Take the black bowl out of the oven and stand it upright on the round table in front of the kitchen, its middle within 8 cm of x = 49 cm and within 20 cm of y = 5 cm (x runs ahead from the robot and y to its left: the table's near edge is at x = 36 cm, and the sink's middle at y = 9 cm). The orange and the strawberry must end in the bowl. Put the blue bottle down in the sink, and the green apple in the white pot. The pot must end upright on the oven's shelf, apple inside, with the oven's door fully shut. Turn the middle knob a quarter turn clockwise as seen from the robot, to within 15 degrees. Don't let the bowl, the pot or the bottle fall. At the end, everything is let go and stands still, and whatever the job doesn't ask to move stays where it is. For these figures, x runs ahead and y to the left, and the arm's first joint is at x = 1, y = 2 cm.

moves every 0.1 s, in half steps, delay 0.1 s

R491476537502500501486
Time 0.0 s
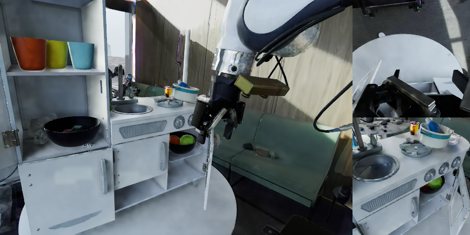C517 R526551366492600501417494444087e621459289

R480454573504502501486
R471432608506502502488
R468422630
R466420638505500497500
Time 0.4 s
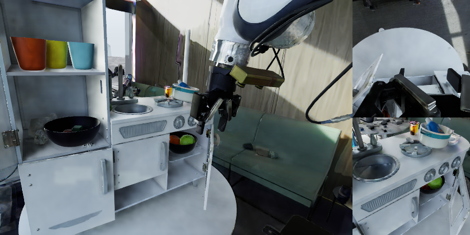C517 R523544376489599505416494446073e618457292

R466422638
R466422636504498495500
R466422636
R467422634503498497500
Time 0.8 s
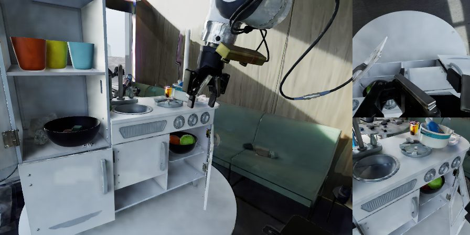C517 R517532395488599508415495447073e609453302

R467422634
R470430625504498495500
R473438613502498494500
R476446604502498494500
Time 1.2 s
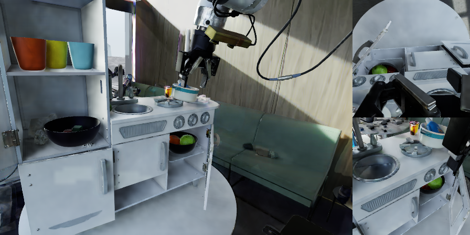C517 R513522412488599511415495448073e601451312

R478454600
R480458600504498495500
R480462599504498495500
R480466600503496497500
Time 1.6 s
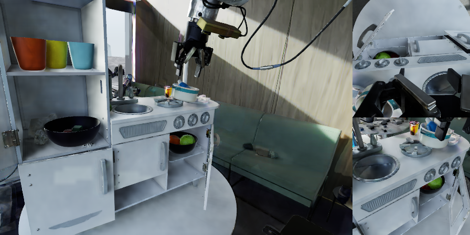C517 R509515425488598513414496448073e594451322

R478468604503496497500
R479472602
R478478606504498495500
R477482608
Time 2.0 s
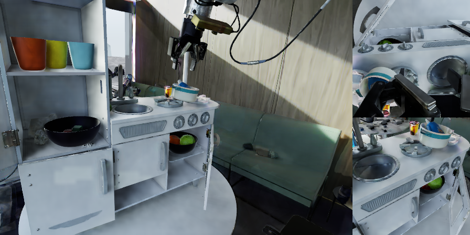C517 R506512438487598515414497449073e588452331

R477486608504498495500
R477488608
R477492610503498497500
R478492604
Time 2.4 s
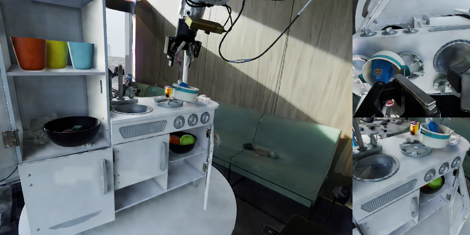C517 R502510452487598517414498449073e581456341

R483494583503498497500
R484494572
R487492561
R491490556503496497500
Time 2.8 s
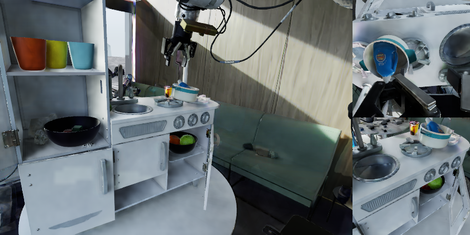C517 R499511463487597519413498450073e576461350

R495492551
R497494545
R499494537
R498494533
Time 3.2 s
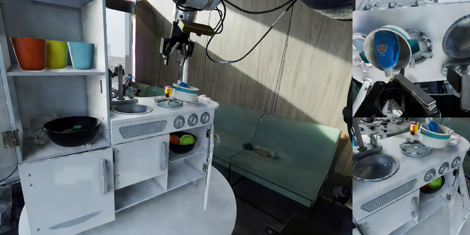C517 R497510468487597520413498450073e573464354

R499494531
R499494529
R501496530501498496500
R503496524
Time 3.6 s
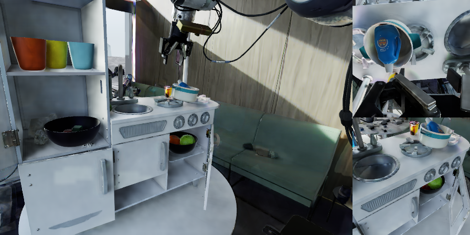C517 R496510471487597520413498450073e572466357

R505498518
R507496513
R508496509
R508496507
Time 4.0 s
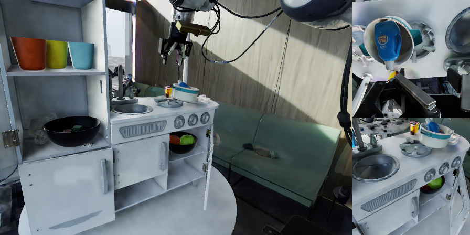C517 R496510473487597521413499450073e571468359

R508498507
R508498507
R506500506
R503500503
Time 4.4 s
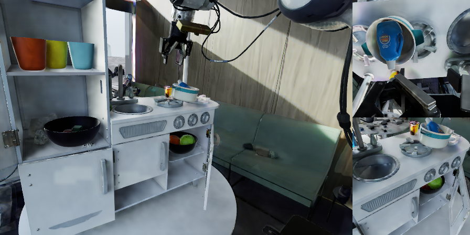C517 R497509473488597520414500449073e570468359

hold
hold
hold
hold
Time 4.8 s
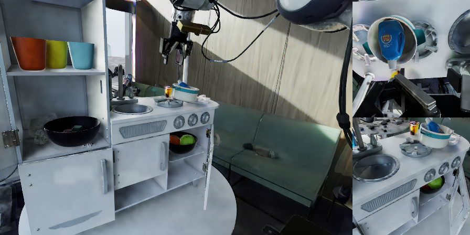C517 R497509474488597520414500449073e571468360

R523516507499492504500
R545532516497484510500
R547534517497484510500
R552538516497484516500
R547534510497484516500
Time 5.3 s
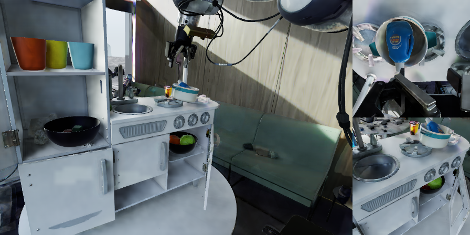C517 R504514478486597518418499443073e573468361

R541532502497482518500
R527520494498488514500
R521516492500490515500
R514512490500492513500
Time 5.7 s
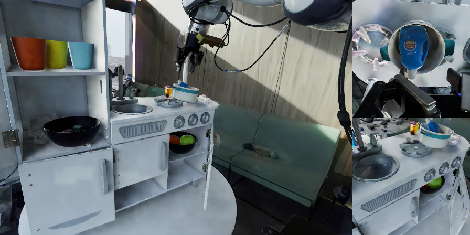C517 R511519481481597515423494437073e576468362

R512512489500492513500
R514510490500492513500
R511510491500494513500
R511508491500496513500
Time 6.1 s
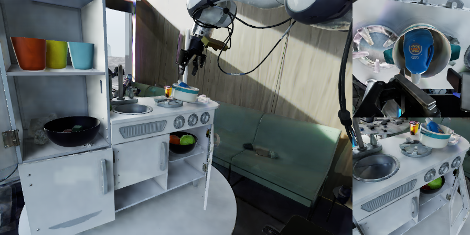C517 R514521482478597513426492433073e578467362

R509506490501496511500
R509506492501496511500
R505504491501496511500
R501502490501498511500
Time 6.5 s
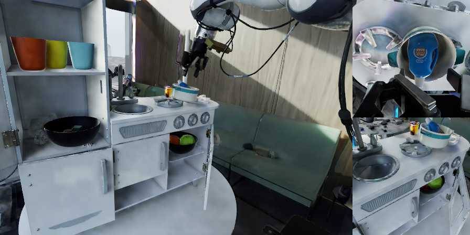C517 R516523482476596512428491431073e579467362

R497500489501500509500
R493498487501502509500
R491496487501502509500
R491496487501502509500
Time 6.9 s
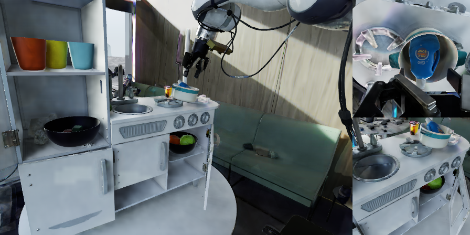C517 R517523482476596512428490431073e579467362

R493496487501502509500
R498498487500502506500
R502504488
R503508490
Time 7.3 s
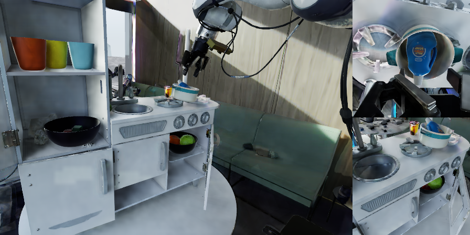C517 R516521481472595513428488431073e580466361

R501508496
R500506500
R499502502
R499500504
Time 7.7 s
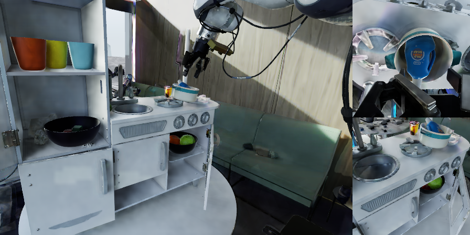C517 R516523480472595512428488432073e581465360

R499498504
R499498504
R499498504
R499498504
R499498504
R499498504
R499498504
R499500504
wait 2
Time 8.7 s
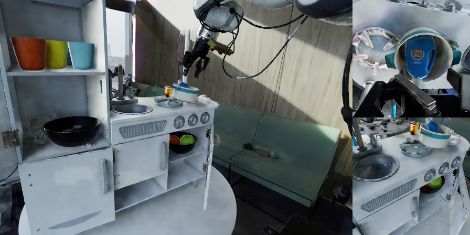C517 R516522480472595513428488432073e581465360

hold
R492526506498500499500
R486550512494498500500
R481564513494498500500
R478566516
R479558514
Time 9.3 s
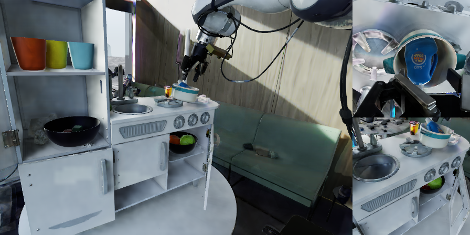C517 R514530481472596509429486431073e580467363

R479548512
R482542509
R484540505
R487528502
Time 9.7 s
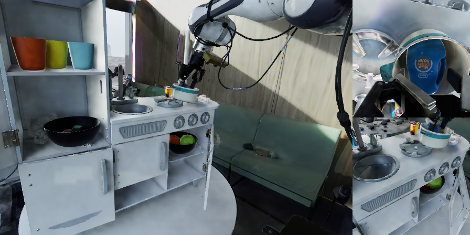C517 R512537483472596509429486431073e578469365

R490518499
R493510496
R495504496
R495504494502500501460
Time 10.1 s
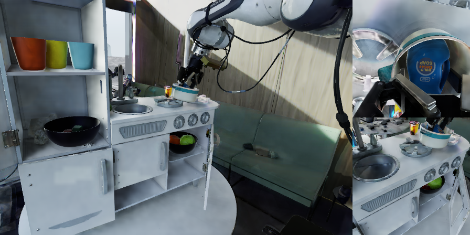C517 R511538484472596509429486431073e578470366

R497504495500500500460
R500504494500500500460
R502504494500500500460
R502504494500500500460
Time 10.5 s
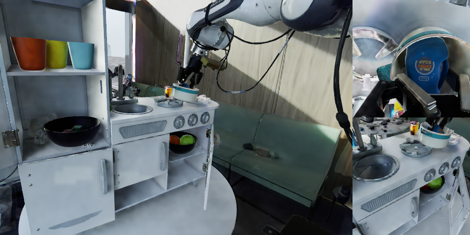C517 R511539484471595510429486431067e578470366

R502504494500500500460
R502504494
R502504494
R502502494
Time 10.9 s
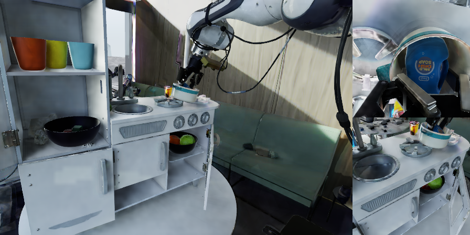C517 R511539484471595510429486431067e578470366

R501502496
R499488504
R498474508
R500442513
R504410516
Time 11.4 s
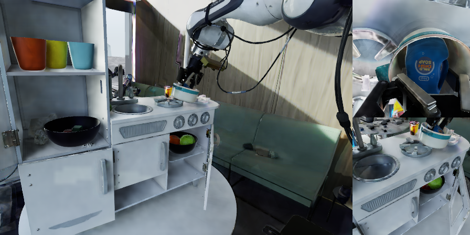C517 R511538483471595510429486431067e578470365

R510378514
R515362511
R514394510
R512432510497506497490
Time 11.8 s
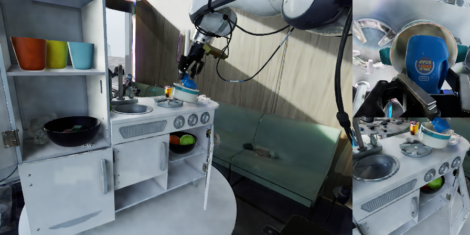C517 R511522483470595510431486429067e578469365

R509466511497506497490
R509486513497506497490
R508490515497506497490
R508490515497508497490
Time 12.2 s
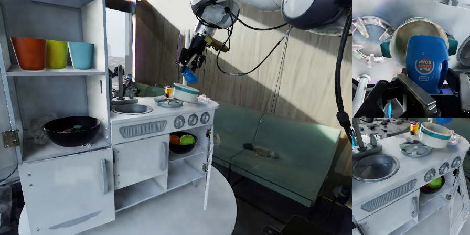C517 R512519483471595509431485429067e578470366

R507486517501506498490
R505482516
R503478511
R501480504
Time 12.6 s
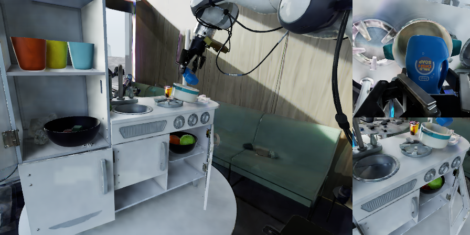C517 R513520485472596509429485432067e578471367

R497486501
R498494499
hold
R499504497
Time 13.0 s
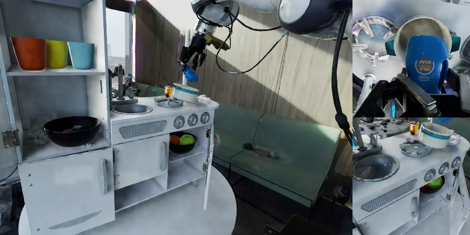C517 R513517485472595510429486431067e578471367

R501504498
R501504498
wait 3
R474498482
R449494468498500499490
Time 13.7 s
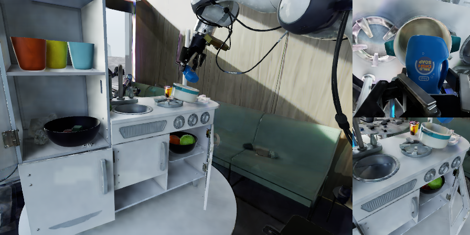C517 R512518485472595509429486431067e577472367

R428488455
R437488460500502500490
R436486457
R436486455500504500490
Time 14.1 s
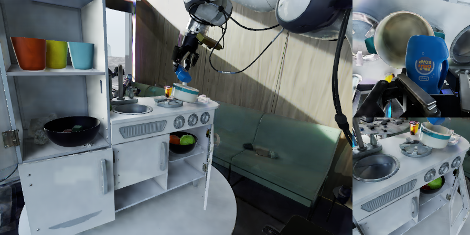C517 R502517479471595507429484431067e575471366

R429486451
R445488462
R441494461
R437500460502506501490
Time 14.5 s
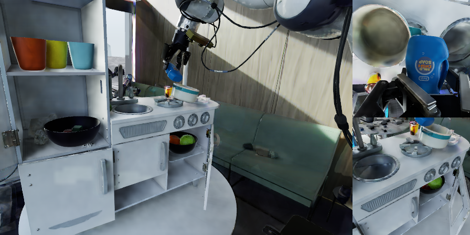C517 R492516472471596506429483432067e572471364

R428504455502506501490
R442504463
R440510463
R438514462
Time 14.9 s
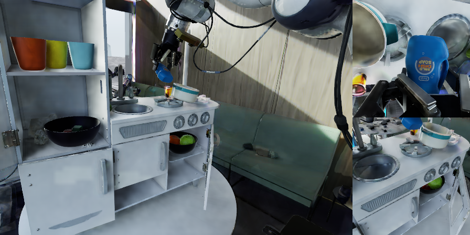C517 R482518466471596506428483433067e569471363

R429520457
R444516466
R443526468503504503490
R442534470
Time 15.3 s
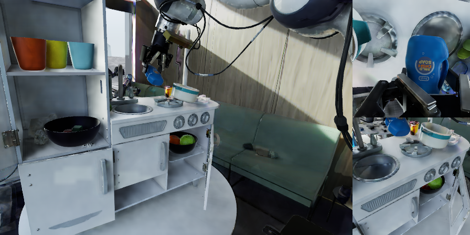C517 R472521460471596506428483433067e566471361

R440544469
R443560468
R446572473
R453580477
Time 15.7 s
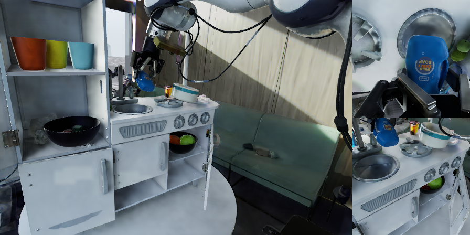C517 R464528455471595506428482433067e564471360

R462586482
R469588486
R474584490
R481566494
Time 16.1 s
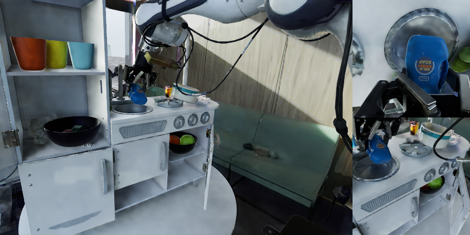C517 R459542452471595506428482433067e562473360

R487554496
R492544500
R496538501
R495534503
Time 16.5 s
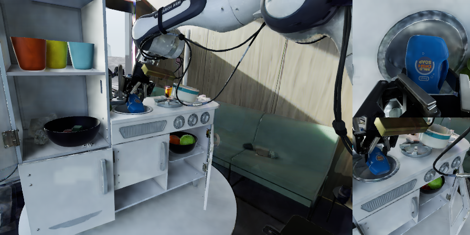C517 R457550451471595506428482433067e561474360

R495528503
R495524503
R495520503
R495520503
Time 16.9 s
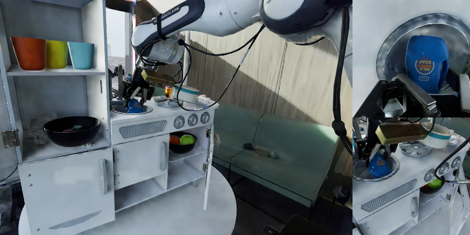C517 R457554451471595506427482434067e560475361

R495520503
R495518503
R495512503
R494506505
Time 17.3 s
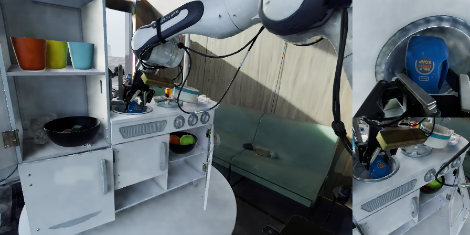C517 R457557451471595506427482434067e560475361

R494502505502502501514
R496500505502502501512
R497500503502502501512
R499500504502502501507
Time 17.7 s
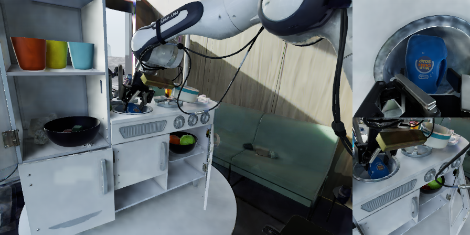C517 R457557451470595507427482434079e560475361

R499502504
hold
hold
hold
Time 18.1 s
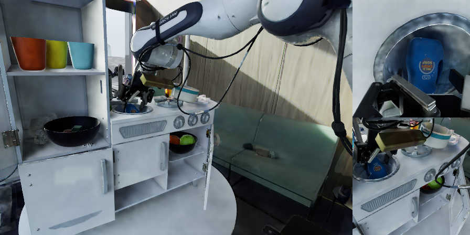C517 R457557451471595508427483434079e560475361

hold
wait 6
R508458496
R516418495
R526384491
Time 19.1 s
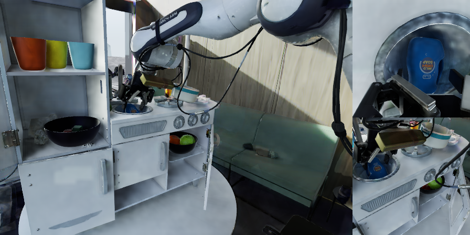C517 R456554452470595509427483434079e560474360

R538362485
R561392466503502505500
R577430453510506509500
R595468437515508513500
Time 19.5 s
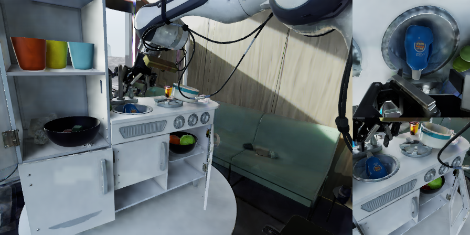C517 R460537451467594512426482435079e565468355

R585492442514506510500
R593502435515506511500
R600502434519506512500
R609500431522508515500
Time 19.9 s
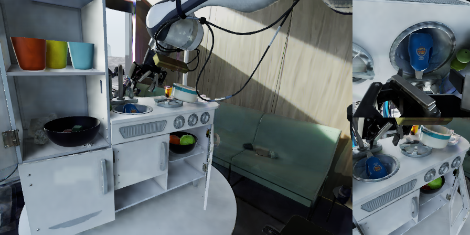C517 R469535446461589522423481439079e574459344

R594500439520504510500
R600502439522506509460
R601504443524506510460
R608510443528508511460
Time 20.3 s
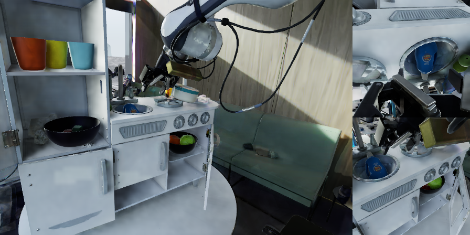C517 R480535440456583533421481442068e583454334

R613520447529510509460
R615526452531512509466
R608530456529512507475
R601538464530514505484
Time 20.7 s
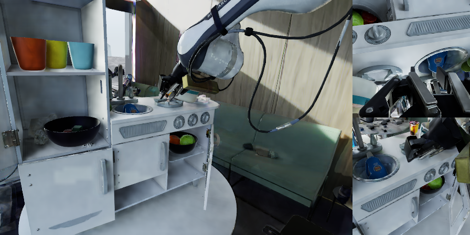C517 R495539436454574549417483447031e589451326

R596544473529516501493
R590548480529516501500
R584554486528518496500
R576558492525520495500
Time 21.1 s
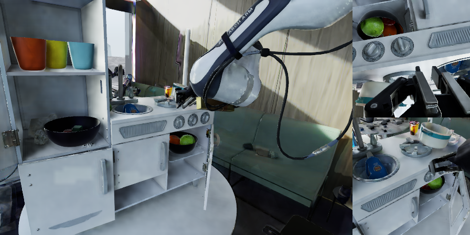C517 R509546435459565564412488455024e590451325

R565560499521520494500
R543548503517514493500
R534542504514512490500
R527536506511510491500
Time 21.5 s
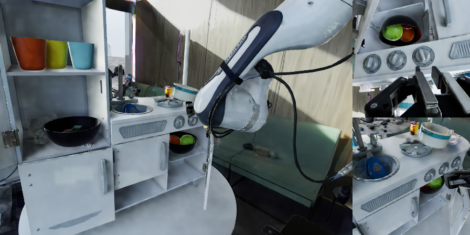C517 R519554435467559573407491465024e585452329

R522530505511508491500
R518528503509506490500
R514524502509506490500
R510520501507504490500
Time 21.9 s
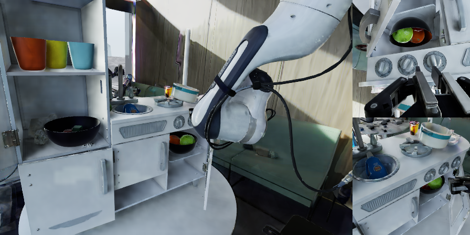C517 R523558436473557578404494471024e581454334

R506516500507502492500
R504514501507502492500
R506512502505502491500
R504512501505502491500
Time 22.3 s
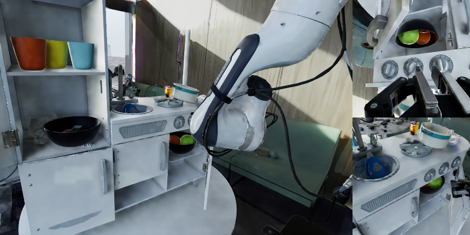C517 R526561436477556580403496475024e578455337

R497508501504498493500
R492504500504496493500
R489500501502496494500
R489498501502496494500
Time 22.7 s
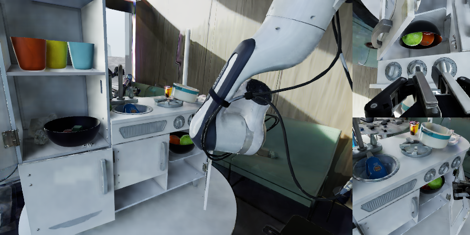C517 R527562436479555581403497476024e577456338

R489496501502496494500
R489496501502496494500
R489498501
R493498502
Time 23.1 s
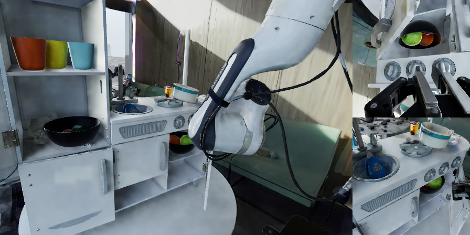C517 R526562435478555581403499475024e576456338

R497500503
R501502504
R501504503
R501504503
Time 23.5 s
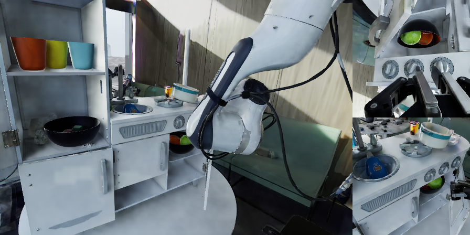C517 R525561436478555581403500474024e576456338

R504502501
hold
hold
hold
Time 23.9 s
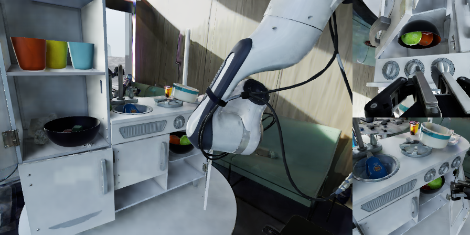C517 R526562436479555581403500475024e576456338

hold
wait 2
R492522500503512505500
R487544502504526508500
R478564504507538511500
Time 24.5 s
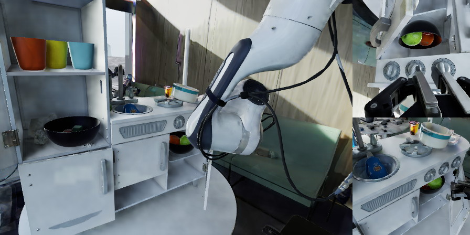C517 R526563436482555582402499478024e573458340

R469578507509544511500
R464586508511548512500
R465588512513550512500e355608543
R468584515513552512500e352614517
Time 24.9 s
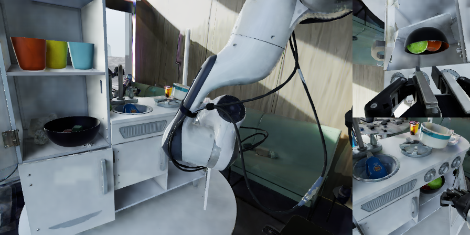C517 R523574435497554584400495500024e559467346

R469578518515552513500
R469568520519550512500
R470564522519548512500e379626486
R483550543520538510500
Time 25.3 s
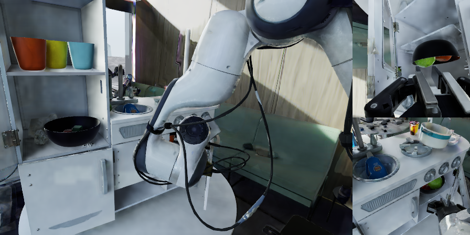C517 R520587435515553583403490524024e543481348

R491536556519528508500
R497518551517516505500e446568484
R507502552513508504500e461542476
R505492545511502504500
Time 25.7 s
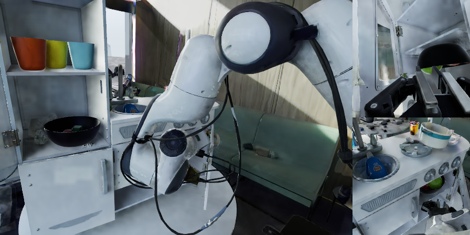C517 R520593442523550584407487533024e534491348

R500488535510498503500
R499486529508496502500
R500488527507494504500e479508460
R499488525507494504500e476510455
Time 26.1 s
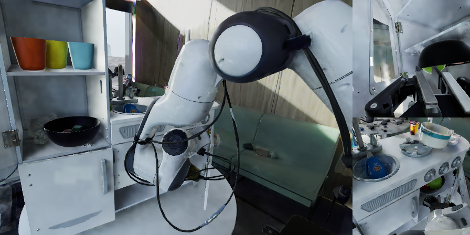C517 R521593447522549584406486533024e532493346

R498488520508494502500
R498488514508494500500
R502490513506494502500
R503490511506496502500e484506470
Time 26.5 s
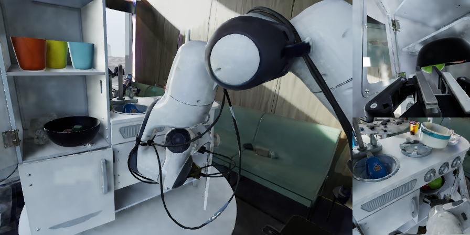C517 R521592450520549585406486530024e530494343

R503488509506496502500e486506471
R499488504506496502500
R497488497506498502500
R497490497506498502500
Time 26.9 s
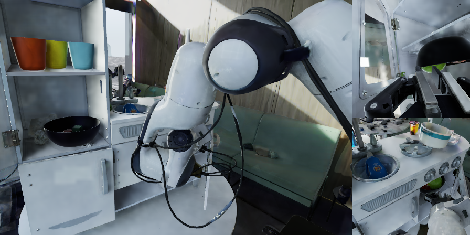C517 R522592451519549585406486530024e530494341

R498488499506498502500
R498490499
R498494499
hold
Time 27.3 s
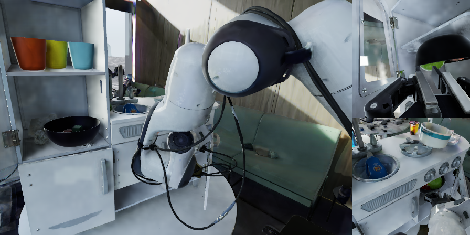C517 R521591451519547586406484529024e529494339

hold
hold
hold
hold
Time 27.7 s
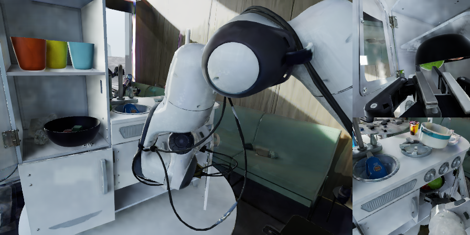C517 R521591451518547587405484528024e529494339

hold
R505500525500498500500
R511498547500494500500
R519498567500492500500
R528500578498492499500
R528506571498492499500e509508532
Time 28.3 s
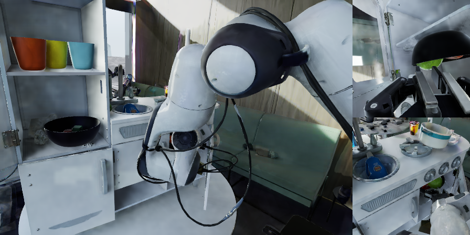C517 R522590458514547587404484524024e529495341

R523510561498492499500e507510531
R515516546500490500500
R510522535500488500500
R517524533500490500500
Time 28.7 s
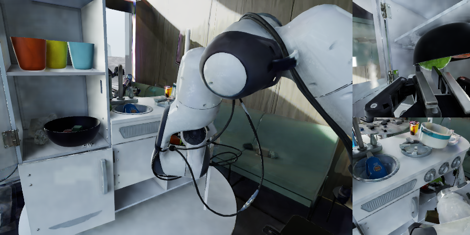C517 R524592467509548587403485518024e531496346

R525518535502492501500
R529508540504494501500
R530502545504494501500
R524500545504494501500e516510536
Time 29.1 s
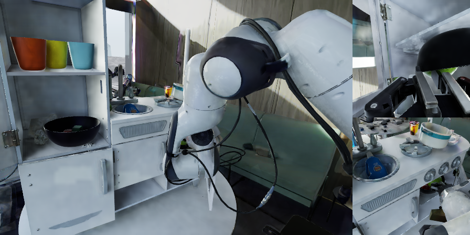C517 R528595472506549587402486515024e533497351

R518498543504494501500e515512534
R516498545506494502500
R513500546504496501500
R510498536506496502500
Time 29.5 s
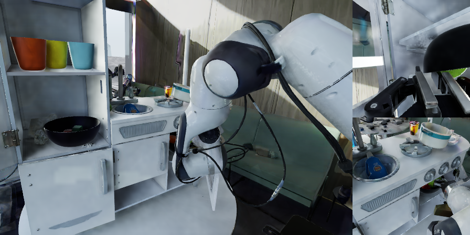C517 R531596477503549587402486512024e535497356

R504496528506498502500
R499494518
R494494513506500502500
R492494512506498502476
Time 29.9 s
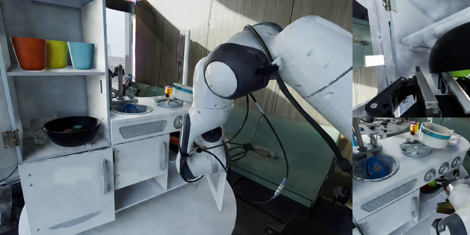C517 R532596479503549587402486511024e536498358

R492494512506500502476
R495494511506500502478
R498496508504500501487
R503500505
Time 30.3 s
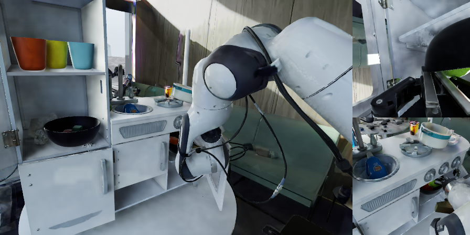C517 R531595480502547588402485510004e536499358

hold
hold
hold
hold
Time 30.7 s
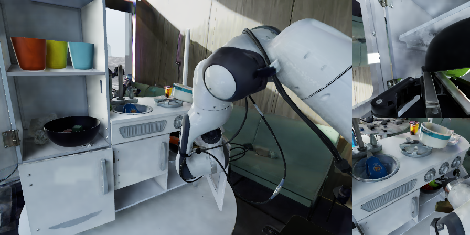C517 R532595481502547588402484511004e536499359

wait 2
R501496490
R505494485
R509490471
R514488462
R517486457
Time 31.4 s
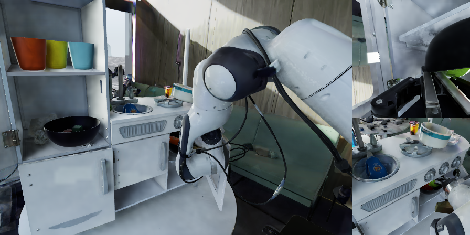C517 R532595480502546589402485510004e536499359

R516486455
R514484456e499466468
R511484457e496466465
R510482459
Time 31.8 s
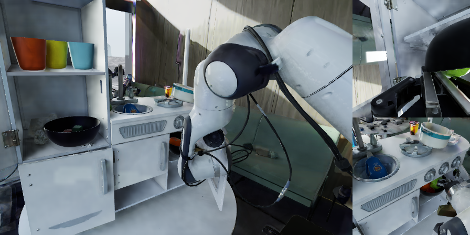C517 R533595476502546589402485510004e536498358

R509480463
R513478466
R511478472
R509480478
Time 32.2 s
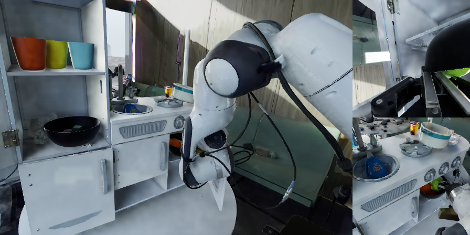C517 R534595473502546589402486510004e535497356

R507480483e498478474
R507480485
R504482487
R504486487
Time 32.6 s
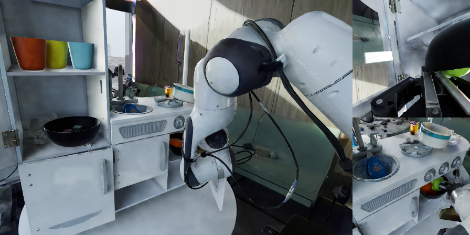C517 R535594472502546589402485510004e535496354

R504490489
R502492492
R501496496
hold
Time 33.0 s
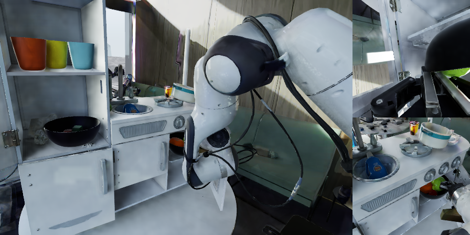C517 R535593470502546589402485510004e535495353

hold
hold
hold
hold
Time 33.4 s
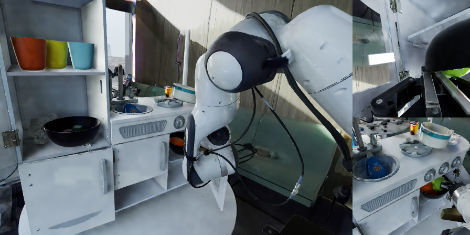C517 R535592470502547588402485511004e535493352

hold
R512502474
R526504449500502500496
R531502439
R537498421500504500496
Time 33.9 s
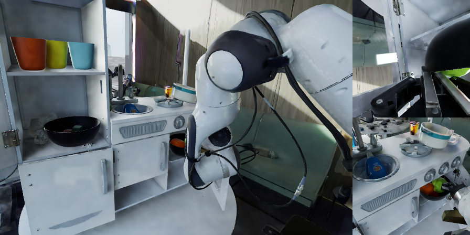C517 R538594467503548588402486512004e535493351

R539496414e496476465
R537492419e495480463
R535490413503506503496
R532488409504510501496
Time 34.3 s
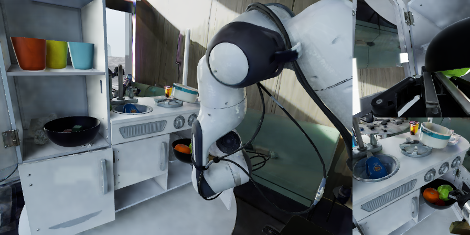C517 R543595455504550587402486513004e534490346

R527486418504510501496
R514486412506516502496
R505486408506520502496e467502398
R498488403506522502496e464508380
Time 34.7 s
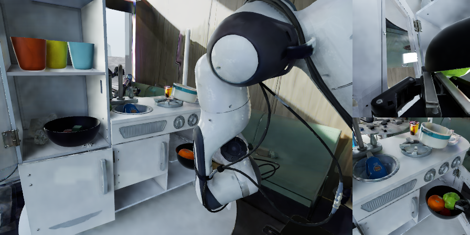C517 R546595443511549586403485520004e532489337

R489496398504522499496
R490500403504524499496
R494504412506524495496
R489518419504524495496e477538420
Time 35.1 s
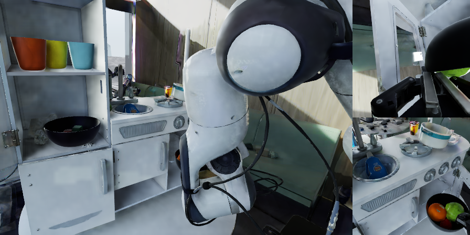C517 R545595426520550584407483532004e528490320

R481530427504522495496e473548444
R475536438504520495496
R471548445504518495496
R469556451504520493496
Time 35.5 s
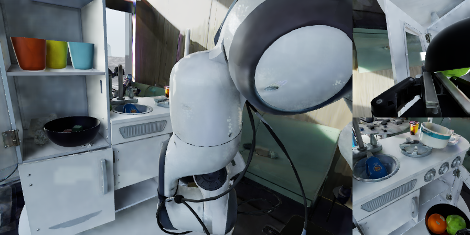C517 R541600413527552581410483541004e526493312

R470558453507520492496
R472564456507520492496e460590507
R474570456507522490496e460598507
R474572456507522490496
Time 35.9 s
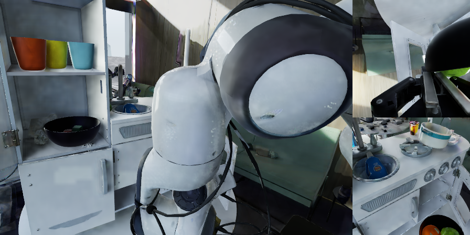C517 R535609405533553579414483547004e523500311

R471574451507520490496
R474578450507522490496
R478578449505522489496e471612512
R481584454505522489496e474620509
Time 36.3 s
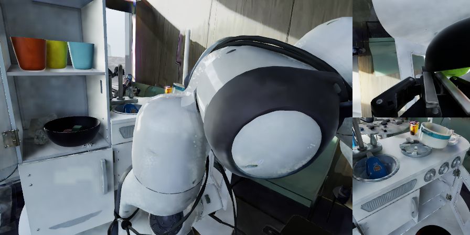C517 R529619397538552577417482553004e519511310

R481590459504520489496
R482590463505518489496
R490596472504516489496
R499596483504514489496e494632513
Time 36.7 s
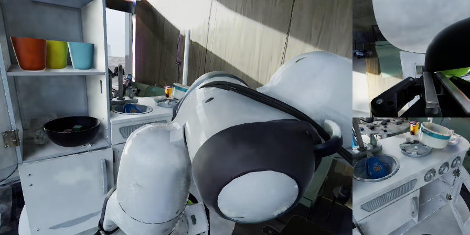C517 R523630391541551575420481556004e517523310

R507590492502512488496e499626510
R509576497504510487496
R509556499504508487496
R512546495505508489496
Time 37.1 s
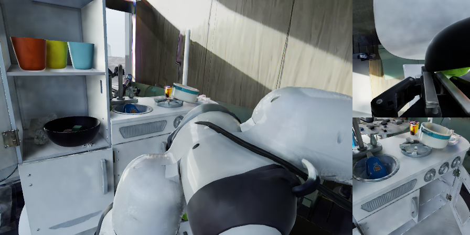C517 R521640391543551574421482558004e516535311

R516540495504508489496e508572500
R521536494504508489496e508566500
R522532496504508489496
R521530494503506490496
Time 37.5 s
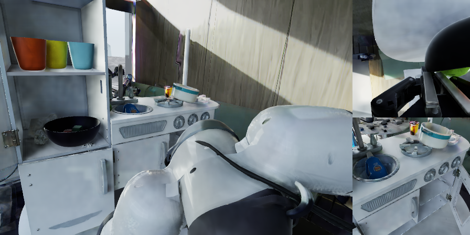C517 R520645391543551574421482559004e517541311

R521530492504506489496
R524528491504506489496
R526524491502508488496
R528520492502508488496
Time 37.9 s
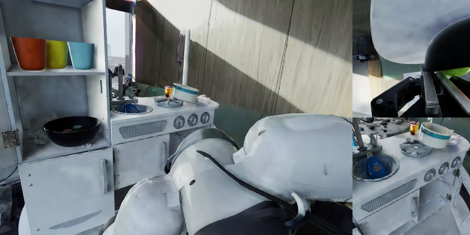C517 R520648391543551575420482558004e517545311

R528514490501508490496e507538498
R528510490501510490517e507534498
R528508492501508490517
R523510493501506490516
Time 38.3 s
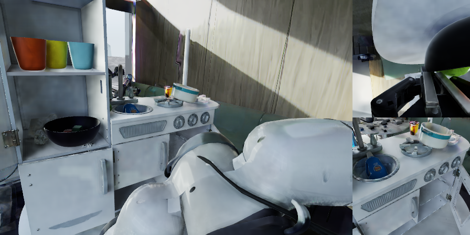C517 R520648391545550574422482559013e518547311

R521510492501504490508
R516510495502502492500
R509506497
R504502499
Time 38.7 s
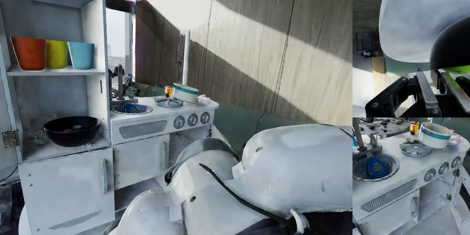C517 R523650390548548574422485560021e518549311

hold
R498496499
R498496499
hold
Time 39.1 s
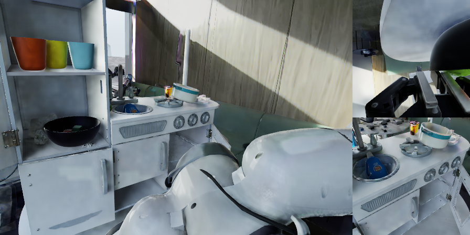C517 R523650390548547574421485560021e518551310

hold
hold
hold
hold
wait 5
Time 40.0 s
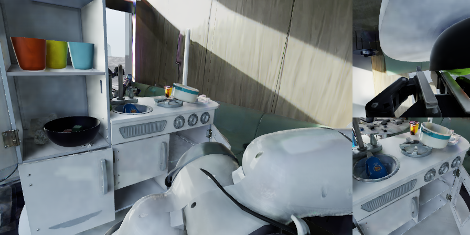C517 R523649390548547574422485560021e518550310

hold
hold
hold
R499504497
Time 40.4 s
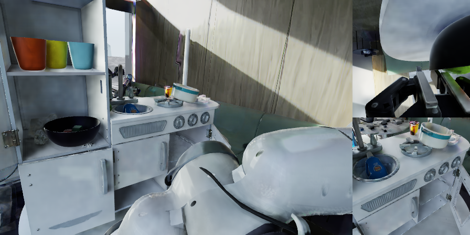C517 R523649390548547574422485560021e518549310

R499504497
R498504499
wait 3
R488480486
R480458471
R475420465
R474388461
R479394475495508509540
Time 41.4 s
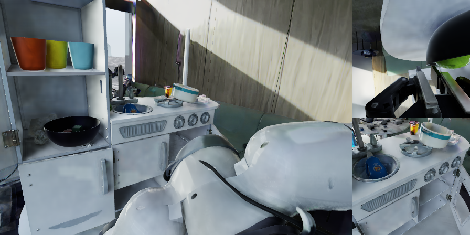C517 R520643387547548574422485560021e517543309

R486412491490514518540
R493444510485520527540
R496470526480524531540
R498486533479526535540
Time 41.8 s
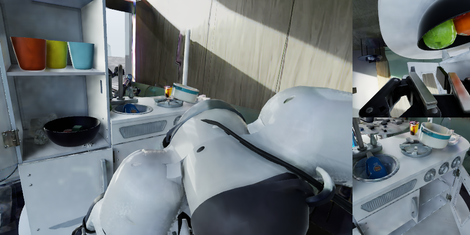C517 R516634385546558568428480566049e517529309

R496494534476528537539
R492496533478528537530
R489496530477526539522
R486496525477526539513e524416591
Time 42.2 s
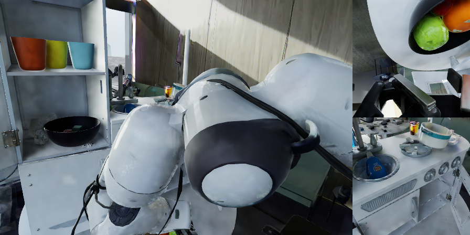C517 R515634390542573554442475578083e518518319

R485498522476526539505e531416597
R485498521475528540500
R483496528479528542500
R489494522487520529500
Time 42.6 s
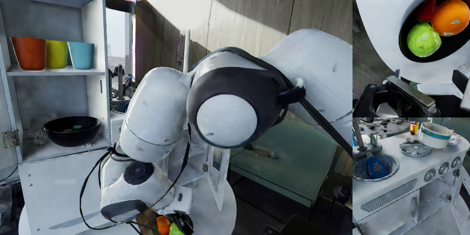C517 R513635394532586540457476587087e521508331

R491496514485520527500e538452568
R492500506487516523500e536460566
R492502506487516523500
R495500517489518524500
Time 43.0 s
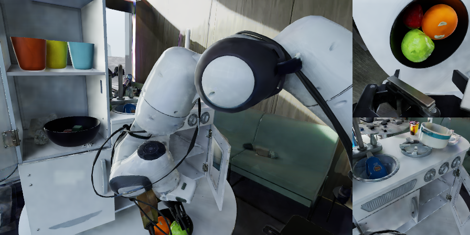C517 R511635395523592530467478592087e526501341

R495500522490520526500
R495500524488520526500
R500500515490516518500e538478554
R502500507495512511500
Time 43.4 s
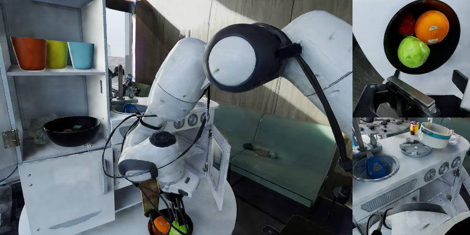C517 R509634398514596523477480595087e531497349

R505502504498506506500
R504504501
R504504499
R506504502
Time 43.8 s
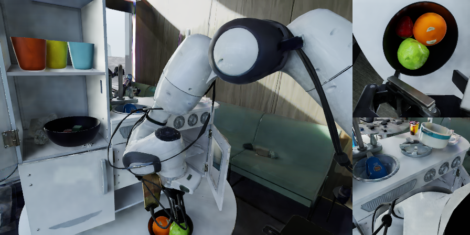C517 R509634398512597521478482596087e534496352

R506504506
R506502506
R503502505
R501502504
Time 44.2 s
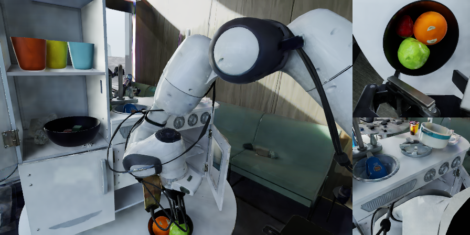C517 R509635398512597522480481596087e534496352

hold
hold
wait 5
R502512501499516502500
R503524499500530506500
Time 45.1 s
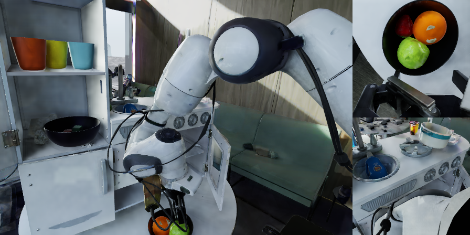C517 R510634398512597522481480596087e534496352

R502534494501542509500
R502544492501548511500
R500546492501552511500e495534524
R499546491501552511500e496536526
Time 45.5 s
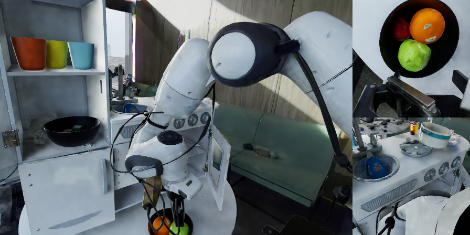C517 R511638398511597521503479598087e533498353

R497548489499550510500
R499548491499546510500
R499552497500536508500
R498556499498528506500
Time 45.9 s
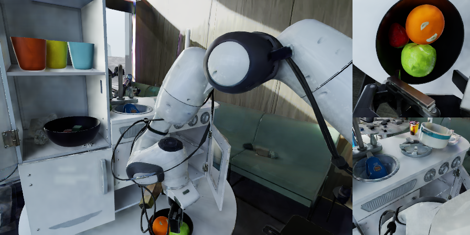C517 R511644397511597520526478594087e532502355

R499560502497518503500e496550528
R501564504497512501500e497554529
R502568507497506501500
R500570506
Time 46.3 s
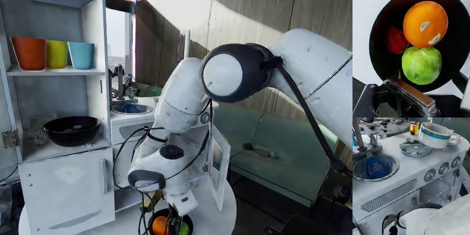C517 R512652398510598519532479592087e532507357

R499552504
R496534501
R494518500
R492510500
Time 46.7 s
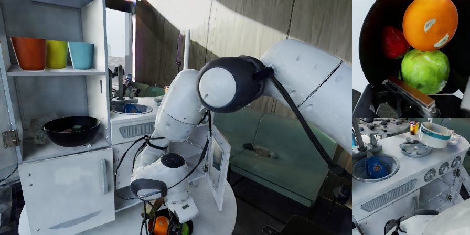C517 R513657399510598519532479592087e531512359

R492506498498502499460
R497506497498502499460
R503506499499502497460
R507504498499502497460
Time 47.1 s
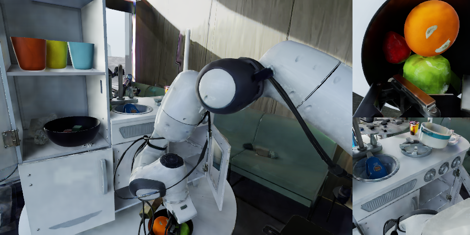C517 R511658399509598518533480592074e531512359

R507504498499502497460
R507504498499500497460
R507504498501500498460
R507504498
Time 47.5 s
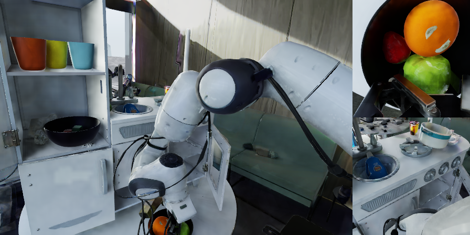C517 R511658399510598518534480592074e531513360

R507504498
R505504497
R505504497
R504484495
R502464492
R500434492
R494406492
R485370489
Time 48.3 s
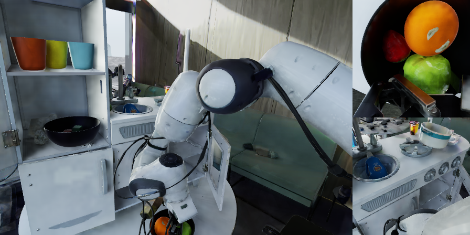C517 R513656398513598518534479592074e532510360

R479342487
R481368488500498508490e544392493
R485404487498498508490e539416497
R495440488496498507490
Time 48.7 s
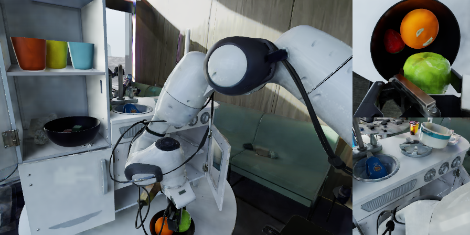C517 R510640398513597519533478592074e534502358

R502464492496500505490
R502474494
R497474495
R492474498
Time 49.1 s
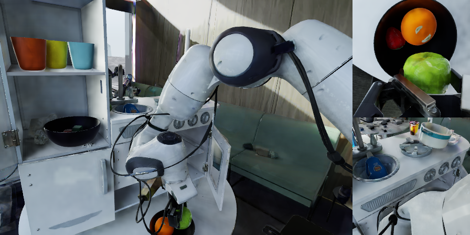C517 R512639397513598517535479592074e536499359

R492476500
R494482500
R496492501
hold
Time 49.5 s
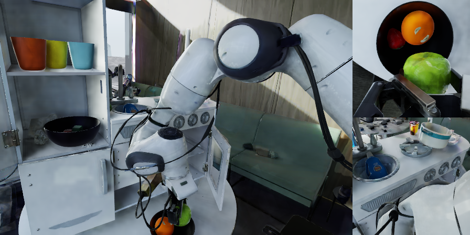C517 R511635397511598518534479592074e538496359

R500508500
R500510500
R498510499
R496508501
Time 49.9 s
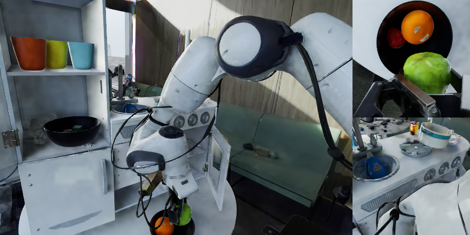C517 R511635397511598518534480592074e538495359

R497508501
R498506499
R500506500
R500506500
R499504502
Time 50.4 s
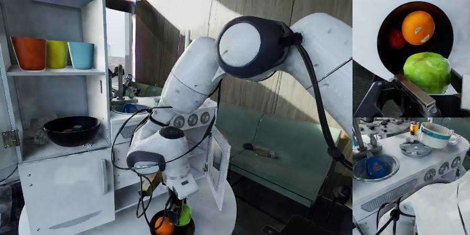C517 R511636397510598517534480592074e538496359

hold
R497500503
R497500503
hold
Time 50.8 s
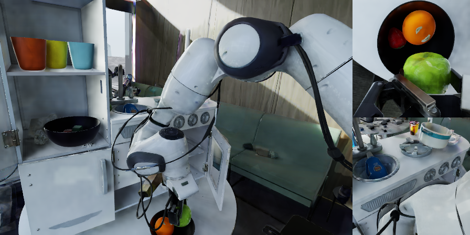C517 R511636397510598517534480592074e538496359

hold
hold
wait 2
R505466516508488509490
R509432532514476517490
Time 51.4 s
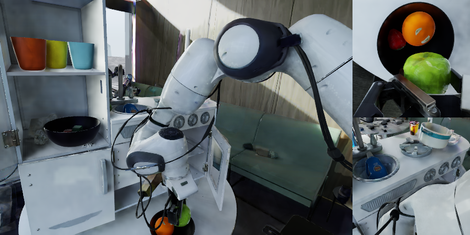C517 R511636397510598518534480592074e539494358

R512400543519464527490
R514372544522458532490
R515358538521456534490
R518354529519454535490
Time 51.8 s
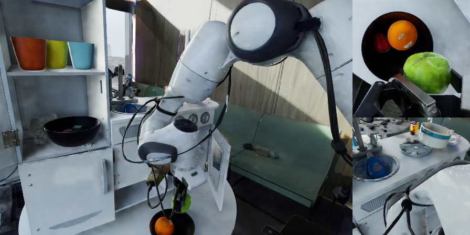C517 R511625408495596528521474594074e545483354

R520358523517452534490
R521364519517452534490
R524364516517450533490e634390426
R523362513518450531490
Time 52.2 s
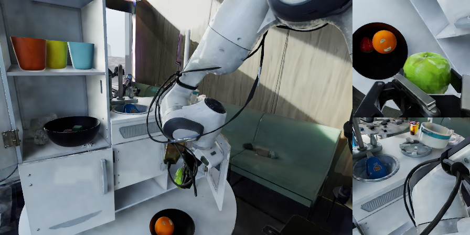C517 R513606418474590534505466594074e559467346

R521356506518448524490
R520350504517446520490
R518344501517446514490
R516342495514448509490
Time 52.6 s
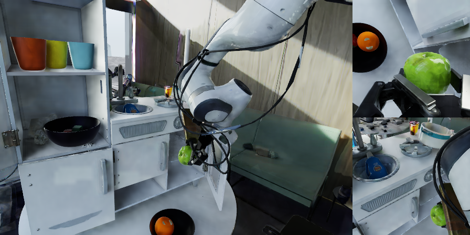C517 R516586427457583536484454587074e575457338

R514344490511448504490
R516348490509450499490
R520354498507450492490
R522360505506452487490
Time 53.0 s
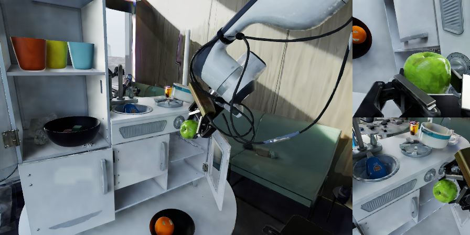C517 R516562434449580531461446574074e590452328

R523368513506454481490
R518374524505456476490
R512382537504456474490
R508392549503458471490
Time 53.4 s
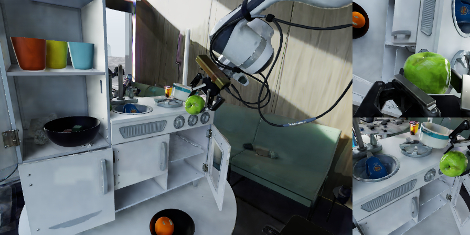C517 R519539440449583525439445558074e598451322

R506404562503458470490
R506418575506456468490
R501436590506454466490
R498450602505452464490
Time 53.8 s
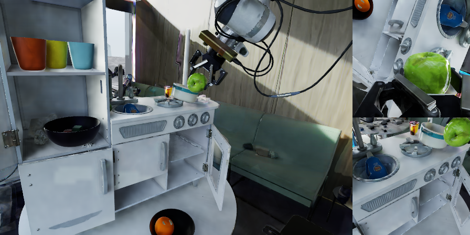C517 R520521450454587520423450539074e596451327

R495470605505456464490
R492486602504462466490
R493498590501468469490
R496508561499478477490
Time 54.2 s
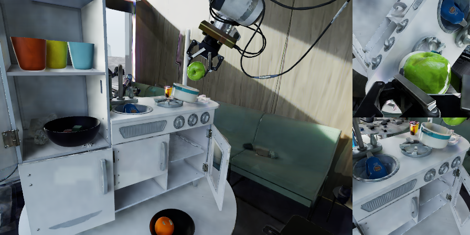C517 R519514464462591516411459519074e589454339

R497508551498482479490
R500508542498484480490
R501508536500486481490
R505508533499488483490
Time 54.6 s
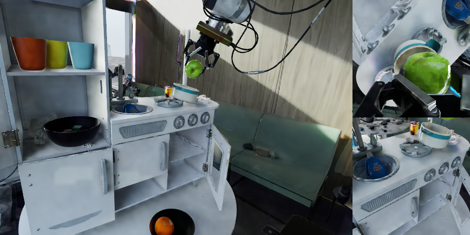C517 R518513472465593515407464510074e584458347

R504512526499490483490
R506512521496492484490
R507512519496494484490
R507512517496494484490
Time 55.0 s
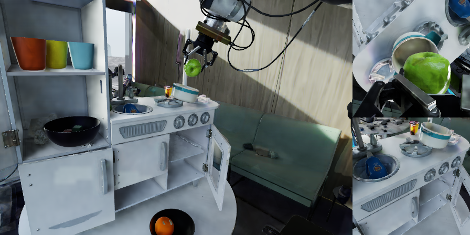C517 R517512476467593514406466505074e581460352

R507512517496494484490
R507514511496496486490
R506516506497498489490
R508516500497500489490
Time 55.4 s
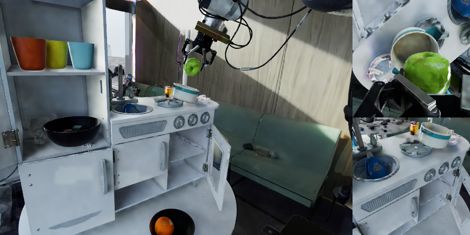C517 R517512479469594514405468502074e580462355

R510516495495500490490
R511516493495500490490
R511516493495500490490
R508514494497502491490
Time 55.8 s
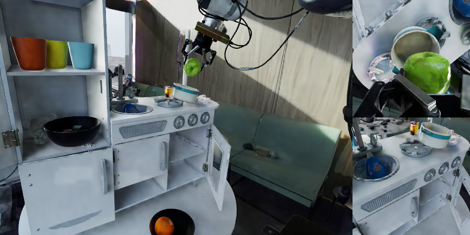C517 R518513479471595513405470501074e579463356

R503510497497502495490
R499504497
R497500497
R497498497
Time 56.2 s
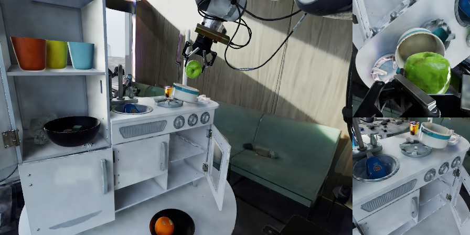C517 R518514479473595512404473501074e579463356

R497498497
R497498497
R497500497
hold
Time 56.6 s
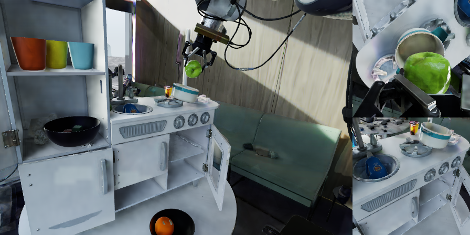C517 R518514479473595512404472503074e579463356

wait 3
R493528502502500501490
R484558504503500503490
R481572507505502504490
R476584511505500504490
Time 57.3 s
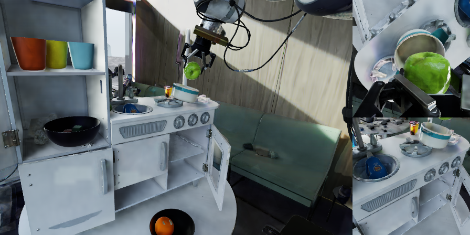C517 R517519479473595512404472503074e578464357

R477580512505500506490
R480564511505500506490
R482554511505500506490
R482544509505500506490
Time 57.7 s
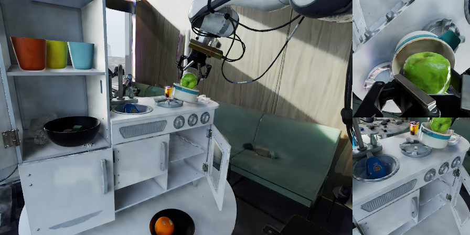C517 R514530480474596513404473503074e577465358

R485538508504498508490
R485530508502498507490
R487526507502498507490
R489522509504498508490
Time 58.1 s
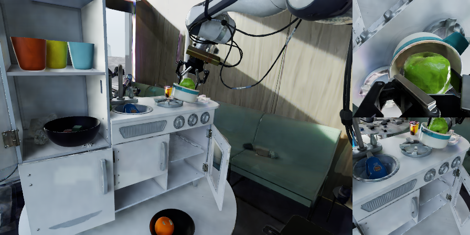C517 R513535480474596513404473504074e576465358

R489522509504498508490
R489524507504498508490
R487524507505498506490
R489520507505498506490
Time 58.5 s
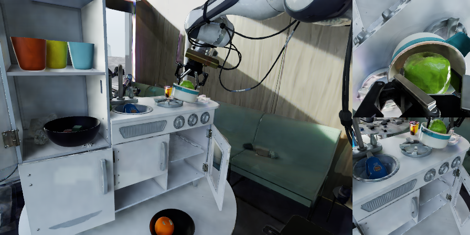C517 R512537481474595514404473504074e575466359

R490514505503498505490
R494508506503498505490
R496504505502498507514
R496504505502498507508
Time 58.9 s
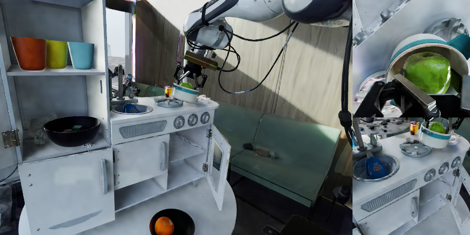C517 R511539481474596514404473504074e575466359

R496502505504498508508
R498504506503496505500
R501504503
R504502501
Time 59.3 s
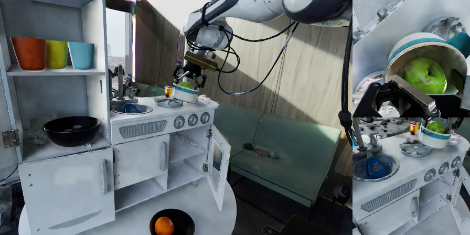C517 R510539481471595514404471503082e575466359

R504500501
hold
hold
hold
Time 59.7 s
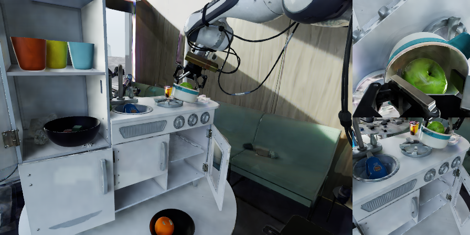C517 R511539482471595514405470502082e575466359

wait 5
R509472497
R518446491
R525420487
R531404480
R501412482500502492460
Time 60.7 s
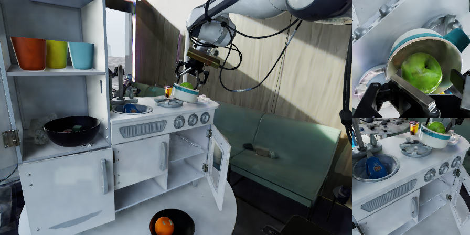C517 R513531481470594516405469502082e576465358

R469426484502502486460
R451452489501504482460
R446474492501506482460
R456488501501506484465
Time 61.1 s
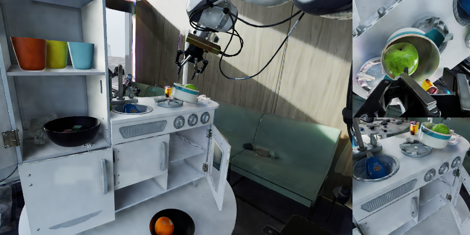C517 R508520478473595518404472500052e576464356

R470496508500508485474
R480498511500508487483
R484496512500508487492
R484496510500508487500
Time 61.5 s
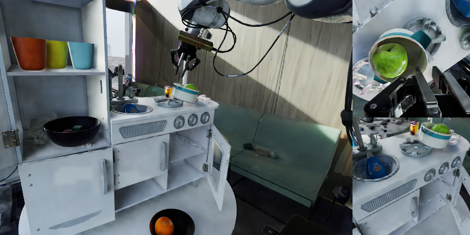C517 R503520479476595519403475499026e573465357

R483494507500508487500
R483494507500508487500
R487496507499508489500
R494498506499508491500
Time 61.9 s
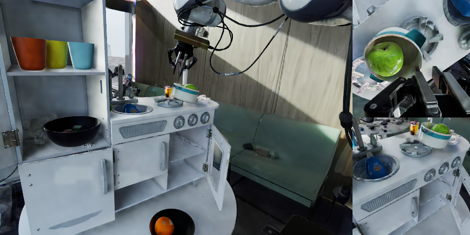C517 R500519479478596519403477499026e571467358

R500500506499508491500
R503502505499508491500
R503502503499508491500
R503502503499508491500
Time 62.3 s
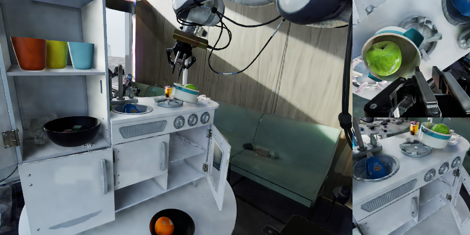C517 R500519479479596519402478500026e571467358

R501500504500506494500
hold
hold
hold
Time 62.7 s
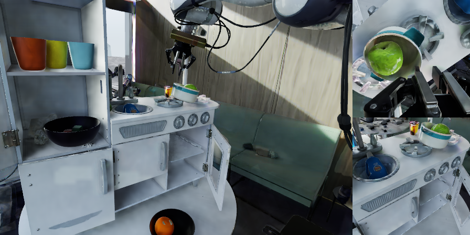C517 R500519480482596520402481503026e570468359

hold
hold
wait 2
R497518501504508499500
R494536506511516499500
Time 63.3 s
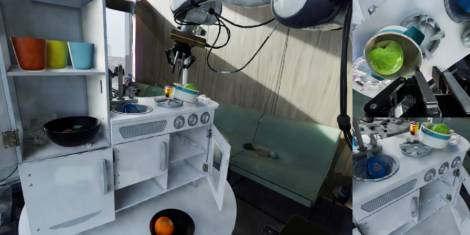C517 R501519480482596520402481504026e569469359

R490552512515518498500
R488558511515518500500
R494544506512512502500
R498536506508508502500
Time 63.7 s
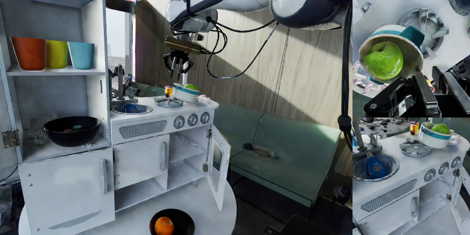C517 R499526482486595527402483511026e568469358

R500528506506504502500
R500526506
R498520506
R498520506
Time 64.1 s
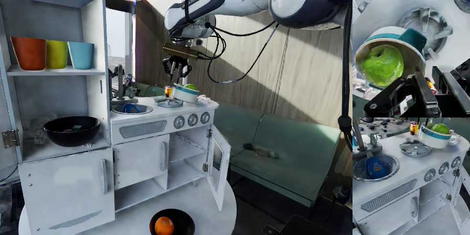C517 R499529483487595528402483513026e567469358

R496520507
R496522507
R496524507
R496522507
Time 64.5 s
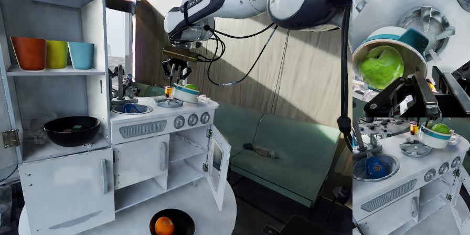C517 R498532483487595528402483513026e566469359

R496516505
R497510503
R497506501
R497504501
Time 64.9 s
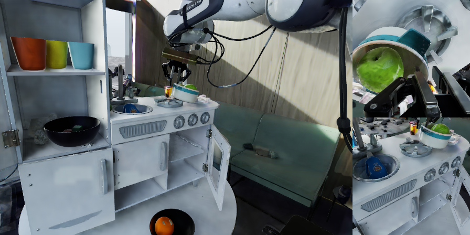C517 R498533484487595528402483513026e566470359

R498504499503500503474
R499504497501500503474
R502500494499500502476
R502498494499500502485
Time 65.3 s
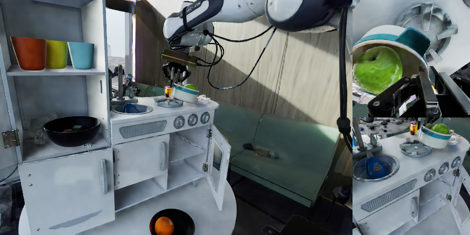C517 R498535485487595530402482513006e566470359

R502494494499500502494
R500496494499500502495
R499496496499500502495
R499496497
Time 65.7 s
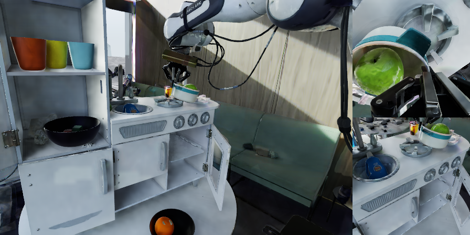C517 R498534484486595530402482513005e566469358

hold
hold
hold
hold
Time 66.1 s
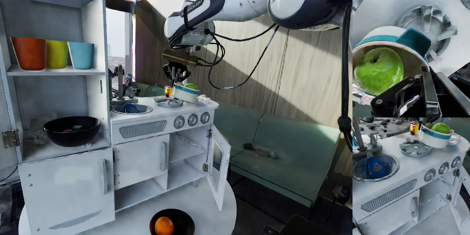C517 R498534484486594530403481513005e566469358

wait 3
R490492499502496492495
R480484498505492485495
R468480490508482475495
R463480484511476466495
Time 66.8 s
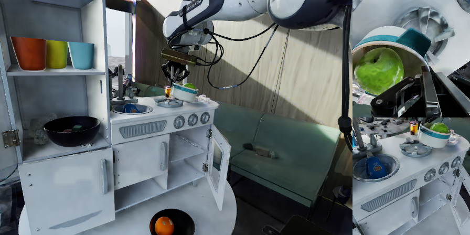C517 R495532482487594531402484510005e565469357

R462488482512470462495
R463494484514466460495
R467504486516464461495
R471508487516462463495
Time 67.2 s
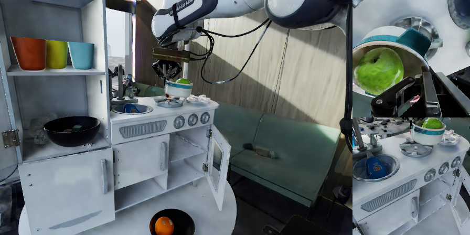C517 R488531477496593536400498494005e562469355

R474510488515464465495
R480512490514468469495
R485510493515472473495
R493508502510480480495
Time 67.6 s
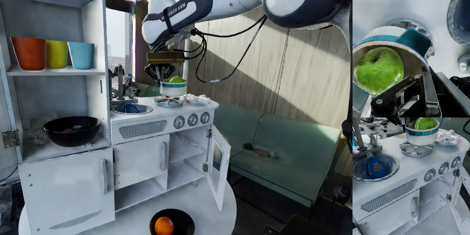C517 R483532473502591541403512480005e560470353

R496506505510482482495
R498502506510482482495
R496502505512482483495
R493502502511482485495
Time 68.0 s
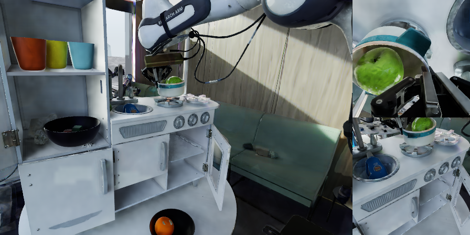C517 R481533472505590544405518474005e559469352

R492502500509482484495
R496502501509484486495
R503498505506488487495
R506496508505490489495
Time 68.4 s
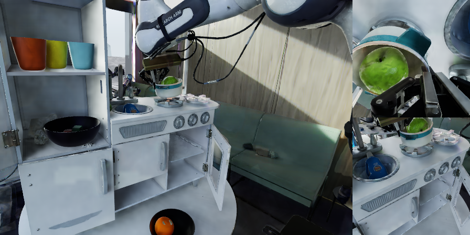C517 R478534470505588547408522469005e558469351

R510494509505492491495
R509494511505494491495
R510494509504494493495
R506496508504496495495
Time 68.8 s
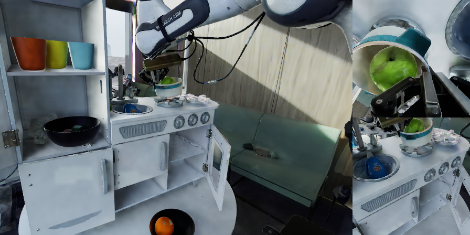C517 R479534471507588548409525467005e558469351

R503498505
hold
hold
hold
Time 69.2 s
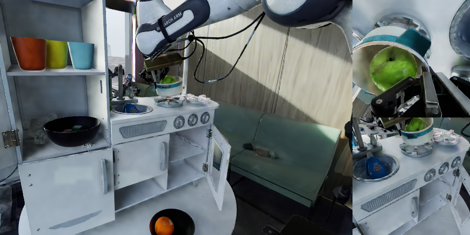C517 R480533471507587549410526466005e558469351

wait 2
R503502503494500506495
R505504504488500513495
R506506506482500517495
R510506507479500521495
R506506506478500523495
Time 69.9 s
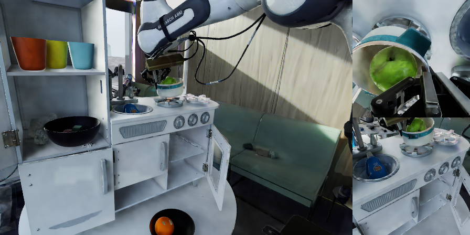C517 R481535473503590544408520466005e559469352

R499506502481500521495
R494510498483498520495
R489514495486498517495
R487512494490498514495
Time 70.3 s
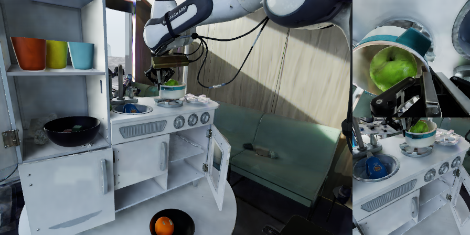C517 R483536474496592538407511465005e561469353

R488510492491500510495
R490506493493500508495
R487504494494500506495
R485504493494500506495
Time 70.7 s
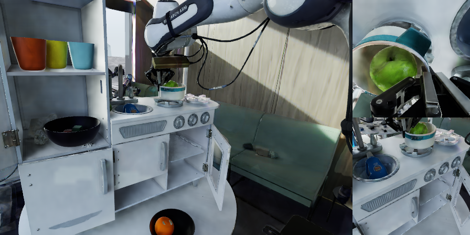C517 R482537473495593537407509464005e561469354

R487504494494500506514
R490502497496500505512
R492502498496500505511
R494502498
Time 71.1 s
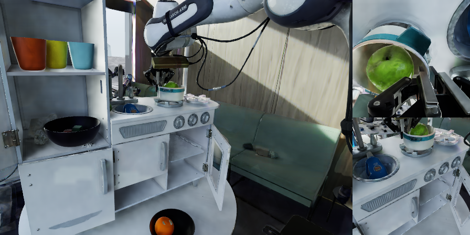C517 R481537473494593536407508464017e561469354

R494502498
R496502499
hold
hold
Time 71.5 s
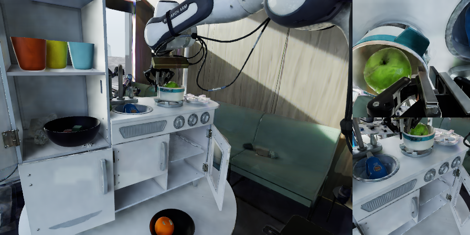C517 R481537473492593535407505464016e561469354

hold
hold
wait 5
R503466490
R506434479501500498500
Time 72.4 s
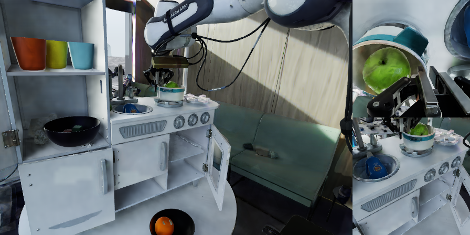C517 R480537473492593535407505464016e562469354

R511406466
R515390452
R525416460501494509500
R535448473504486522500
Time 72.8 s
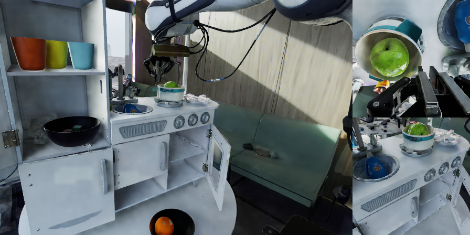C517 R480522469489593536407503463016e565466351

R545480483506482533500
R554498487510482541500
R557504486517484541500
R555504477519488541500
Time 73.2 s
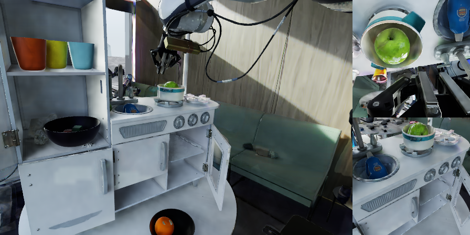C517 R485517472467586539412487454016e573460346

R551504472524492537500
R551502472525496535500
R550504474529502528500
R549504475530508524500
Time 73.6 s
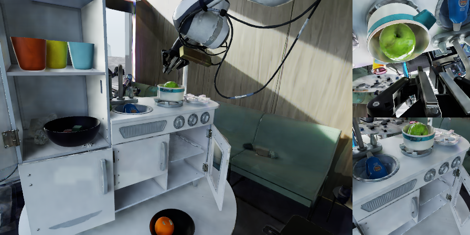C517 R490516472449571549417476449016e580456341

R549504477531516516505
R546506479531522509505
R545508476531528501505
R542510473532534497500
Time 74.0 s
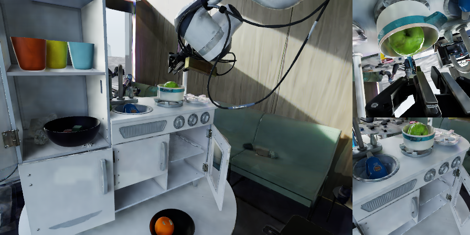C517 R497516472450557565414477455022e581455338

R534504477527532494500
R525508474518528491500
R527508481514532488500
R530502492511536485500
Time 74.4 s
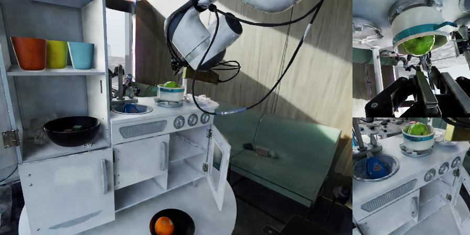C517 R503518467464550579407484468022e578455336

R527500502507536483500
R522502511505532485500
R516500515502528488500
R516498517502526488500
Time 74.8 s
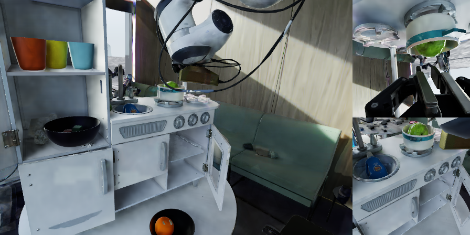C517 R508518465481551584402491483022e573457338

R514496515499524489500
R512494514499522489500
R509492511499520491500
R503492511500514492500
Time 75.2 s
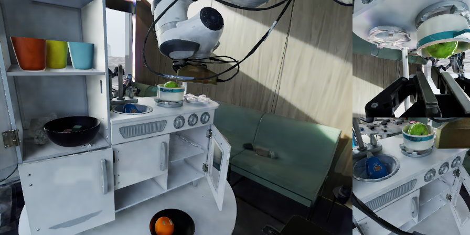C517 R511519466492553584400495494022e568460340

R499492510502510494500
R495494509501506496500
R496494507
R496492505
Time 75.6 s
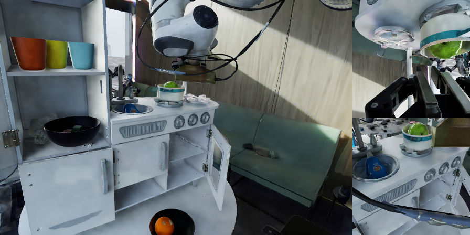C517 R511519466496554584400496497022e566461342

R498492506
R498492506
R497496503
hold
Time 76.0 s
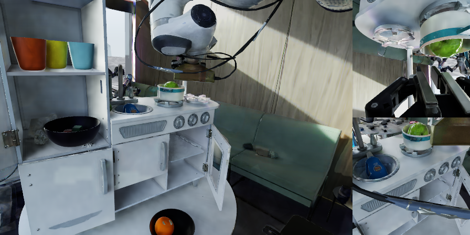C517 R511518467497553585400497498022e565462342

hold
hold
hold
hold
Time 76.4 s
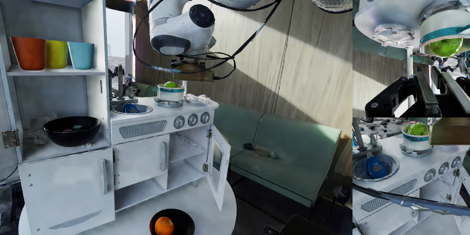C517 R511518467497553585400498499022e564463343

hold
R502522513
R504544528
R504558541
R503564551
R501556552
R495546551503498505500
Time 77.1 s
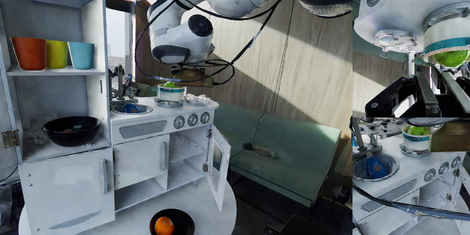C517 R512527472499554584400500499022e562465346

R492536548504498508500
R489530549504498508500
R491524537502498507500
R492514527503498505500
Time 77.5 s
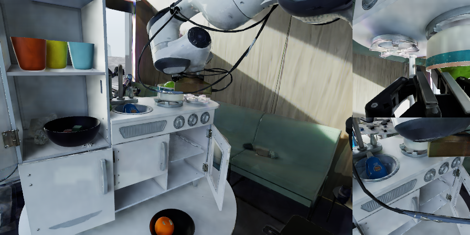C517 R512532477499554584400499499022e559467349

R492506519503498505500
R491502514503498505500
R492500512503498505478
R492500512502498507478
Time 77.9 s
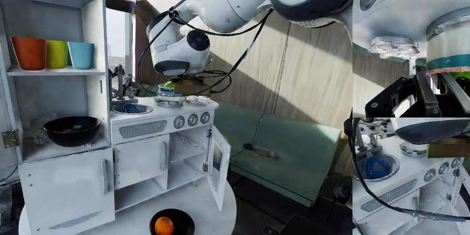C517 R512532478499554584400499499020e558469350

R493500508503498505480
R496502505501500503489
R498504499499500502494
R499504496499500502494
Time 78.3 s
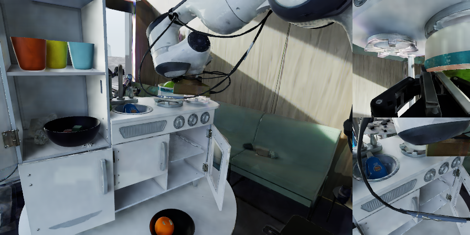C517 R511532480497553585400497499006e558469350

R499504496500500500495
R499504496
R500504494
R500504494
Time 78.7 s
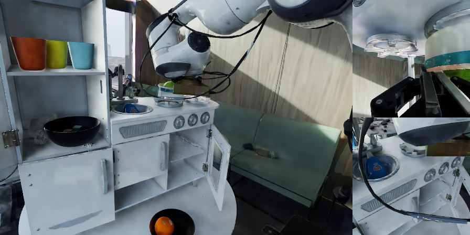C517 R511532480497552585400497499006e558469350

R499504496
R500490494
R502476492
R508456481
R516436469
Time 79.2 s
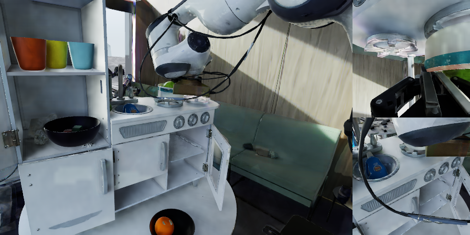C517 R511532480497553585400497499006e559468349

R515436471
R513444477
R512460483
R513476485
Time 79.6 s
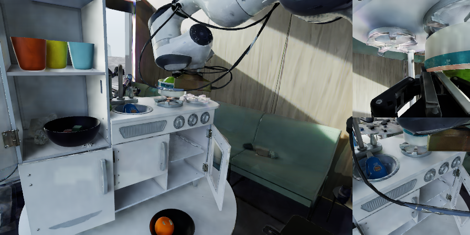C517 R511526478496552585400495498006e560466348

R512484487
R509486490
R508488494
R506490500
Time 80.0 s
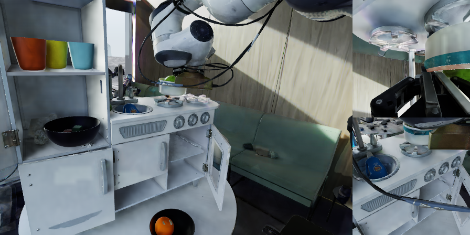C517 R512525476497553585400497499006e562466347

R504494501
R501500503
hold
R497504501
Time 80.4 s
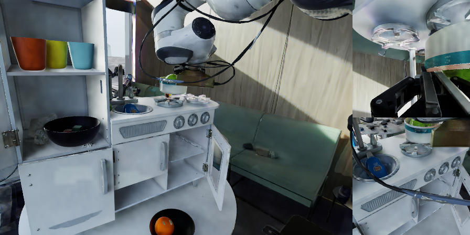C517 R513524476497553585400497498006e562465347

R497504501
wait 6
R510502474498504499495
R522504448498506499495
R533502420498510499495
R524496428497506501495
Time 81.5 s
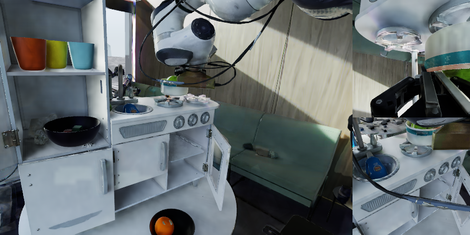C517 R516526472501554584400499502006e563464346

R525492420499506504495
R532490416501506504495
R540492405501508503495
R530494423
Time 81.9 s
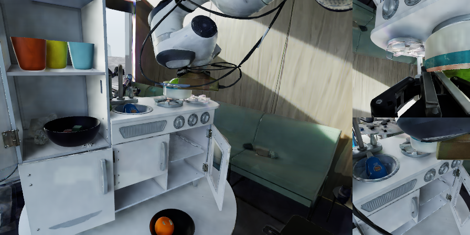C517 R519526461505555583400499506006e566461341

R525498418501504503495
R526500416501504504495
R529504406501506504495
R522500427
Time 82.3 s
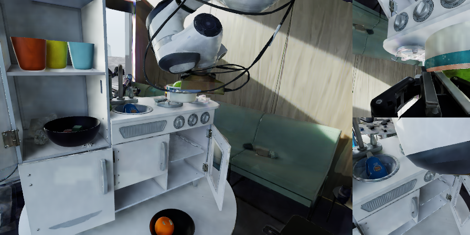C517 R523528450508557582401500510006e570458336

R521502425503504503495
R522504421505504504495
R524510409505506504495
R516504428505502504495
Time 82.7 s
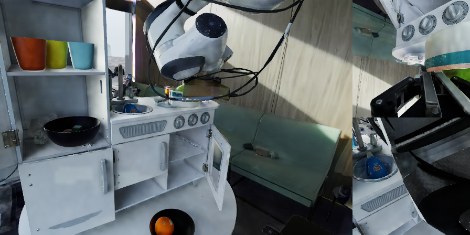C517 R526531439512557581401500514006e573456332

R515514429505502504495
R519520431505502506495
R521524433505504506495
R517542438505504506495
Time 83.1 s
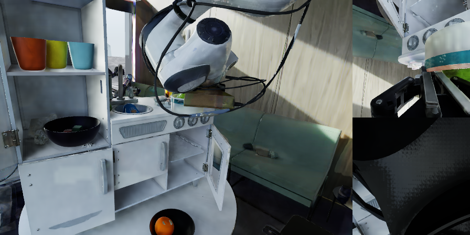C517 R528535429514557581401501516005e574455330

R514554448505502504495
R512554460507502504495
R510566476507502504495
R504576487506502502495
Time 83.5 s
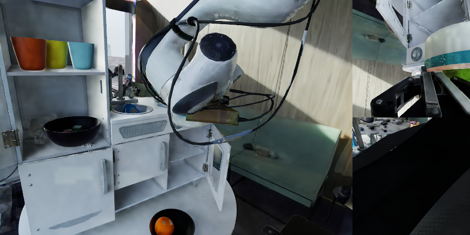C517 R530544421514557581402499517005e573455329

R502588494506502502495
R498566499
R494572500
R493576502
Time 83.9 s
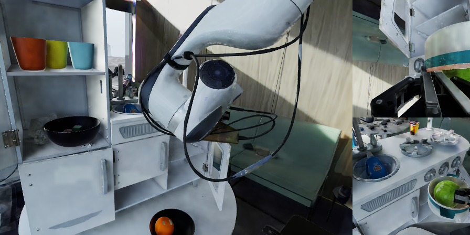C517 R531556421516556581402500519005e566458331

R491584501505502506495
R494568500e440530498
R494574500e433536494
R491580501
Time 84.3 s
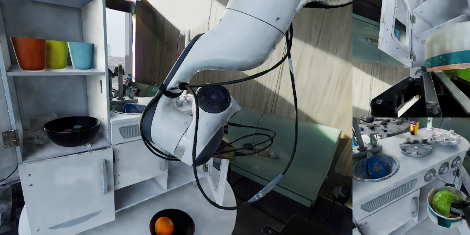C517 R532567420517556581402500520005e558463333

R491590503
R494572505
R500576513
R503580518e430556489
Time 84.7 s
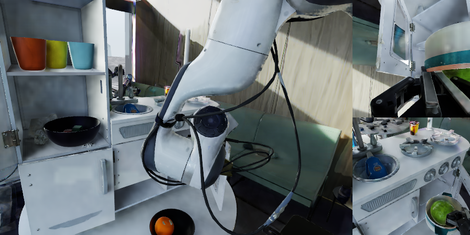C517 R531578420516555582402500520005e548469333

R502576520e433556481
R512570537
R518564551
R517546547
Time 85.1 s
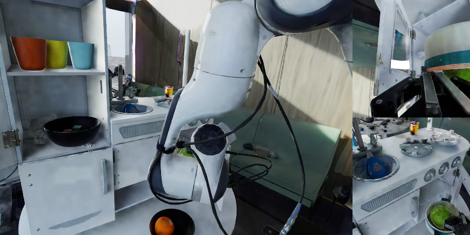C517 R533589424515555582402499519005e541476334

R527530563e474532504
R530518574499500504495e484522512
R527510575
R528506580501498504495
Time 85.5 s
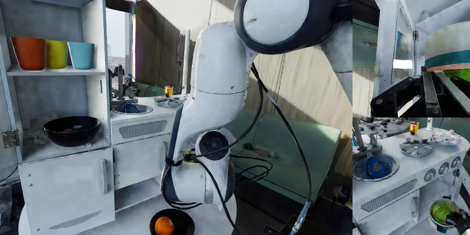C517 R538593433516555582402500519005e537481336

R527508584
R523510574499498504495
R512510583501498504495e491526529
R493508590503496505495e484534526
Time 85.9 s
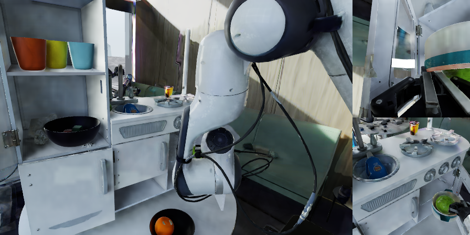C517 R542594444515555583401500517005e537483341

R471506596505494504495
R455508597508494502495
R461508574505496504495
R457508577508496502495
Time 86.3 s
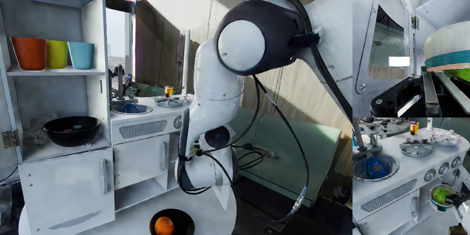C517 R538594455512552584401499514005e535488344

R454506582508496502495
R464504570506498502495
R463504572506496502495
R466504569504494499495
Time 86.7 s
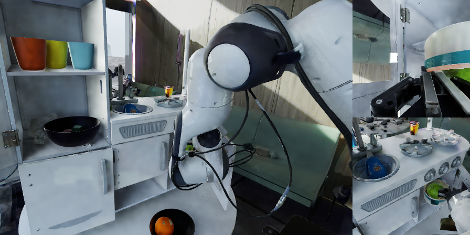C517 R533594463510550586401498513005e532493346

R470502562504494499495
R473502561503494499495
R477502556503494499495
R478502550503492499495
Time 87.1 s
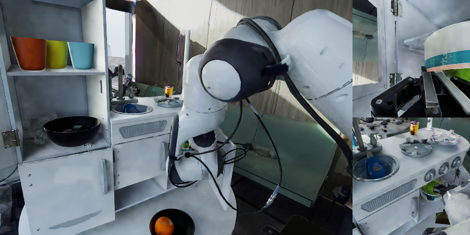C517 R529595470508548587401498511005e531498349

R480502544503494499495
R484502539e496520511
R483502535500496500495
R482502532
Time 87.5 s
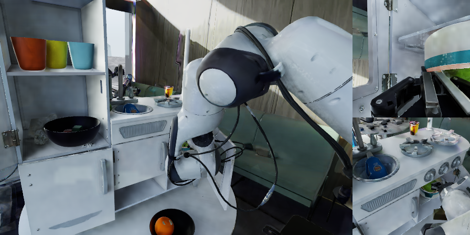C517 R527595474507546588400498509005e531500351

R484502531500494500495
R487502529
R490502526
R494502521
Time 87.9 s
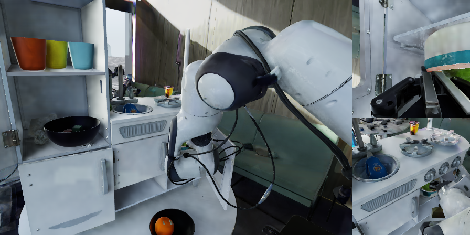C517 R526595476506546589400499507005e531501351

R493502517499498502518
R494502513499498502518
R494502513497498501517
R495502511497498501508
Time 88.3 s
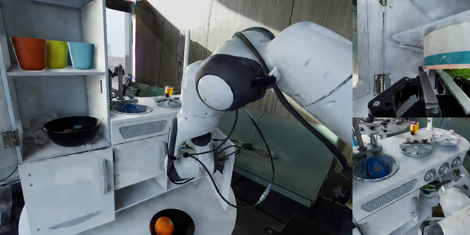C517 R525595477505546589400499506023e531502352

R497502510e497506497
R500502506e495506496
hold
R497502497
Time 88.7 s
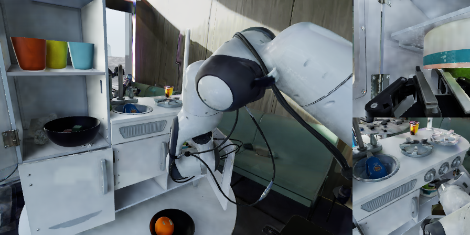C517 R526595479505547588400498506023e531502352

R494502494
R494502494
R497500495
hold
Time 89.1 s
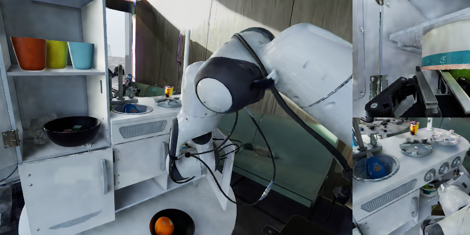C517 R524596478504547588400498506023e530502352

R506498500
R506500500
R504500499
hold
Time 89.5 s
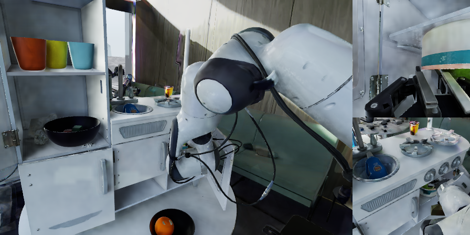C517 R525595479504547588400498506023e530503351

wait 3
R498490480
R495480463
R491468441
R490454424
R494442410
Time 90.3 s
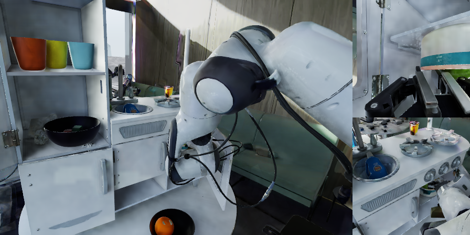C517 R524595474505547588400498506023e529500347

R500436404498498499500
R505436409
R522428402491488495500
R534418395485480493500
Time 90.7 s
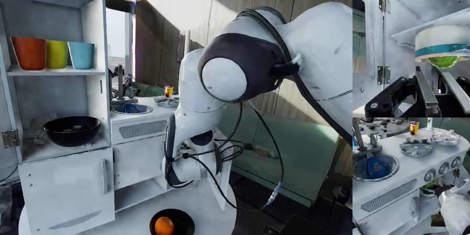C517 R522588462503547588400497506023e532491340

R545410386477472493476
R552404380471468493476
R550400371468464496479
R546400365467462498488
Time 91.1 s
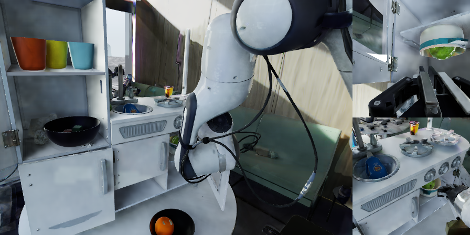C517 R530578449497554584400502496003e546473336

R527430391473468500500
R509454423478476504500
R498474453487482502500
R495482475494488500500
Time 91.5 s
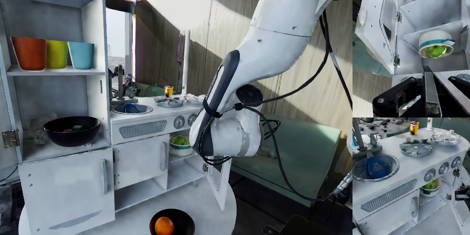C517 R534570437489564576401500485000e567458333

R495486488498492499500
R495488494501494498500
R496488499
R499490502
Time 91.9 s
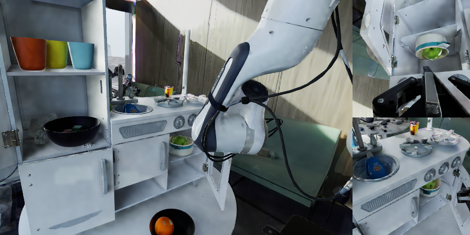C517 R533570435487564575402500483000e571456332

R501492503
R502496501
hold
hold
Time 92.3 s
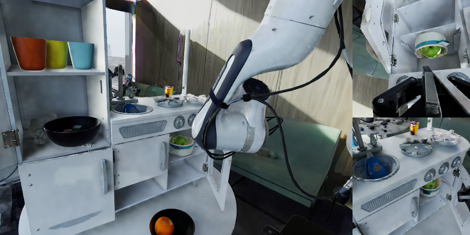C517 R533569436486564575402500482000e573456332

hold
hold
R530500499494504498500
R560498495490508499500
R584496492484512499500
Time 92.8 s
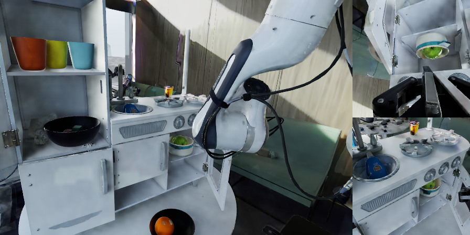C517 R537569436489566575401501484000e575455332

R563492492487508502500
R562490488486508504500
R567490487486508504500
R583490488485510502500
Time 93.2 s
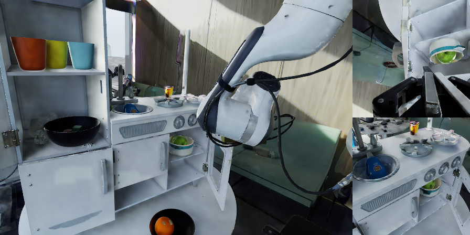C517 R548570434494571570400501490000e585453333

R562490494489508501500
R568490498489508503500
R577494501487510502500
R581496502487510500500
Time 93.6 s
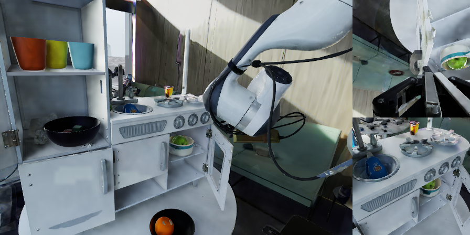C517 R559571431497577564400501495000e594452333

R565518507491508501500
R545542512495506503500
R533564508496504499500
R503570497499506497500
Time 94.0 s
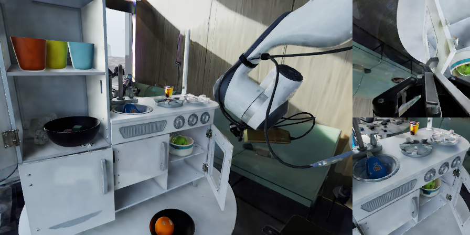C517 R566575431495580559400498495000e597452333

R474570490504508495500
R440546492510508495500
R424528495515510492500
R425510504519510491500
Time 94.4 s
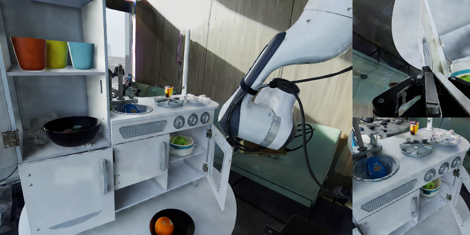C517 R559584427495581558400497495000e587453334

R416502514523508494500
R415496524525510495500
R420496530524510497500
R416496535524510497500
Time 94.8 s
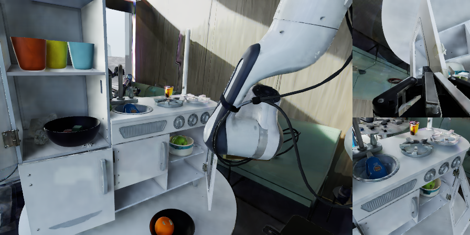C517 R545584426496578563400499495000e572456331

R412496540526508498500
R416496541526508498500
R416500549526508498500
R416502556526508498500e381572486
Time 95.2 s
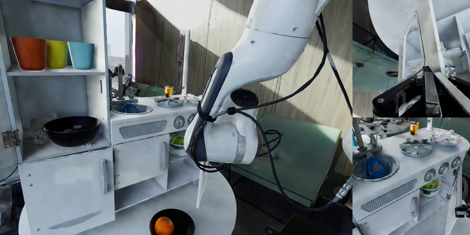C517 R533583429496573568400499495000e559461328

R419502559525508499500e388576489
R417504565525508499500
R420506570526506498500
R432508565524506497500
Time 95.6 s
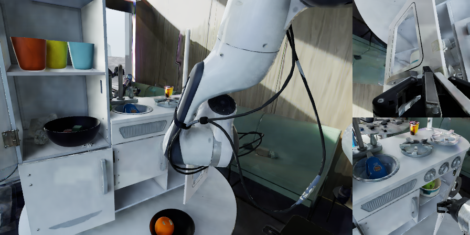C517 R520582435496567574400498497000e548468326

R433512567524506497500
R435516570524504497500
R441516568520504496500
R453518565516502496500
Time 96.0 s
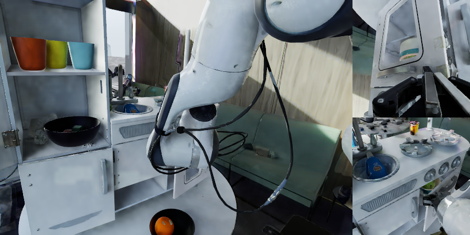C517 R511581442497560580400499497000e539476324

R471520552511502497500e452562514
R486518540508502496500
R520510508505504497500
R543500482
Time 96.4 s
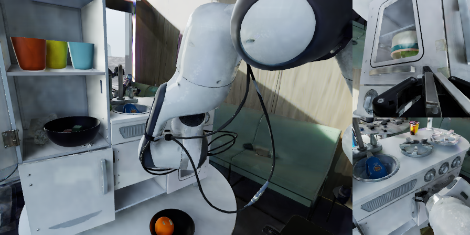C517 R507582446497557582400500497000e534481324

R544498478
R545490476507496490540
R539484476510488482540
R533478483515480473540
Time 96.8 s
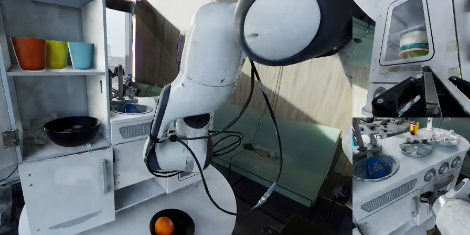C517 R513580444500555583400504497011e535480324

R532476491516476467540
R530474497518474464532
R529474501518474462523
R527474502519472460514
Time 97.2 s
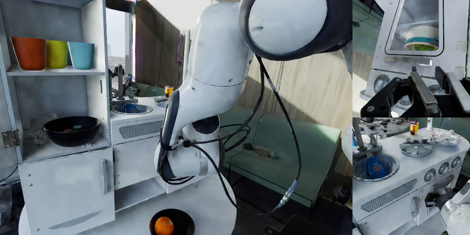C517 R518577444499549587403521487045e536479324

R523474501519472460506
R523474501519472460500
R521474500519472460500
R520474502521470458500
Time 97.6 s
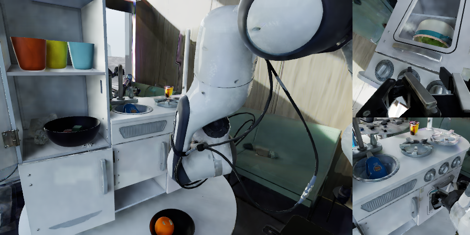C517 R522572445497542591411541478051e537478324

R520476502521470458500e481520492
R520478502521470458500e478526491
R520480502521470458500
R516482501521470458500
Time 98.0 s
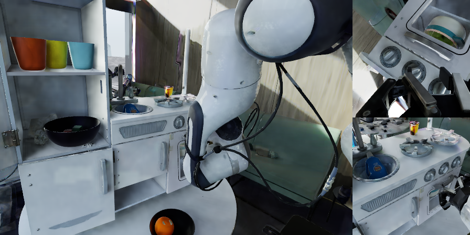C517 R525567446492535593425559472051e536479325

R516482501521470458500
R516482503521470458500e464544493
R514482502521470458500e463548493
R508490500516478469500
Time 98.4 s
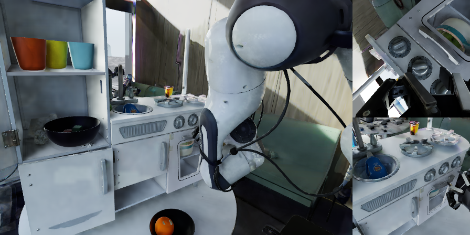C517 R529563447487529595442575469051e535481325

R499500496510484480500
R490506493505488489500
R485508493504490495500
R487508494503492497500
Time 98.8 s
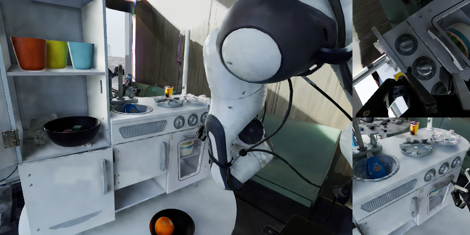C517 R530562447485527595448580470051e532483324

R489506495503492497500
R492508498503494499500
R496506499
R499504502
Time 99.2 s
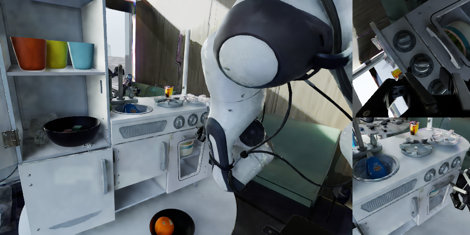C517 R529563446482526595452582469051e531485324

R501504503
R501502503
hold
hold
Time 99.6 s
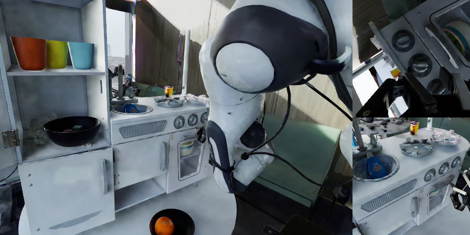C517 R529563446482525595451581469051e531486324

hold
hold
hold
hold
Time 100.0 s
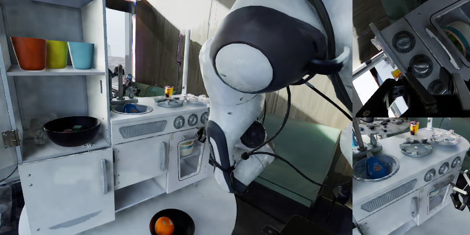C517 R529563447482525595450581469051e531486325

hold
R491504522
R487510542497500503500
R489510543
R489514549e485528521
R488518546e479534512
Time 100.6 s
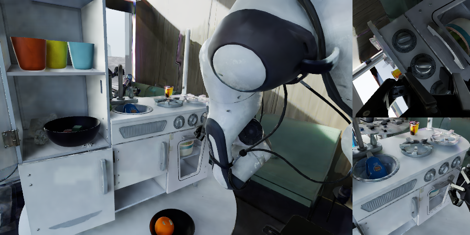C517 R528563451481525595449580469051e531487327

R486520540
R485516535
R486512531
R489510530
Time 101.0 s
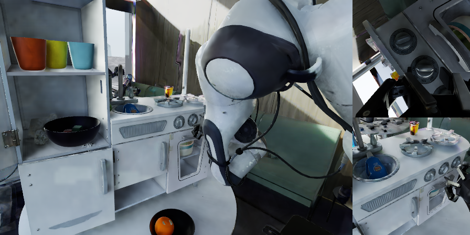C517 R526564456481525595449580468051e529489330

R493510523e482528490
R494510521e483528488
R494510521
R492510520
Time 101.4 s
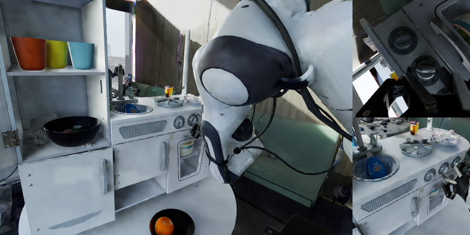C517 R525564459481526595449580468051e528492330

R489508522
R493508517
R496506513e488518490
R499506510e489516488
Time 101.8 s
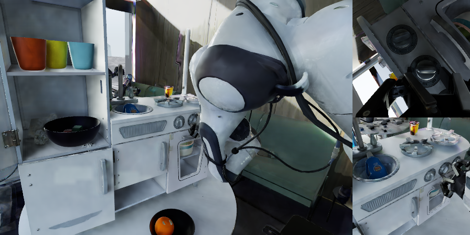C517 R523565460480525595449580468051e527493330

R501506509
R500508506497504497460
R499508504497504497460
R497504501498502499460
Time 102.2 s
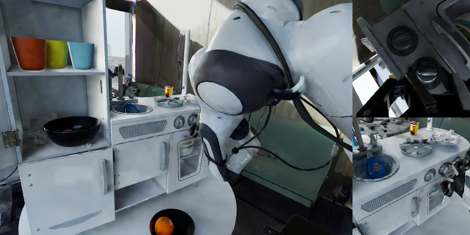C517 R523566461481527595449580467039e526494330

R498498499500502500461
R500496500500502500464
R500496500500502500464
R499496502500500500464
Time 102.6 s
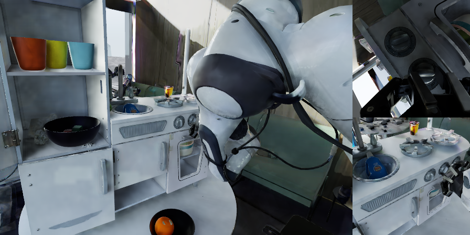C517 R523566461482527595449580467036e526495329

R499496502
R499496502
R499496502
R499496502
R500496500494500513490
R500496500487500523490
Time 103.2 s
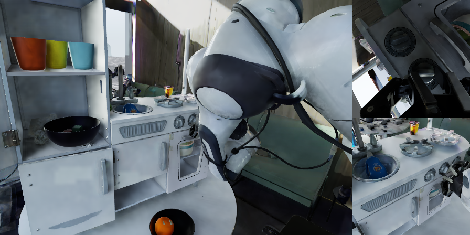C517 R523566461482527595449580467036e526494329

R498498499479500533490
R498498499474500538490
R498498499471500541490
R498498499470500543490
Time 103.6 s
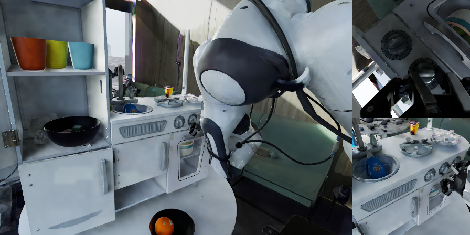C517 R523566461478534592439568461036e531489333

R500496500470500543490
R499496502470500543490
R499496502470500543490
R499496502472500542490
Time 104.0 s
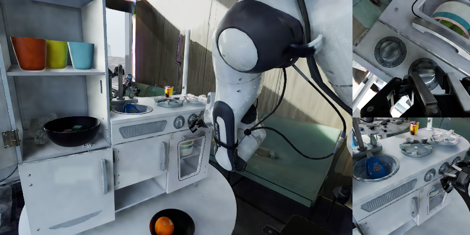C517 R523566461471541586427549452036e540479340

R499496502472500542490
R499496502472500542490
R499496502472500542490
R499496502473500540490
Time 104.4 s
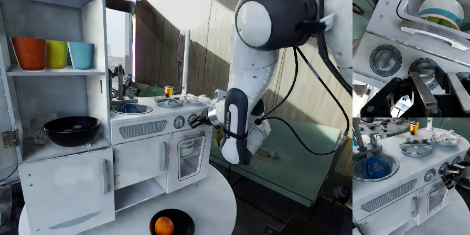C517 R523567461462546580420527447036e550473347

R501496503473500540490e582472553
R501494503474500538490e578478551
R501494503474500538490
R501494503474500538490
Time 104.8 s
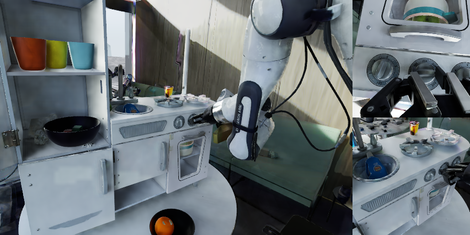C517 R522567460453549573417504444036e559470353

R501494503474502538490
R501496503476502539490
R503496503475502540490e557504547
R503496503475502540490e558506549
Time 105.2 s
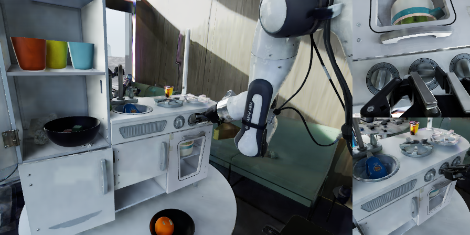C517 R522567460444549567418482445036e566470359

R503496503472502542490
R503496503473502540490
R503496503473502540490
R503496503472502542490e562518550
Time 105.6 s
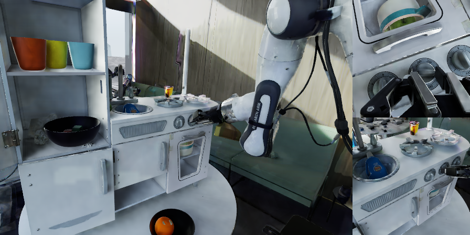C517 R522566460436547561423461449036e573471365

R503496503472502544490
R503496505472502544490
R505496506479502533490
R505496506487502523490
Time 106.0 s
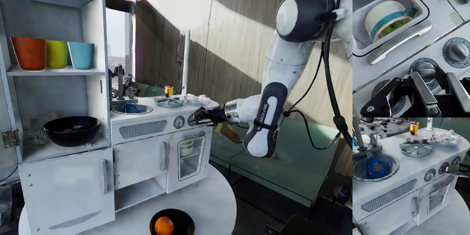C517 R521566460428542555432442455036e581473370

R505498506493502515490
R505498506495502509490
R505498506498502508515
R505498506498502508515
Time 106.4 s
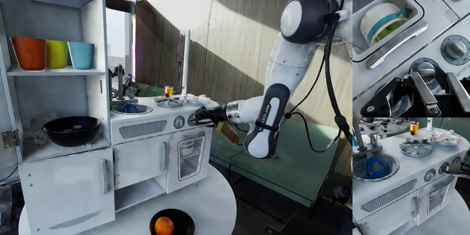C517 R521566460427541554434439457036e585474372

R505498506498502506515
R501498503499502504509
R490502491
R483504486
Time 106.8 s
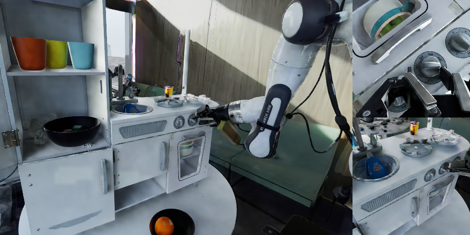C517 R524565462427540556434437459051e586474373

R487504488
R492502491
R497500495
R499500496
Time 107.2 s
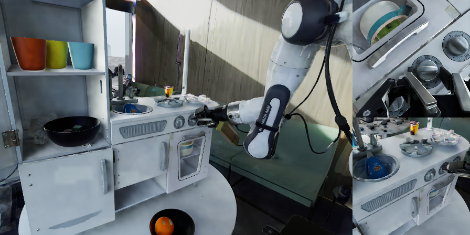C517 R522566461426540555435437458051e585475373

hold
hold
hold
hold
R504498499
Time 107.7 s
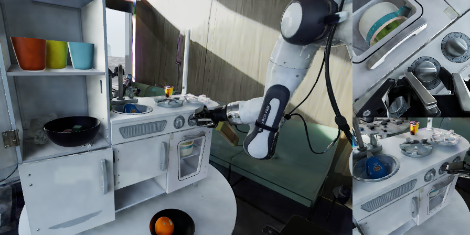C517 R522566461426540554435436458051e585475373

R504498499
R504498501
hold
hold
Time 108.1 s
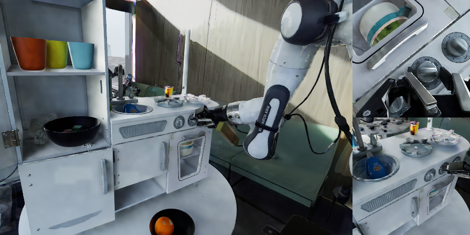C517 R522566461426540555435436459051e585475373

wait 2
R514498481
R526498464
R544486446
R554474439
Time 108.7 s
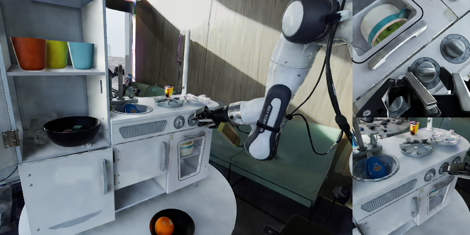C517 R524566457426540555435437458051e587473372

R555466437
R548462439
R538464445
R529468453
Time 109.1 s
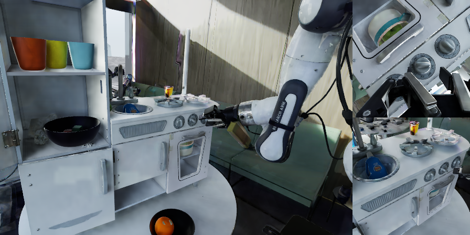C517 R532562450427540556434437459051e593468367

R523474461
R516480467
R515484473e534486479
R513486477e533488481
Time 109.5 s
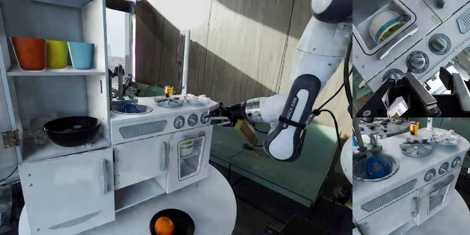C517 R534558446427539556434437459051e596465362

R515490479
R516492482
R513492485
R507494490
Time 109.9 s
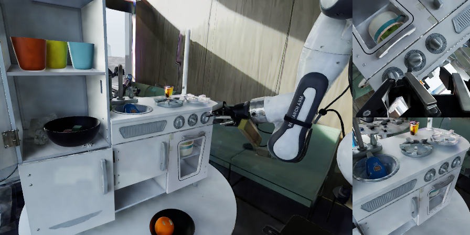C517 R536557444427539556435436459051e598463361

R504496493
R504498495
hold
hold
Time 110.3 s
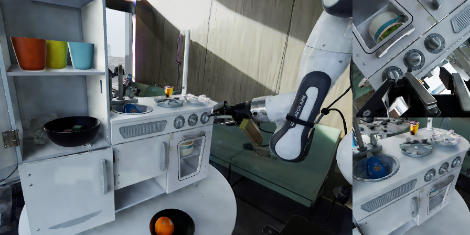C517 R537556443427539556435436458051e599463360

hold
hold
hold
R497498503
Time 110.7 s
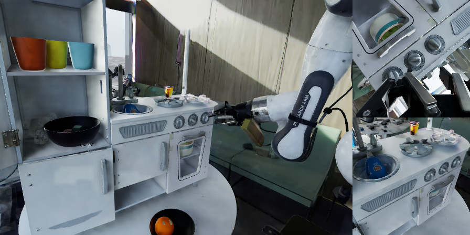C517 R537557442427540555434438458051e600462359

R495498503
R497498503
R497498503
R499498504
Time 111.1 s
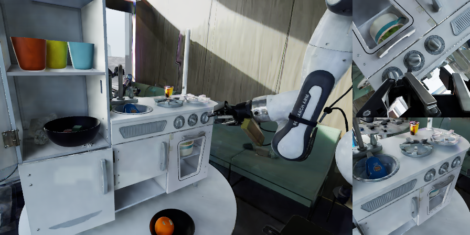C517 R537556442427540555434437458051e600462359

hold
hold
hold
hold
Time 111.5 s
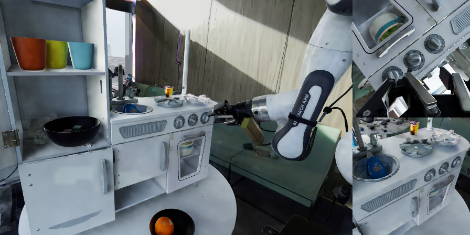C517 R537556443427540555434437458051e600462359

hold
hold
hold
hold
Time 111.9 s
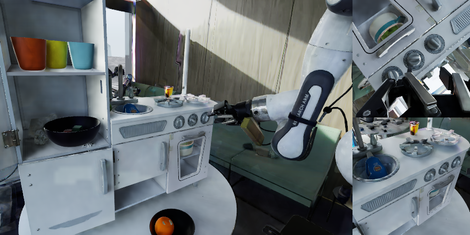C517 R537556443427540555435437458051e600462359

hold
hold
hold
hold
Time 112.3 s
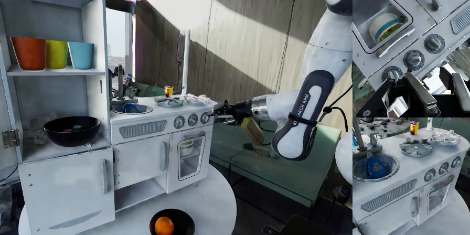C517 R537556443427540555435437458051e600462359

hold
hold
hold
hold
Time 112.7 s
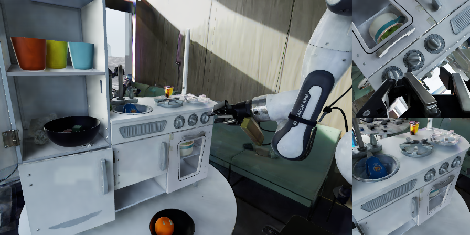C517 R537556443427540555435437458051e600462359

done
